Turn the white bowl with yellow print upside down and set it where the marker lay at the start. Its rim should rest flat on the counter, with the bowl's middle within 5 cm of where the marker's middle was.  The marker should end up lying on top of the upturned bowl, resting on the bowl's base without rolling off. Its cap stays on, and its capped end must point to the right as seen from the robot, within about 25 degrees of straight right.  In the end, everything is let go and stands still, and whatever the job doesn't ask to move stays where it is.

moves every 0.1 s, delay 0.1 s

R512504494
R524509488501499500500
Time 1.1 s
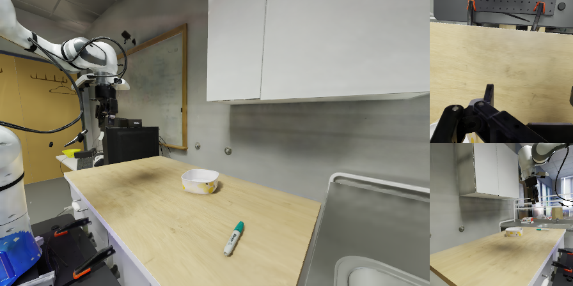C509 R387511419508597478418519554084e341440321

R536513483502499501500
R545515479503498501500
R548515477503498500500
R536510482503498499500
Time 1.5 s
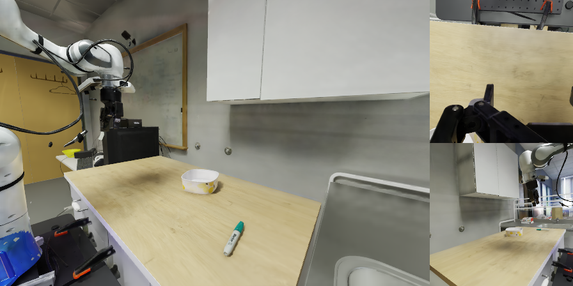C509 R396515415506598479418517555084e342440321

R535509482503497499494
R536509481503497499495
R542511478503497499500
R534509482503498499500
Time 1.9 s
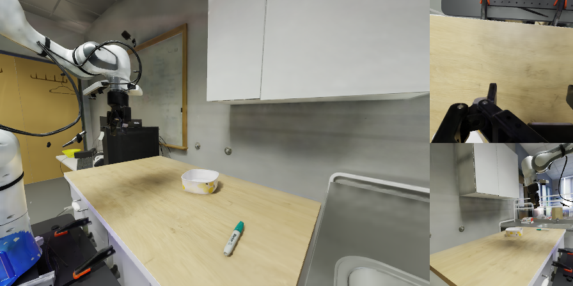C509 R406518410505598480417515554078e342440320

R535510482503497499500
R537510482502497499500
R542512479502497499500
R534509483502497499500
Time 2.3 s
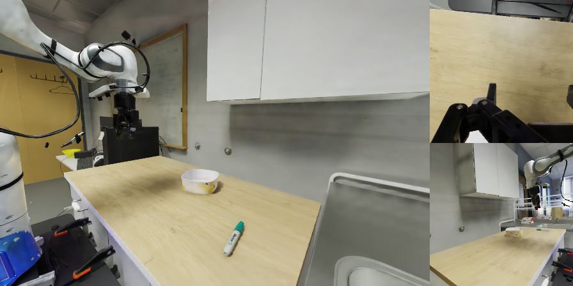C509 R415521405505598482417514554079e343440320

R536510483502497499496
R538512483502497499500
R544514481502497500500
R536512485
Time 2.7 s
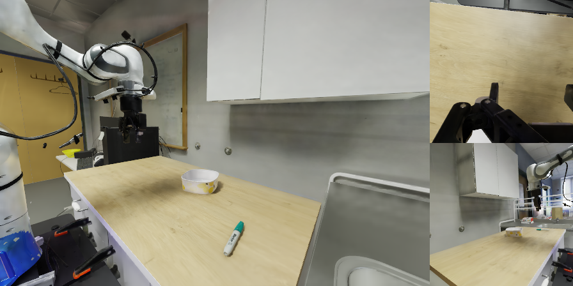C509 R425524400505599485416513553074e343440320

R537512484
R540513484501498500500
R545514481501497500500
R537511485
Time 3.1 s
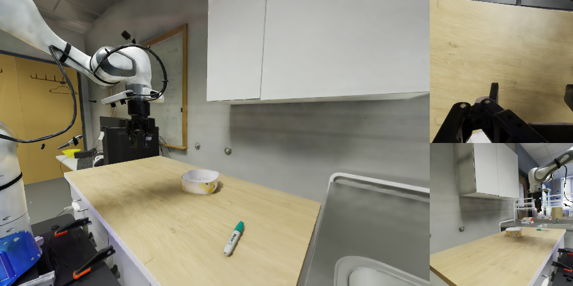C509 R434527395504599487416511553074e346438322

R539511484501497500495
R541510484501497499495
R547510481
R539507485
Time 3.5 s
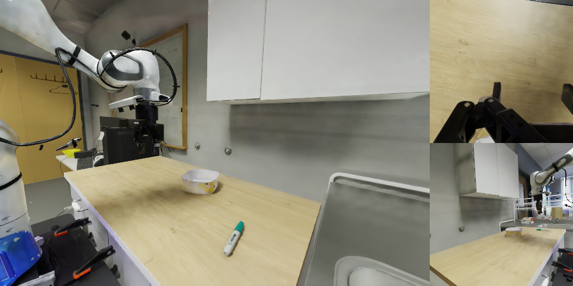C509 R443531391504599489415509552069e349437325

R541509484500498500500
R544510484501497500500
R550511481
R541509484
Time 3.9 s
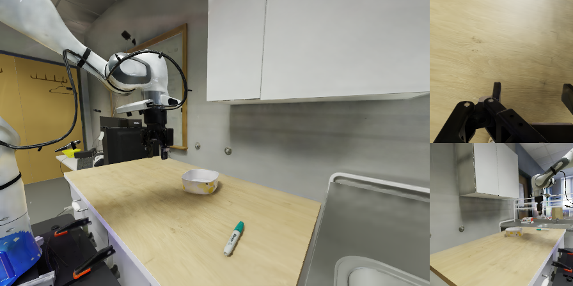C509 R453534386504599491414508551069e354436328

R542510483500498500500
R544510483
R549512480500497500500
R541509484
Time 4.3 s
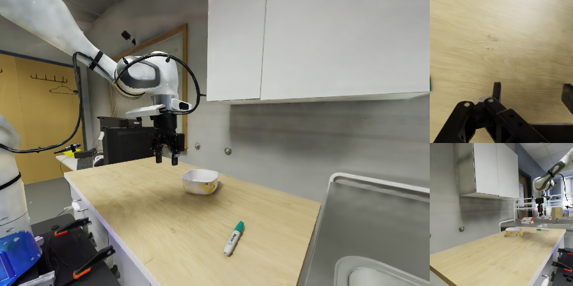C509 R463538381503600492414507550069e360435332

R542510484501498501495
R544511485501498501495
R548513483502498501500
R540510487
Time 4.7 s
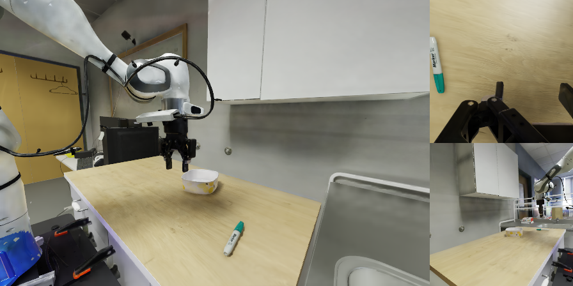C509 R472541376503600492413506549064e367434336

R541512486502498501500
R544512486502498501500
R549514483502498501500
R541511486
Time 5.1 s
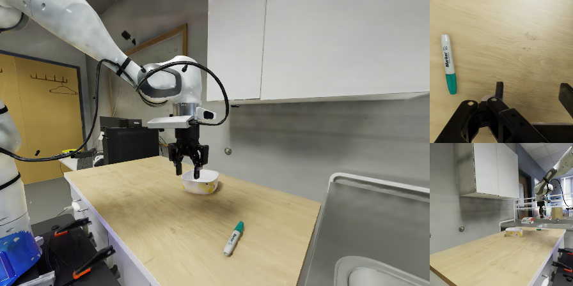C509 R482544371502600494412504548064e374435341

R543513485501498500500
R545514485502498500500
R549515482502498500500
R541512484
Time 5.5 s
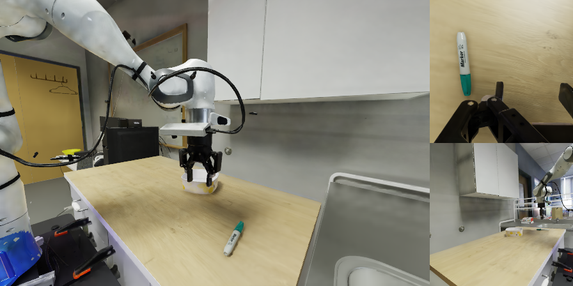C509 R492548367501600496412503547064e382436347

R543513483501498500500
R545514484
R547515483502498500500
R542513484
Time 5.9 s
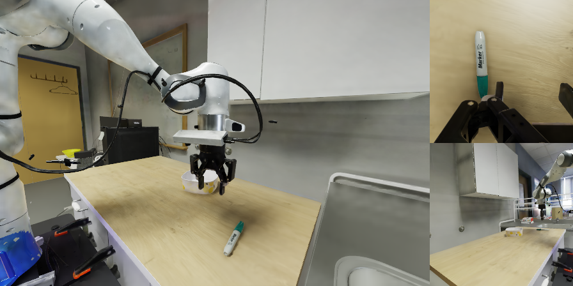C509 R501552362500600497412501547064e391439352

R538514486
R533513489501498500500
R529512491
R526511493
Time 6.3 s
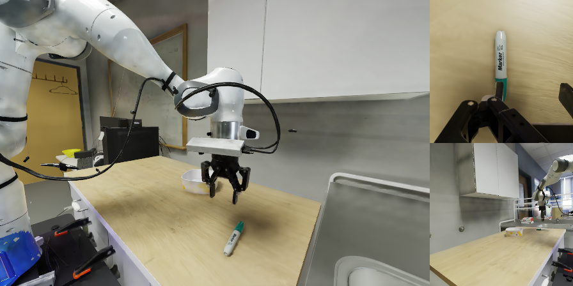C509 R509556358500600498411501546064e399443356

R523509494
R520507496
R518506497502498500500
R517505497
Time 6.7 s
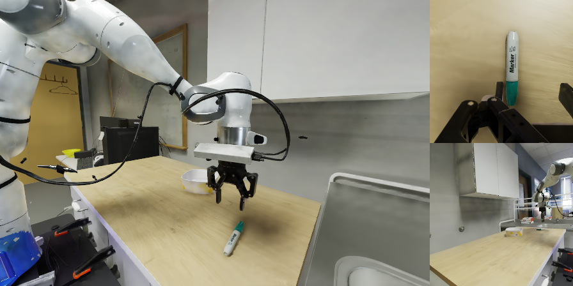C509 R513559356500600498411501546064e403446358

R517505497
R516505497
R513503499
R511502500
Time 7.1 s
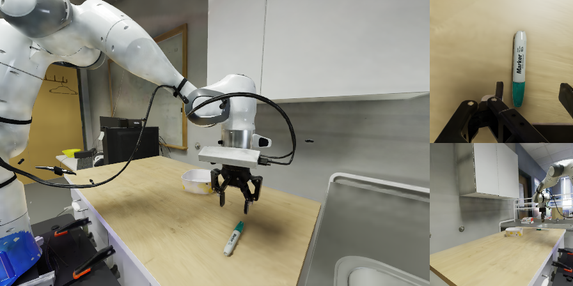C509 R516560355500600498411501545064e406447358

R509500502
R507499502
R507499502
R506499501
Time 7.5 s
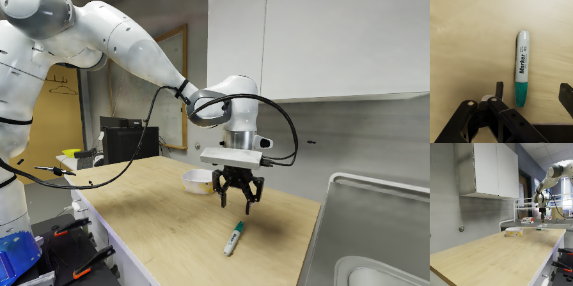C509 R517561355500600498411501545064e407448359

R505500501
R503500500
hold
hold
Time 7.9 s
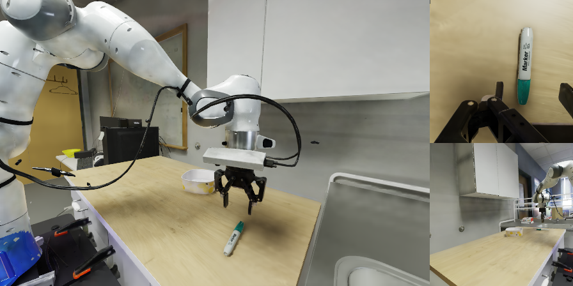C509 R519561355500600500410500544064e408449358

hold
hold
hold
hold
R497515501500500500485
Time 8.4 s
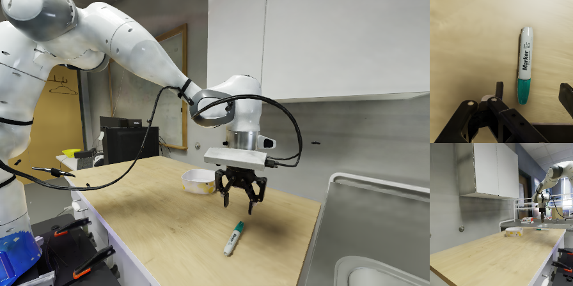C509 R519561355500600500410500544064e408449359

R495529502500499500485
R495533501500499500487
R497538500500499499494
R499536499
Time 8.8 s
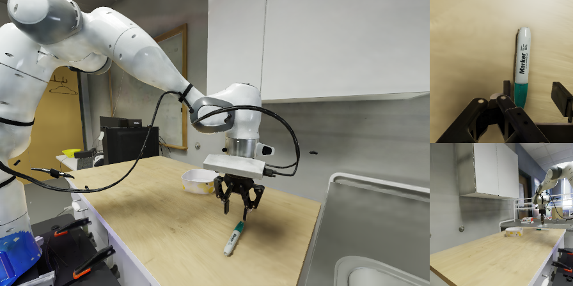C509 R517566356497600500410498544048e410451359

R500532499500500497500
R501528499500500497500
R501519499500500497500
R501515499500500497500
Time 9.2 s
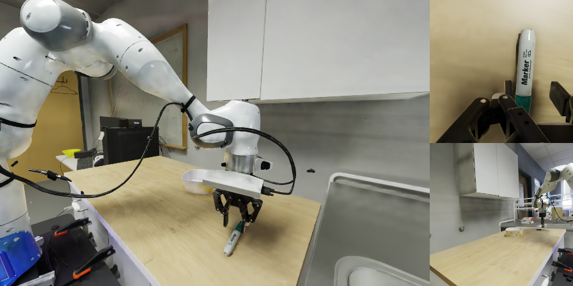C509 R517576356497600500410497544045e413454361

R501513498500500497500
R501512499500500496500
R501512498499500496500
R501511499499499497500
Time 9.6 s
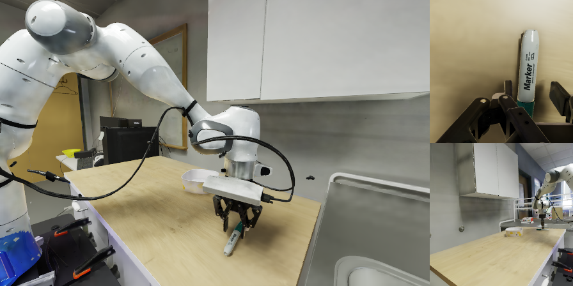C509 R517579356497600500410497544045e415455361

R500510499
R501511499500500497500
R501509498500500497500
R501507498500500497500
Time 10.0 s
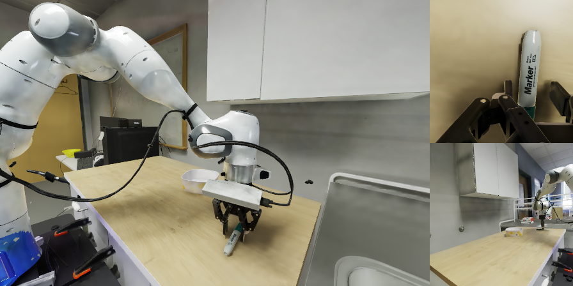C509 R517582356497600500410497543045e416456362

R501504498500500497500
R502502499500500497500
R502501499500500497500
hold
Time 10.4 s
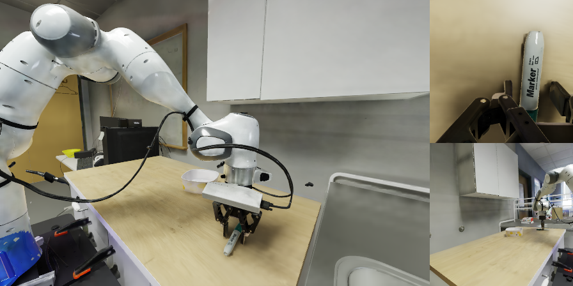C509 R517583356498600500410498543045e416457362

hold
hold
R498499500
R498498501
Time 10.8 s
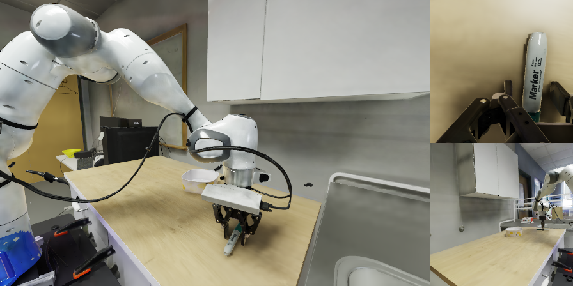C509 R517584355499600500410499543045e416456362

R499497501
R499497501
R499497501
R499498501
R498498500
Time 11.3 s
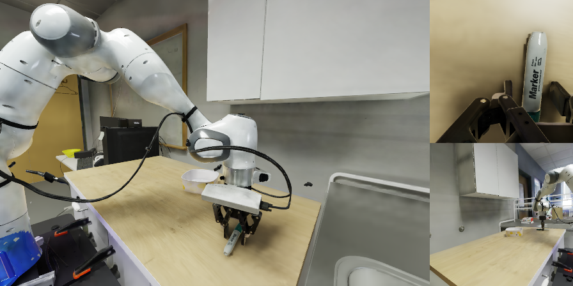C509 R517584356500600500410500543045e416456362

R498499500
hold
hold
hold
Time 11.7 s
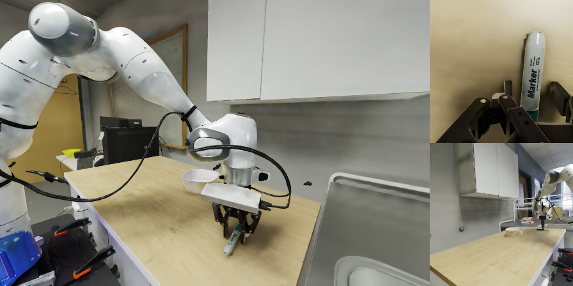C509 R517583356500600500410500543045e416456361

hold
R500500500500500500460
R500500500500500500460
R500500500500500500460
R500500500500500500467
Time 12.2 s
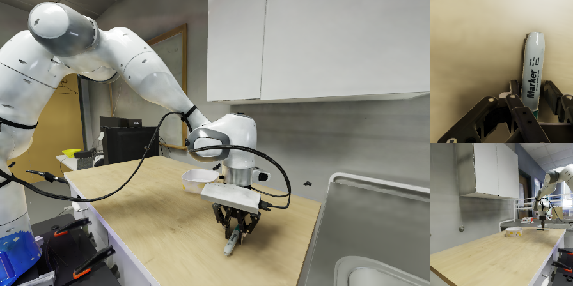C509 R517583356500600500410499543028e416456361

R500500500500500500477
R500500500500500500479
R500500500500500500479
R500500500500500500479
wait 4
R502489507
R504477513500502500490
R508473526499503500490
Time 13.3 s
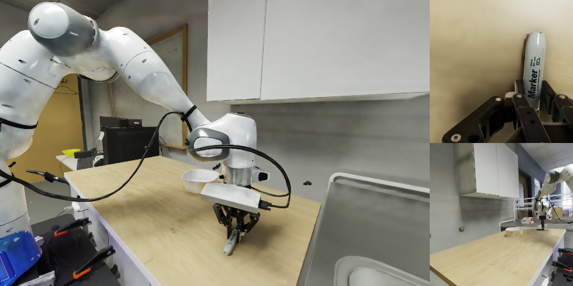C509 R517582356500600501410500543021e415456361

R511472536499505501490
R513476541498507501490
R515485543497508502490
R517491542496508502490
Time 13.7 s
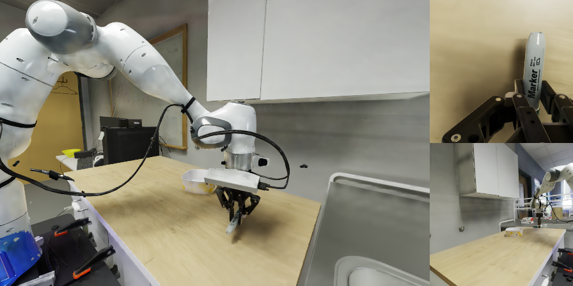C509 R520575367501600503411500546021e413454363

R518496540496508502490
R521502540495508502490
R523508540495508502490
R524510540495508502490
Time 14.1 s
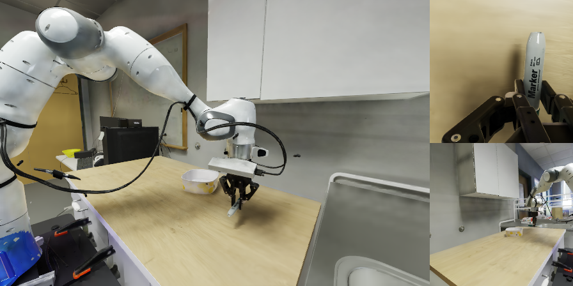C509 R522571381501600505414498550021e414456366

R524514541495508501490
R524517541495508501490
R523518539495508501490
R519515528495506502490
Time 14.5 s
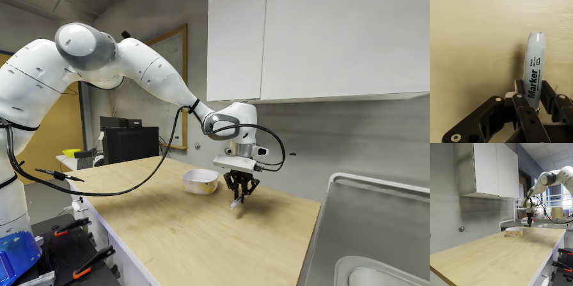C509 R527573393501600504416499555021e417461371

R518516523495506502490
R516516518496506501490
R515516517496506501490
R513516516496505501490
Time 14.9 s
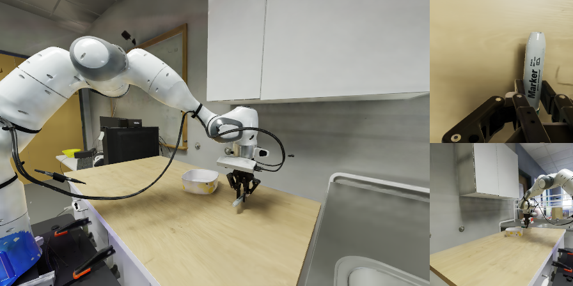C509 R530576400501600503418499558021e420466374

R511516514496504501490
R509515512497504501490
R508515510497504501490
R508514508497503501490
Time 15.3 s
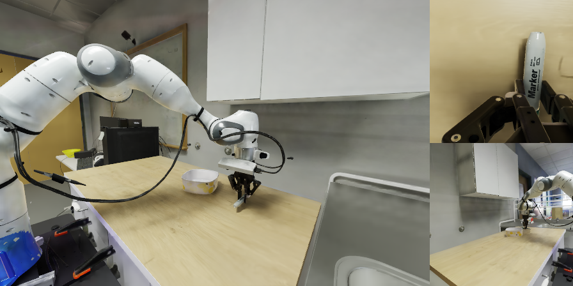C509 R531579404501600502419499559021e422469376

R507515507497503501490
R507515506497503501490
R506513506497503501490
R506511505498503501490
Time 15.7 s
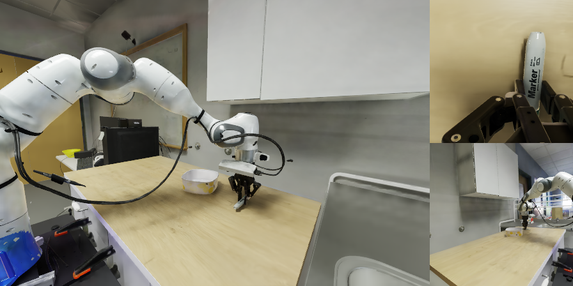C509 R532581404500600502419499559021e423471377

R506509505498503501521
R506507504498503500521
R506507504498503500521
R505507504498503501514
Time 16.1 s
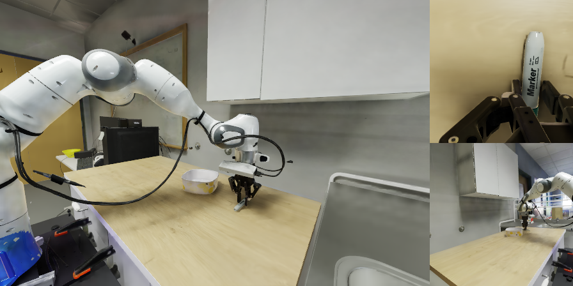C509 R532582405500600502420499559032e423472377

R505506503498502501505
R504505502
R503502501
hold
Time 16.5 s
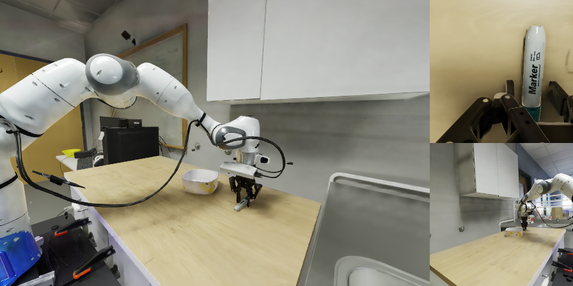C509 R533584406499600501421499561042e424474378

R500499497
R499499496
R499499496
R499499497
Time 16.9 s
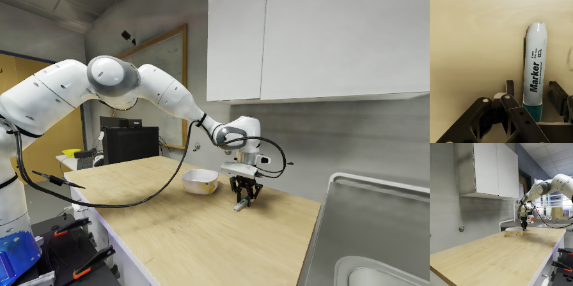C509 R533584406499600500421499561042e425475378

R499499499
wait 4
R499499499
R499500498
R499500498
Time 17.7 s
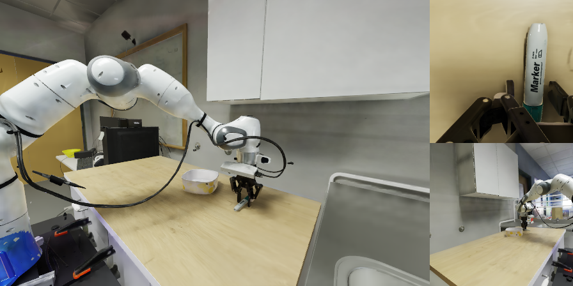C509 R533584406499600500421500561042e425475378

hold
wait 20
R497485502
R495469503
R487457506505494499500
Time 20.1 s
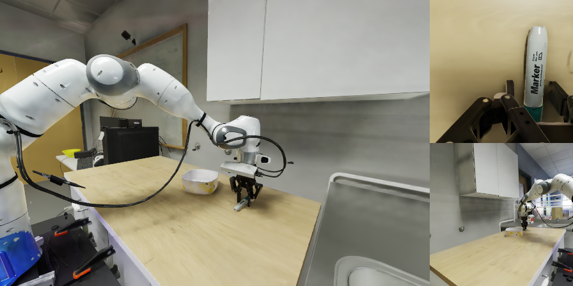C509 R533582405500600500421500561042e424473378

R478450508510489500500
R467453510514483501500
R460458512517480501500
R455465514519479501500
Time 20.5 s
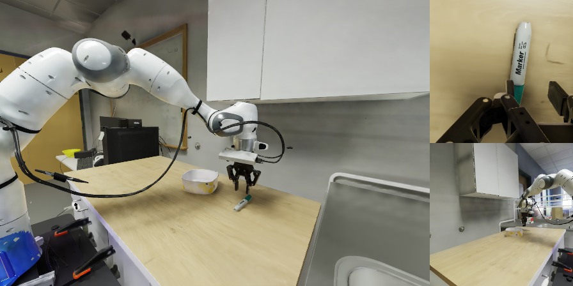C509 R529569408501600507414497551042e419465374

R453469516520479501500
R452474517520479500500
R452477518521479499500
R466484513516486499500
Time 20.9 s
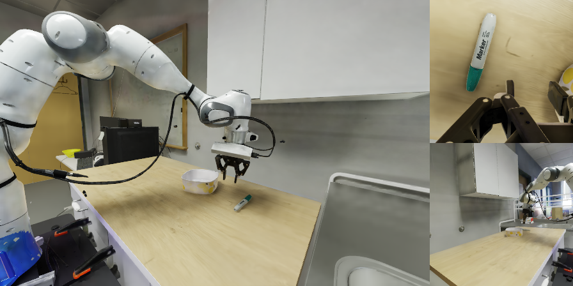C509 R516560412495597523405488528042e411454367

R466486512515486498495
R465487514516485498495
R473491512513489498500
R470490513514488499500
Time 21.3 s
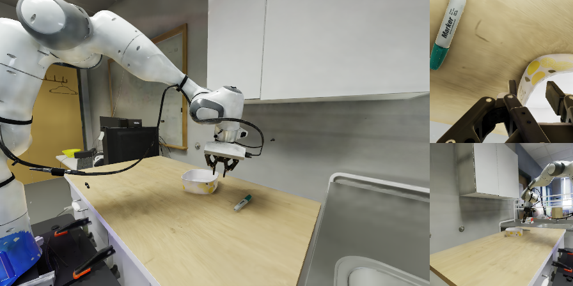C509 R505556416490593535401486510036e405448362

R466489514516486499500
R474491512514489499500
R468491513515487500500
R464490514516485500500
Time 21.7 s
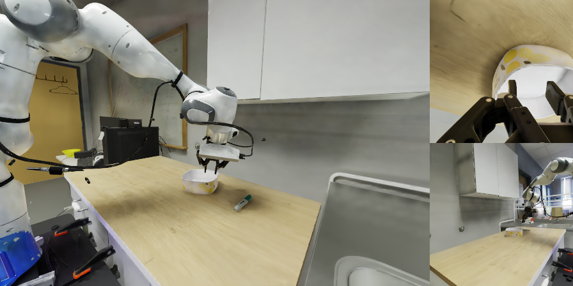C509 R496554419486589544401487494036e401445359

R471491512513488501500
R468492513515487500500
R465492515516485500500
R472493513514488500500
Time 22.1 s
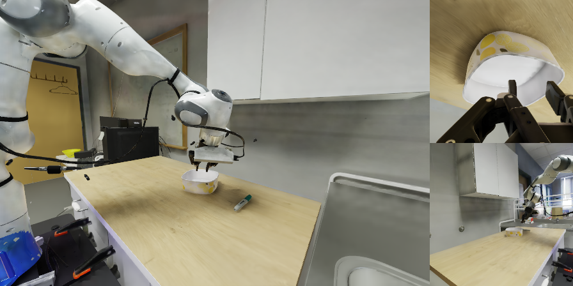C509 R486553422479583551403489477036e398443358

R472495512514488501500
R474496512514488501500
R475496513514488501500
R483496510511492500500
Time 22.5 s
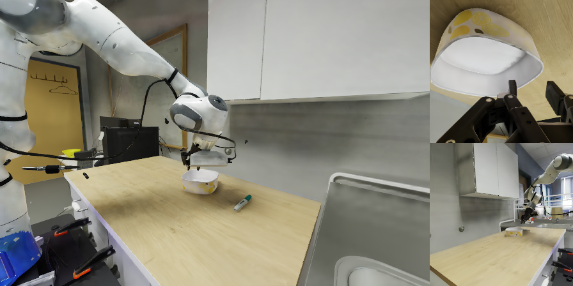C509 R476553425470577556408492462036e397442357

R487497510510494500500
R489498509509495500500
R490498509509495501500
R492498508508496501500
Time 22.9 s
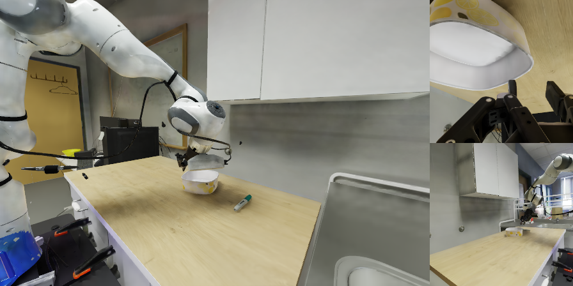C509 R471555427465574558412495453036e397442357

R495498507508497501500
R496498507508497501500
R497499508508498501500
R497499508508498502500
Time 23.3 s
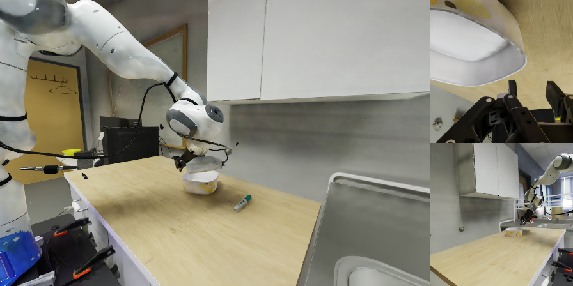C509 R467555428462571559414498448036e397442357

R500499508506499502500
R503498507505500502500
R505498506505501502500
R506498506504501502500
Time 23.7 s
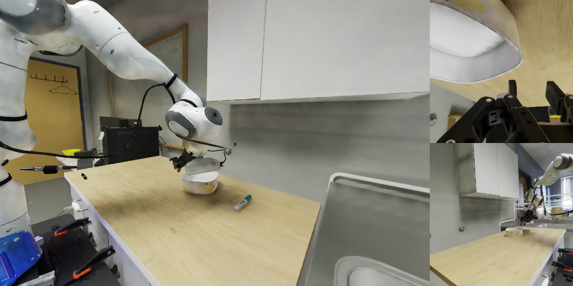C509 R465556428461570560416499446036e397442357

R507498506504501502500
R507498506504501501500
R507498505504501501500
R507499504
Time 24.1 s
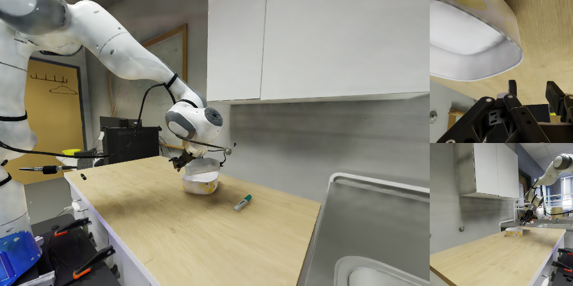C509 R465555429461568562416500446036e397443357

R506500503
R504500503
R502500502
hold
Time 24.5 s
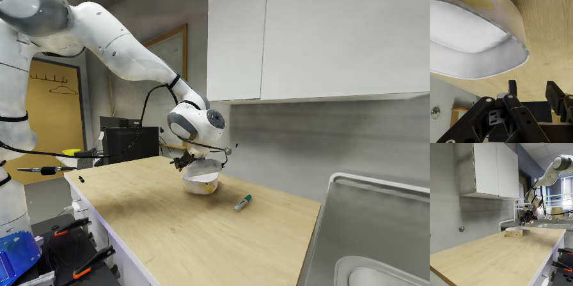C509 R467555429460567563415500447036e399443357

hold
hold
hold
R493507508505501502500
R488514516511501503500
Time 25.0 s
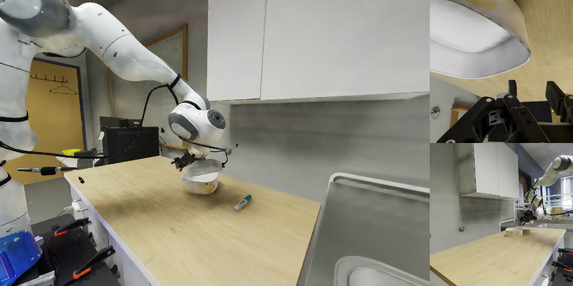C509 R467555430460566564415500447036e400444357

R487516515511501503500
R488523510511501503495
R491524506510501502495
R493522504510501502500
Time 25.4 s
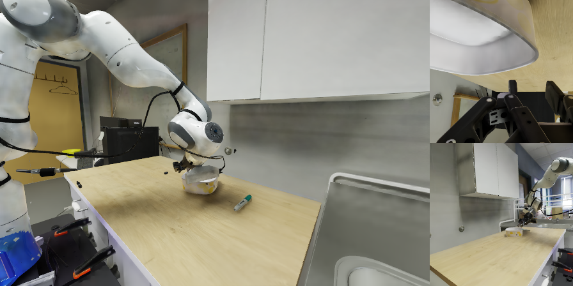C509 R464559435459557571415504448033e403446358

R493519503509500502500
R494516501506500501500
R496514501503500501500
R497512501
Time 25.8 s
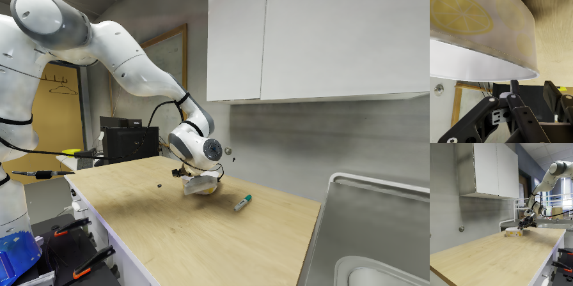C509 R463565436458550576415506449031e408449359

R497510501
R498510501
R500511500
R500510500
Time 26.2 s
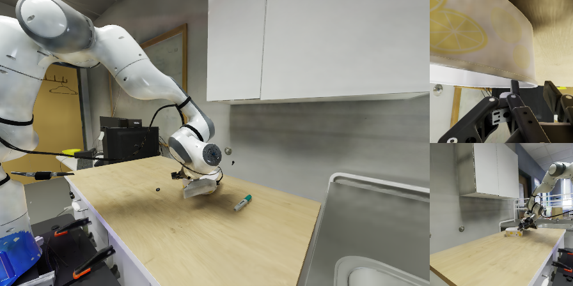C509 R462567436458549576415506448031e409450359

R501508500
R502506500
R502504500
R502504499
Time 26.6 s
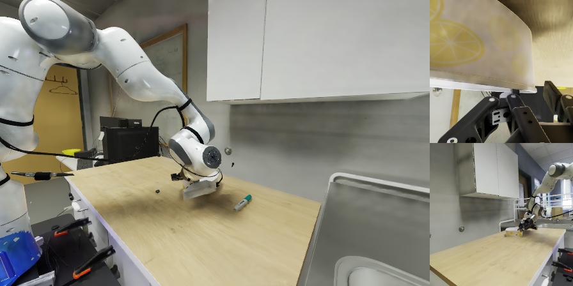C509 R462568436457549576415506448031e410451359

R501503499
R501503499
R501503500
R501503500
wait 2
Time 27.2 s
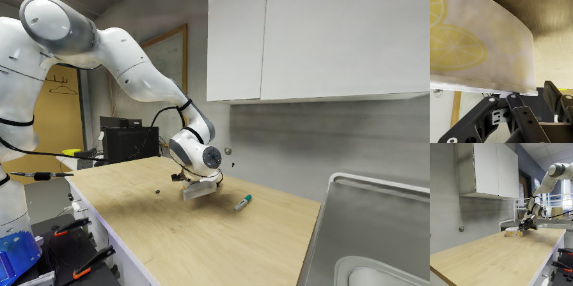C509 R462569436458550576415506448031e410451359

hold
hold
hold
R499499500500500500468
R499499500500500500468
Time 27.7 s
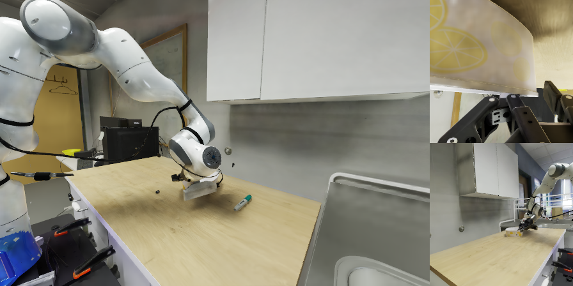C509 R462569436458550576414506449030e410451359

R499499500500500500471
R499499500500500500481
R499500500500500500491
R499500500500500500491
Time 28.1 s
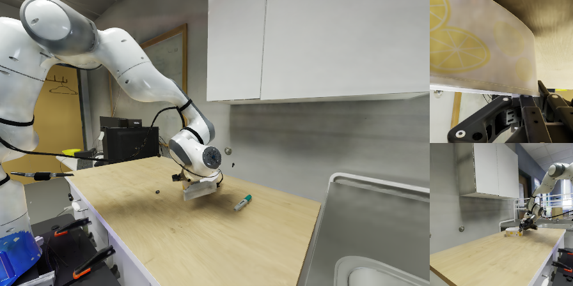C509 R462569436458550576414506449008e410451359

R499500500500500500491
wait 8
R499485500
R499471499
R501457493493499499491
R503445486485498498491
R503445478477496498491
R505448474473496497491
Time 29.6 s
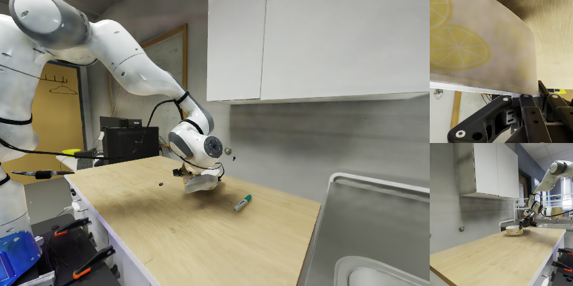C509 R463562435458555572415505447008e406448358

R508457472471496496491
R511465469471497496491
R513472467471497497491
R515476464471497497491
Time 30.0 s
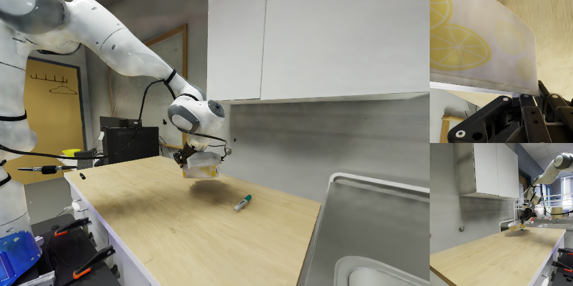C509 R465551428458574553418495443008e396442356

R515477462470497498491
R516477461470498498491
R516477460470498498491
R517477458470498497491
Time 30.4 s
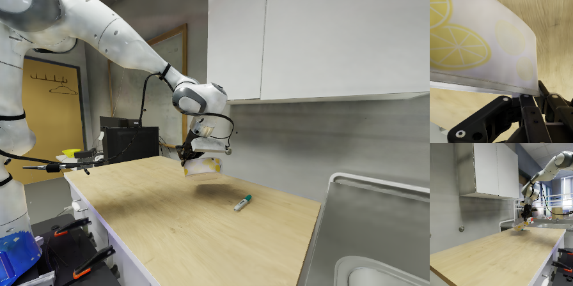C509 R468547418460587530420483442008e394441357

R518479457470498497491
R520480456469499497491
R521482455469499497491
R523485455469499496491
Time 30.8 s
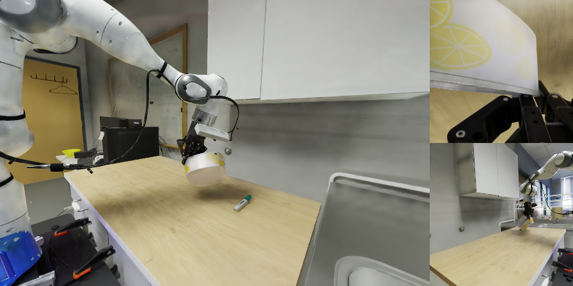C509 R471542407463593504422471444008e394441358

R524487456469499496491
R525488456468499496491
R525489456468500496491
R526489456468500495491
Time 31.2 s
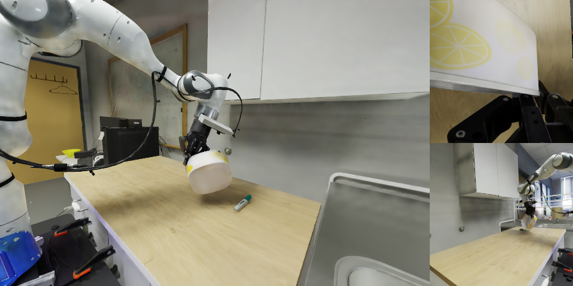C509 R475541396467592477424460449008e396443360

R526490456468500494491
R526490456468500494491
R525490456468500494491
R525490457467500493491
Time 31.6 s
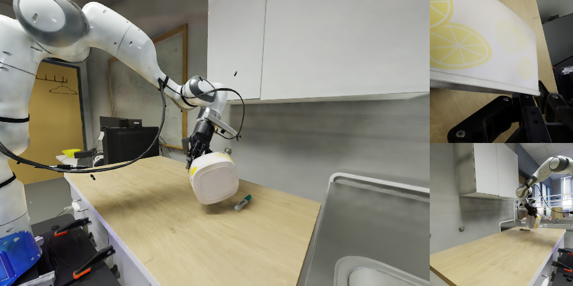C509 R480541385472583452424450458008e400446364

R524491458467500492491
R524492459467500492491
R523493461467500492491
R523493462467500491491
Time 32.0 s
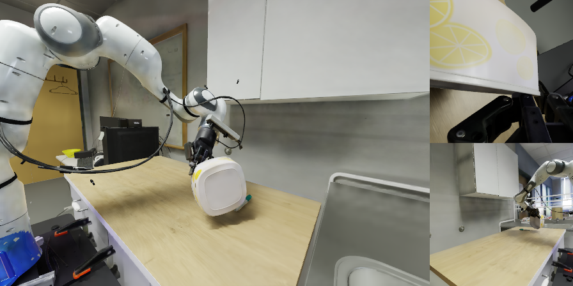C509 R484543373478568430424443469008e404449369

R523495463467499491491
R522496465467499490491
R521498467467499490491
R520500469467498490491
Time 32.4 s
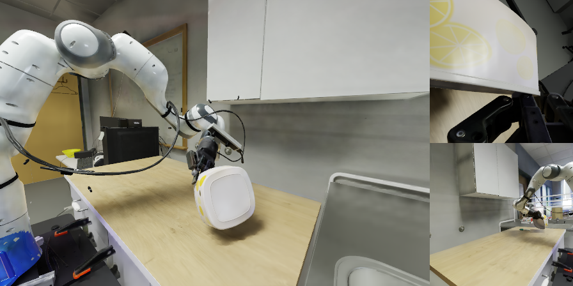C509 R488546364484548414423439481008e408455374

R520505471467498489491
R519510473466498489491
R516514480473498490491
R515516487479499490491
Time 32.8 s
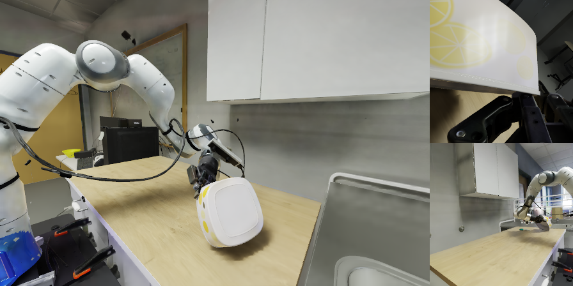C509 R491553356489525404421439493008e414464381

R514511495486500492491
R513510497491500493491
R513506498494501494491
R513507497496500495491
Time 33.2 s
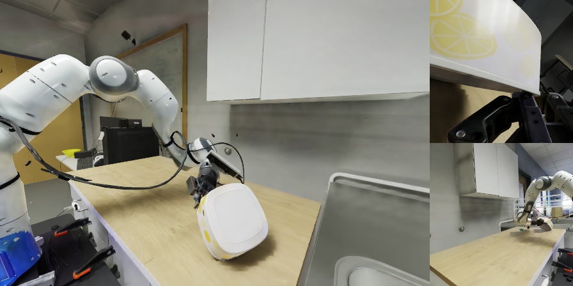C509 R491558354491513401419442500008e417471385

R513505497496500496491
R513504497497500496491
R512504497497500496521
R512504497497500497521
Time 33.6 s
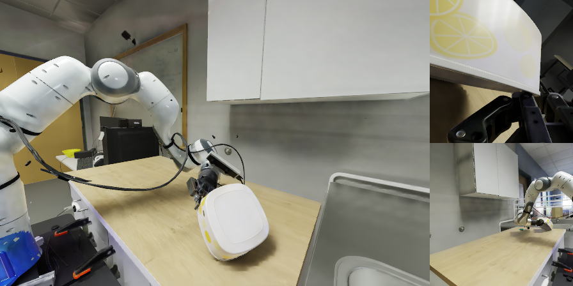C509 R492559354490512401418443501008e418472386

R512503497497500497521
R512499497497500496512
R511495497498500496500
R509493498498500496500
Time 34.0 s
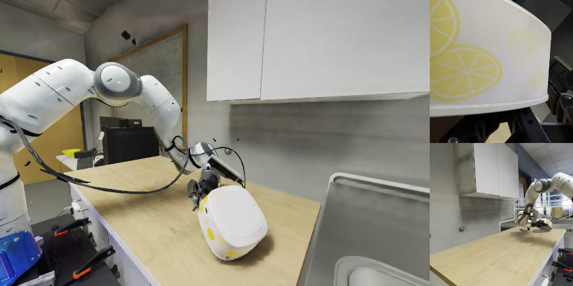C509 R493561354490512401418442501030e419474386

R505493499498500497500
R502495500
R499497500
R497498500
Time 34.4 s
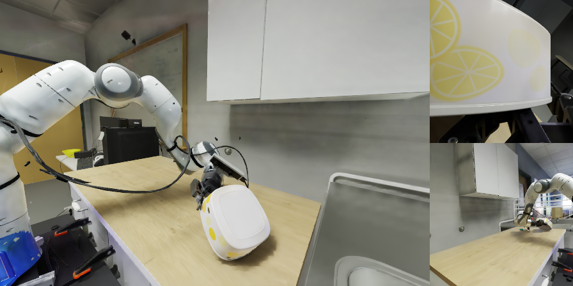C509 R495560353491511401417445501030e419475386

R497498500
R497498501
R494507504504496499506
R492516507508493498506
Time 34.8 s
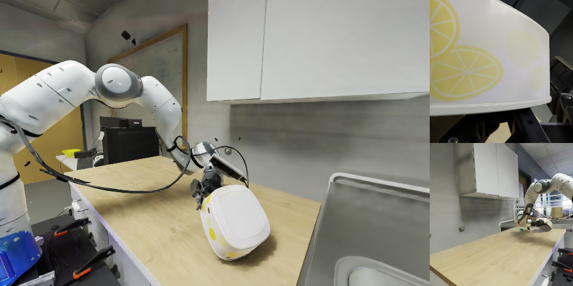C509 R495560353491510401416445502030e419475387

R491524508513490497511
R489528508516488497506
R488528506518487496508
R488527505519486496500
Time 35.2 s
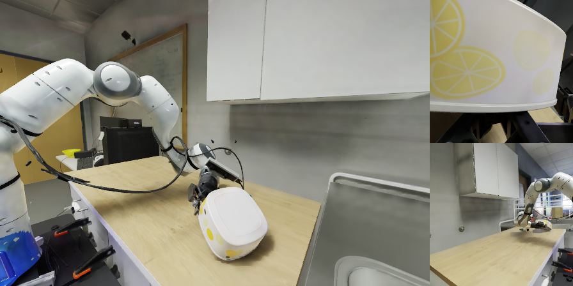C509 R495568356499518402415448491042e418473386

R489526506519487497500
R489525507519488497500
R488517514515491498500
R488509520511494499500
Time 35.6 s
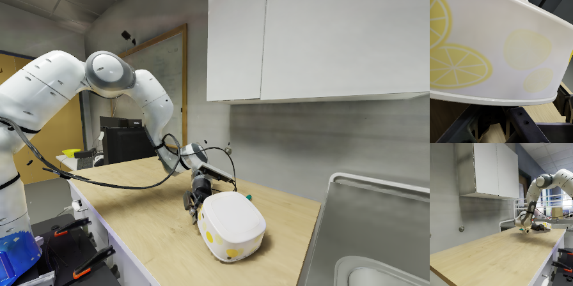C509 R494576359512531406415454474045e415467384

R488503524508496500500
R490501525506498500500
R491500522505499500500
R492499515505500500500
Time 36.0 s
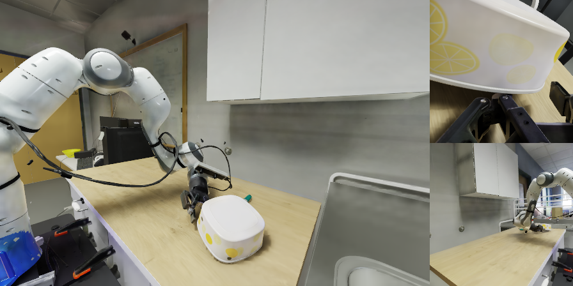C509 R492578365516536408416455468045e413465384

R492499513504501500500
R492498512504501501500
R492498512504502501500
R491498513503502501500
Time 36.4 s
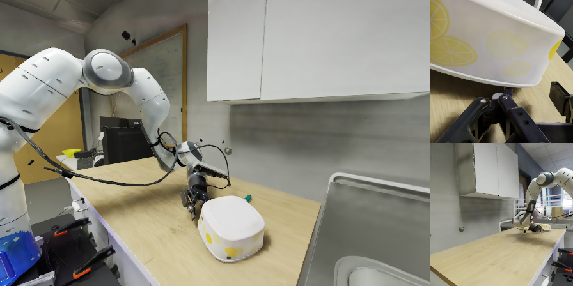C509 R492578368518536409417456467045e412465385

R490498514503502501500
R490499514503502501500
R491499511502502501500
R491499507502503501500
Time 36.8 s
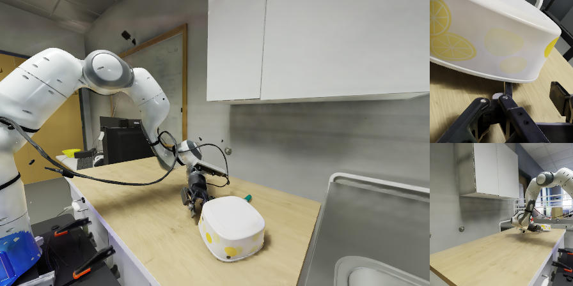C509 R491578371518537409417457466045e412465385

R492500504502503501500
R492501503502503501500
R493501503502503501500
R493501503502503501500
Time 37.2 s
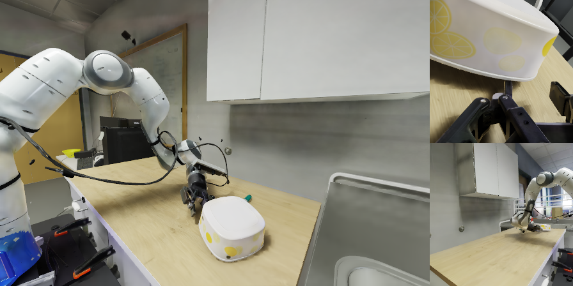C509 R491577372518537409417457466045e412465386

R494500503502502501500
R496501502
R497501501
hold
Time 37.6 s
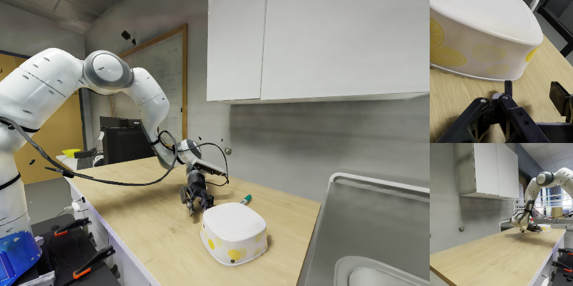C509 R490577373516538409416457467045e412465386

hold
hold
hold
hold
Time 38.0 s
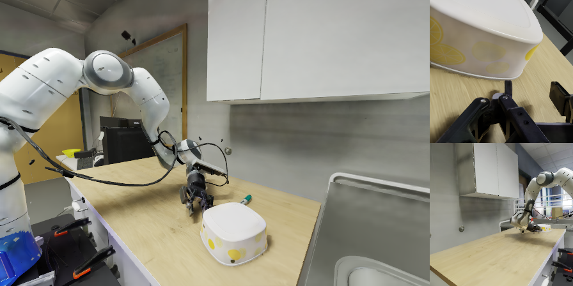C509 R489578373516539409416457467045e412465385

hold
hold
R500485506
R499472512
R503467516505505498500
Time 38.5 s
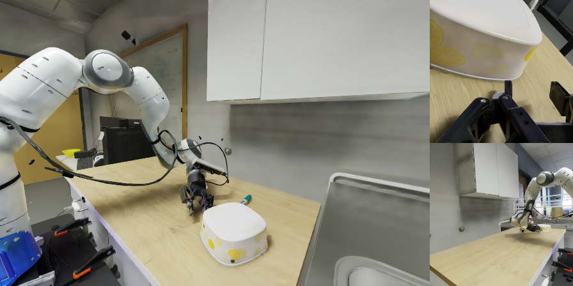C509 R489576373516539409416457467045e411464385

R507466519511511496500
R513471520515515494505
R518476518516517493505
R523481517517518492506
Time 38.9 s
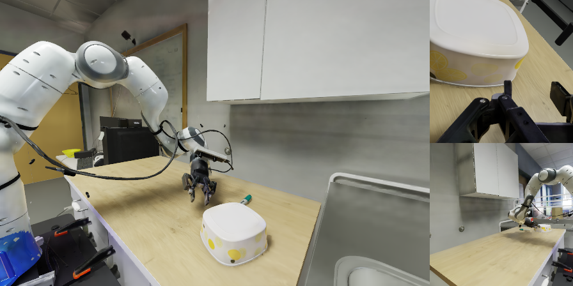C509 R491567379509548413410465472048e409460382

R525486517516518491500
R527489518516519491500
R527492519516519490500
R529494520516520490505
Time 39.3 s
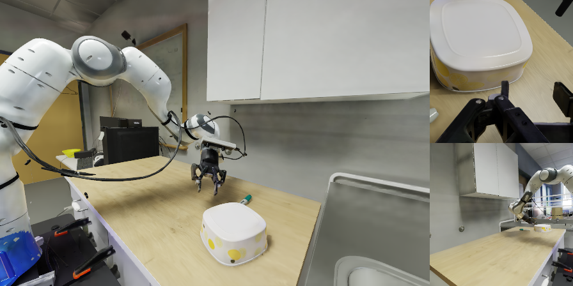C509 R497561383498563423404477484052e411459379

R531497520516520490505
R534500521516519490506
R536503521516519490500
R538506522516519490505
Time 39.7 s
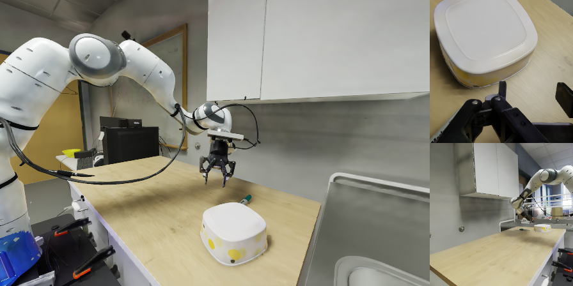C509 R503557388490576436401487500059e414460376

R540508522517519489500
R541509522517519489505
R542509522517519489500
R542510522517519489500
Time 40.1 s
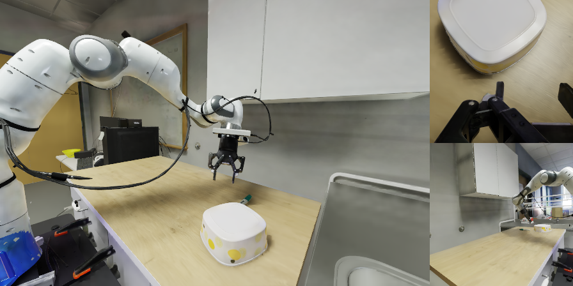C509 R511555393487587453402495518064e417462373

R542510523517519489500
R541512522517519489500
R541513522516519489500
R532512517511514492500
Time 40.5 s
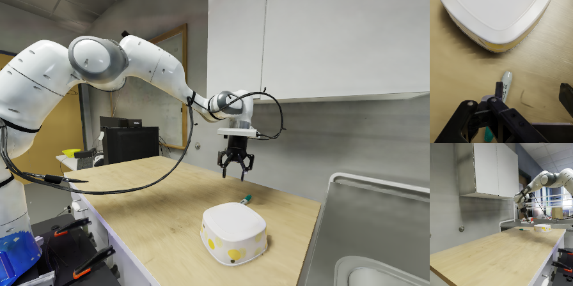C509 R520555398488595473407499536064e420464370

R530513515510513492500
R528514515510512492500
R527514515510511493500
R522513511507508494500
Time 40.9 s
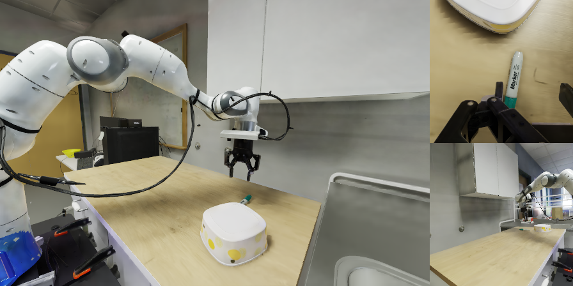C509 R527556401492599485413500549064e422465368

R519515509506507495500
R517516509505507495500
R516517509505507496500
R515518507505507496500
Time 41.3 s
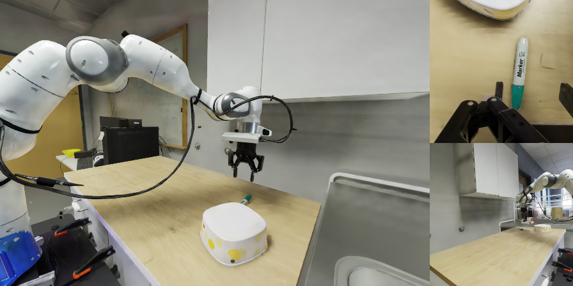C509 R531557403495600493416500555064e423466367

R514518507505506496500
R514518506506506495500
R511516505504505496500
R507514503502503497500
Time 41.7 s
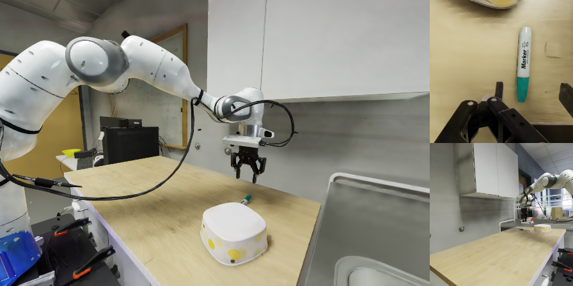C509 R534559405498600499420499560064e424466366

R505512502
R504511503
R504510503
R504510502
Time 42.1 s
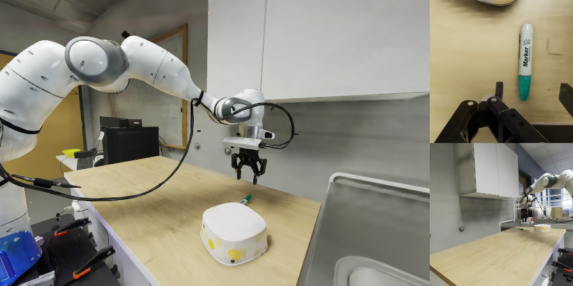C509 R534559405499600500421499561064e424466366

R503509502
R503508501
R502505501
R502502501
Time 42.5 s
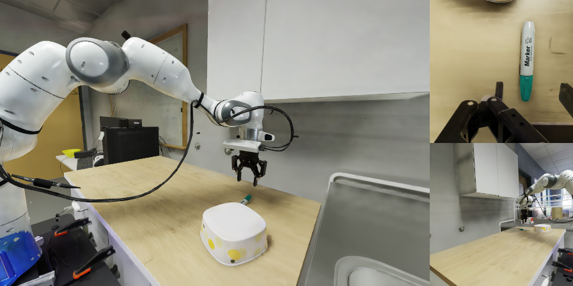C509 R535562405500600501421499562064e424467366

hold
R501498500
R501498499
R501498498
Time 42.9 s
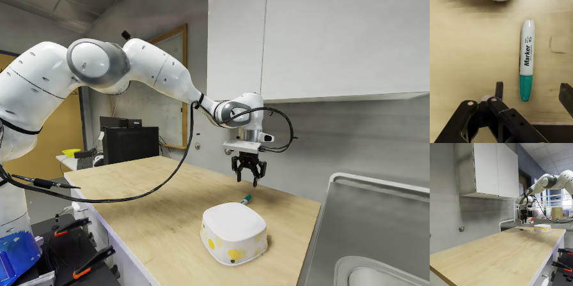C509 R535562406500600501421500561064e425467366

R501498498
R501498498
R501498498
R501499498
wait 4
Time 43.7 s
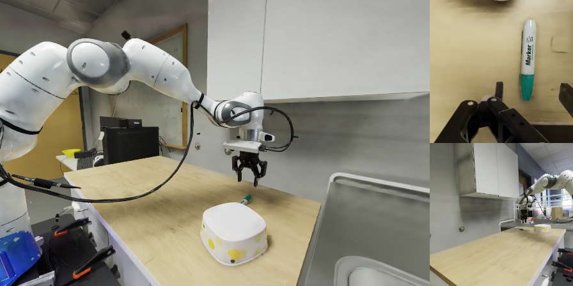C509 R535562405500600500421500562064e425467366

R494514499500499501484
R490528498500498501484
R489531498500498500486
R490536498500497500494
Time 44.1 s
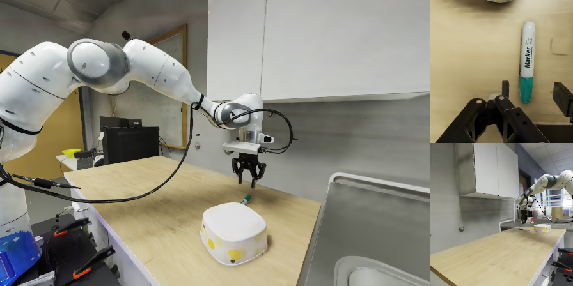C509 R534565405500600500421500561050e425467366

R492534499500497500500
R494531498500497500500
R495527499500497499500
R497520499500497499500
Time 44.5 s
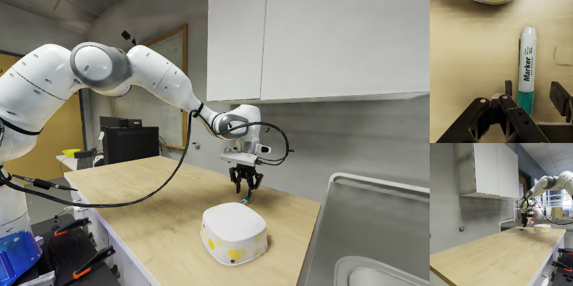C509 R532574405499600500421499561045e426469367

R497516499500497499500
R498514499500497500500
R498513498500497500500
R499514498500497499500
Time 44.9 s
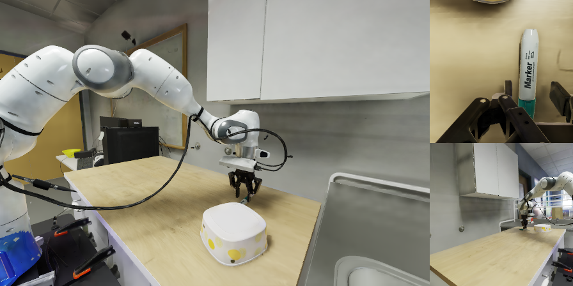C509 R532578405499600500421500561045e426470367

R499512499500497499500
R499513499500497499500
R499513499500497500500
R499511499
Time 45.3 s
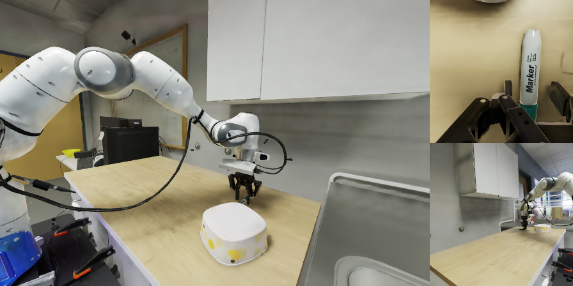C509 R532581405499600499421500561045e427471368

R499509499
R500506499501497499500
R500504499501497499500
R500504499501497499500
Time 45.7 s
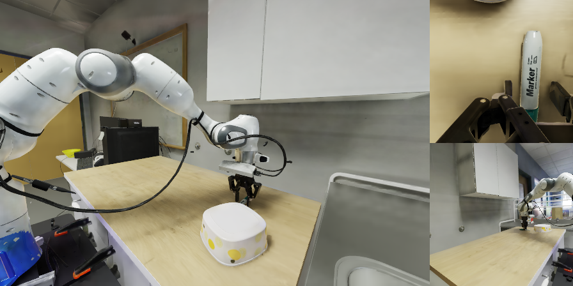C509 R532582405499600499421500561045e427472368

R499504499
R498504498
R498503498
R499501499
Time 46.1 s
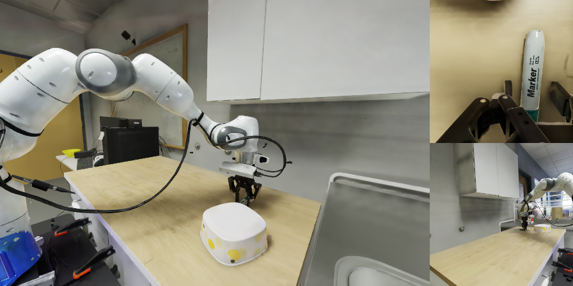C509 R532583405500600500419500559045e427472368

hold
hold
R499498501
R499498501
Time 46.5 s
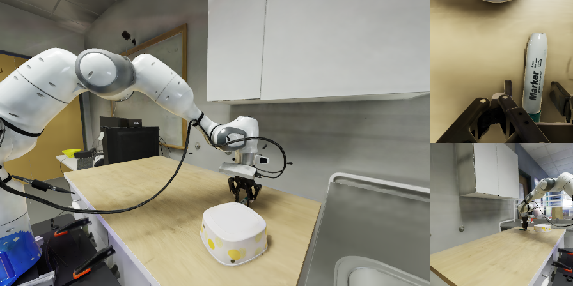C509 R532584405500600500419500559046e427472367

R499498501
R499498501
hold
hold
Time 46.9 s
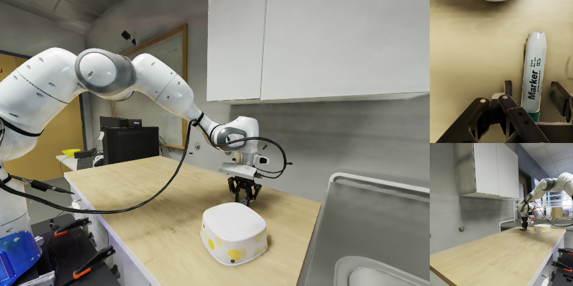C509 R532584405500600500419500559046e427472367

hold
hold
hold
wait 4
R499500499500500500460
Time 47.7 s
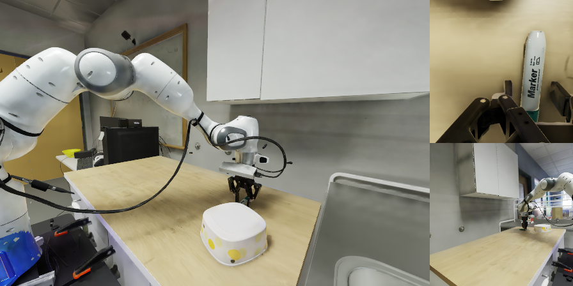C509 R532583405500600500419500559046e427471367

R499500499500500500460
R499500499500500500460
R500500500500500500467
R500501500500500500477
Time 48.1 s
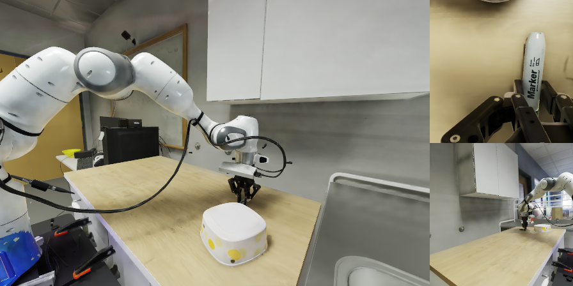C509 R531583405500600500419500559022e427471367

R500501500500500500479
R500501500500500500479
R500501500500500500479
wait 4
R500489499500505500490
R500478498500509500490
R498468494500517500490
R495461491499524501490
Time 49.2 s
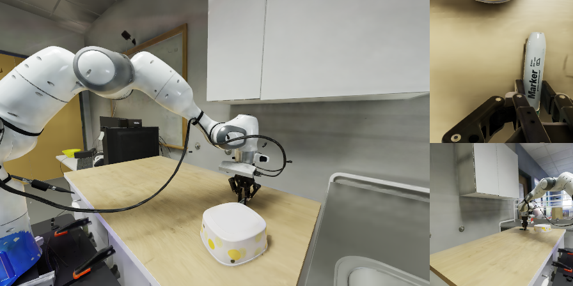C509 R532581405501600501421500562021e426470367

R491460485499528502490
R488461482499530502490
R486465480500531502490
R483469479501531502490
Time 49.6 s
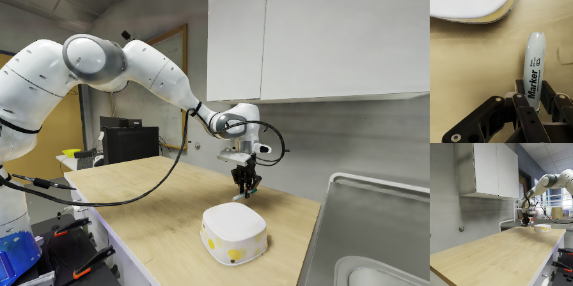C509 R532571400502600500439502579021e423465365

R481473477501531503490
R480475474501531503490
R480478473501531503490
R480480472501532502490
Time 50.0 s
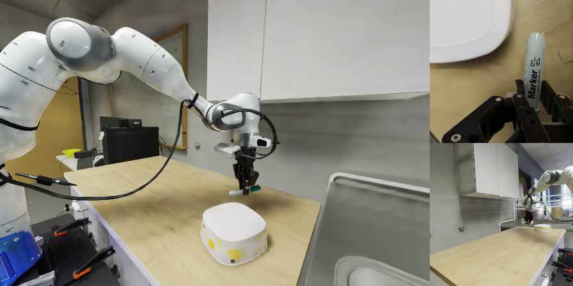C509 R530564392502600499464502593021e418459363

R479483472501532502490
R479485472502532502490
R479488472502531502490
R480490471502531501490
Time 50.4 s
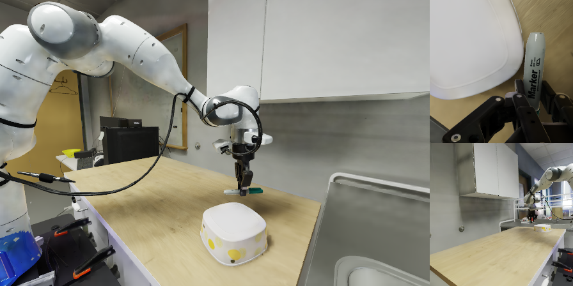C509 R526560382501600498492502600021e414454360

R481493471502531501490
R483495472502531500490
R485498473502532499490
R486501474502532499490
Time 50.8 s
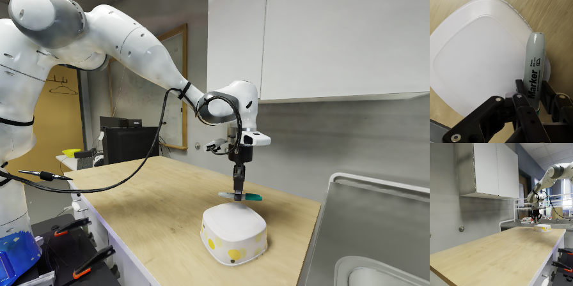C509 R521560371499600498521502598021e410450358

R489500484502523499490
R491502487502521499490
R493503490502520499490
R494504490502520499490
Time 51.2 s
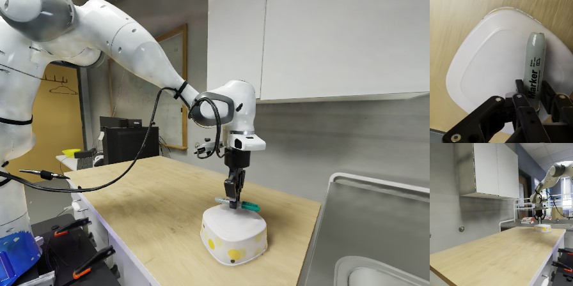C509 R517562363499600498542503591021e408448356

R496502494502516499490
R497502496502513499490
R499501499503511499490
R499502499503510499490
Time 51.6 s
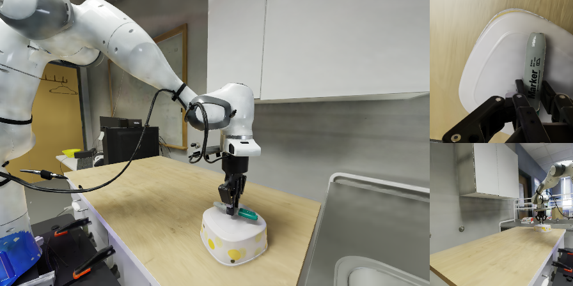C509 R515564360499600498554503584021e407448355

R500502499502509499490
R501501500502508499490
R502502501502506498490
R502503502502505498490
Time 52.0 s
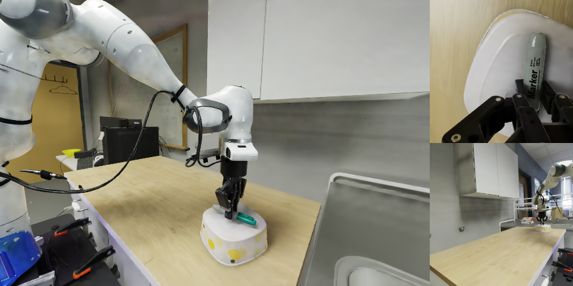C509 R514566358499600498558502581021e407448355

R503502503502504499490
R503500503502504499490
R503500503502503499490
R503500504502503499490
R503500504501503499490
R503500503501503500490
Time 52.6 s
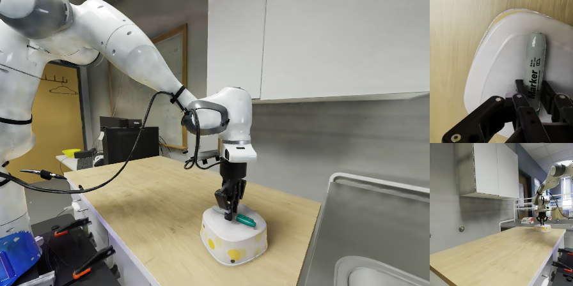C509 R514567358499600499559501581021e407448355

R502500503501503500490
R502500503
R503500501
R503500500
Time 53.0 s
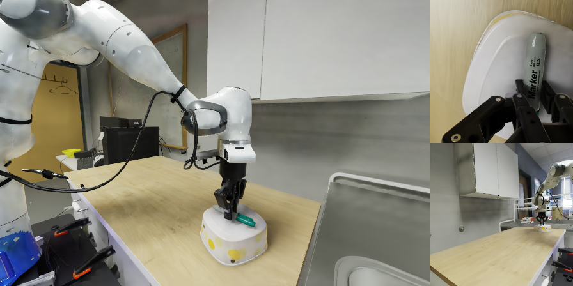C509 R514567359500600500561500579021e407448356

R503500499
R503500499
R503500500
R503500500
R502500500
hold
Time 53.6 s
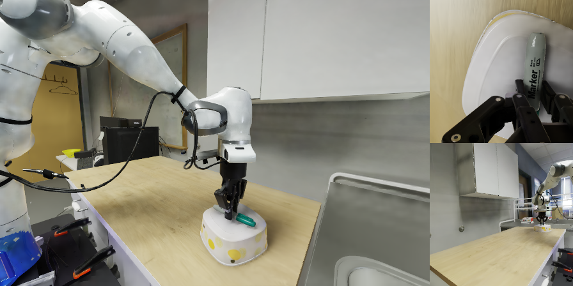C509 R515567359500600500562500579021e407448356

hold
hold
hold
hold
R499500500500500500524
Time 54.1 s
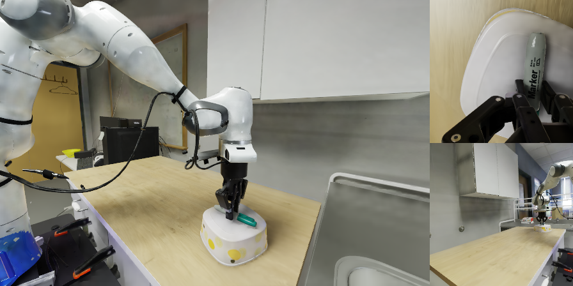C509 R515567359500600500562500579021e407448356

R499500500500500500524
R499500500500500500524
R499500500500500500516
R499500500500500500507
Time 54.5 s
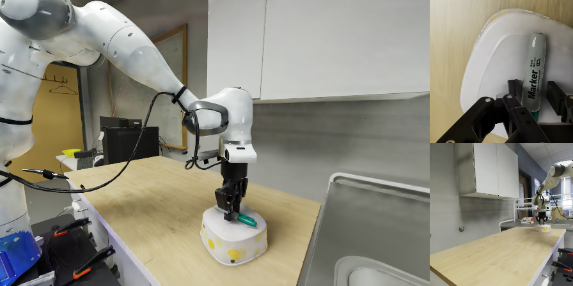C509 R515567359500600500562500579041e408448356

hold
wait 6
R499476500500500500507
R499452500500500500507
R499429500500500500513
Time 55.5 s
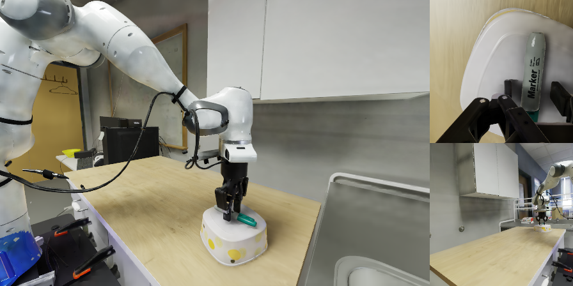C509 R516566359500600500562500579049e407448356

R497414498500499500508
R496433497499499500506
R495459497
R495484496
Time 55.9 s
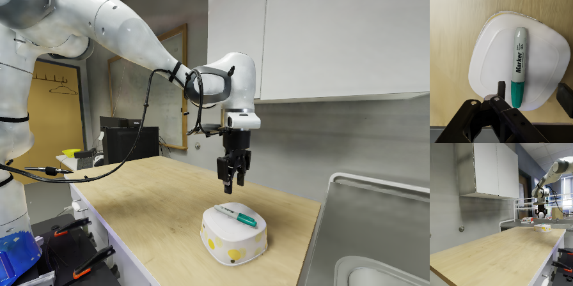C509 R516545360501600502562498579060e401444353

R496498496
R497501496
R497500496
R498500497
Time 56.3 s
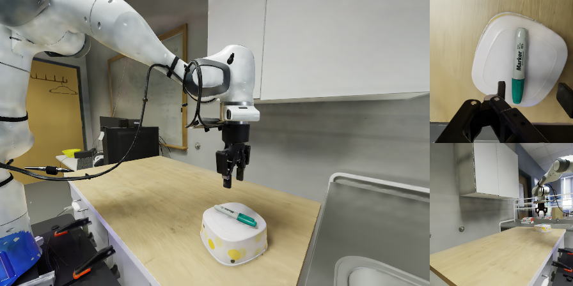C509 R516543359501600501562499579060e399443352

R499500498
hold
hold
hold
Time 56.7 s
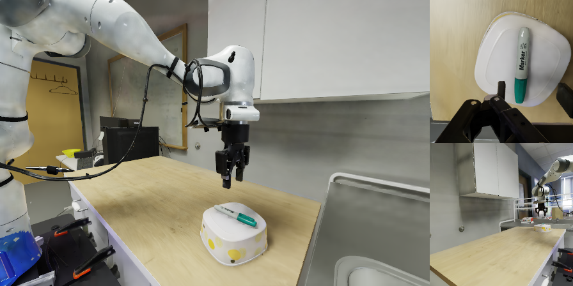C509 R515543359500600500561500579060e399443353

hold
hold
hold
hold
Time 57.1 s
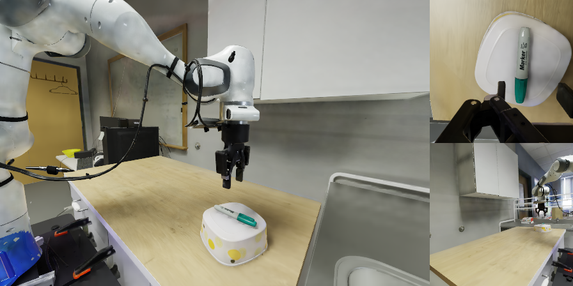C509 R515543359500600500561500579060e399443353

hold
hold
hold
hold
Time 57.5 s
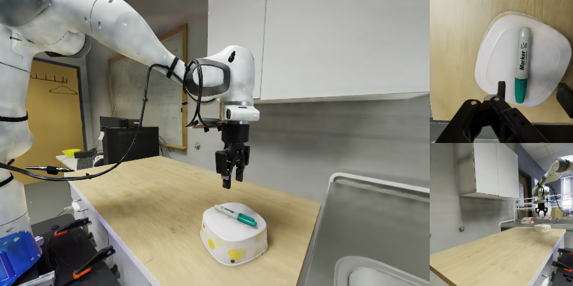C509 R515543359500600500561500579060e399443353

hold
hold
hold
hold
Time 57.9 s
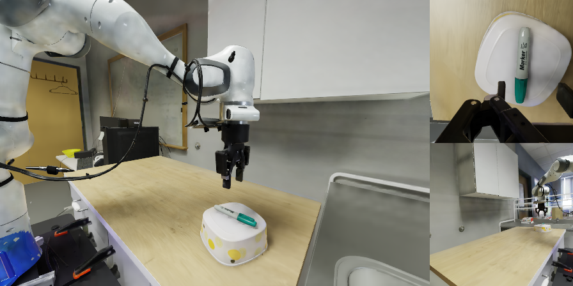C509 R515543359500600500561500579060e399443353

done
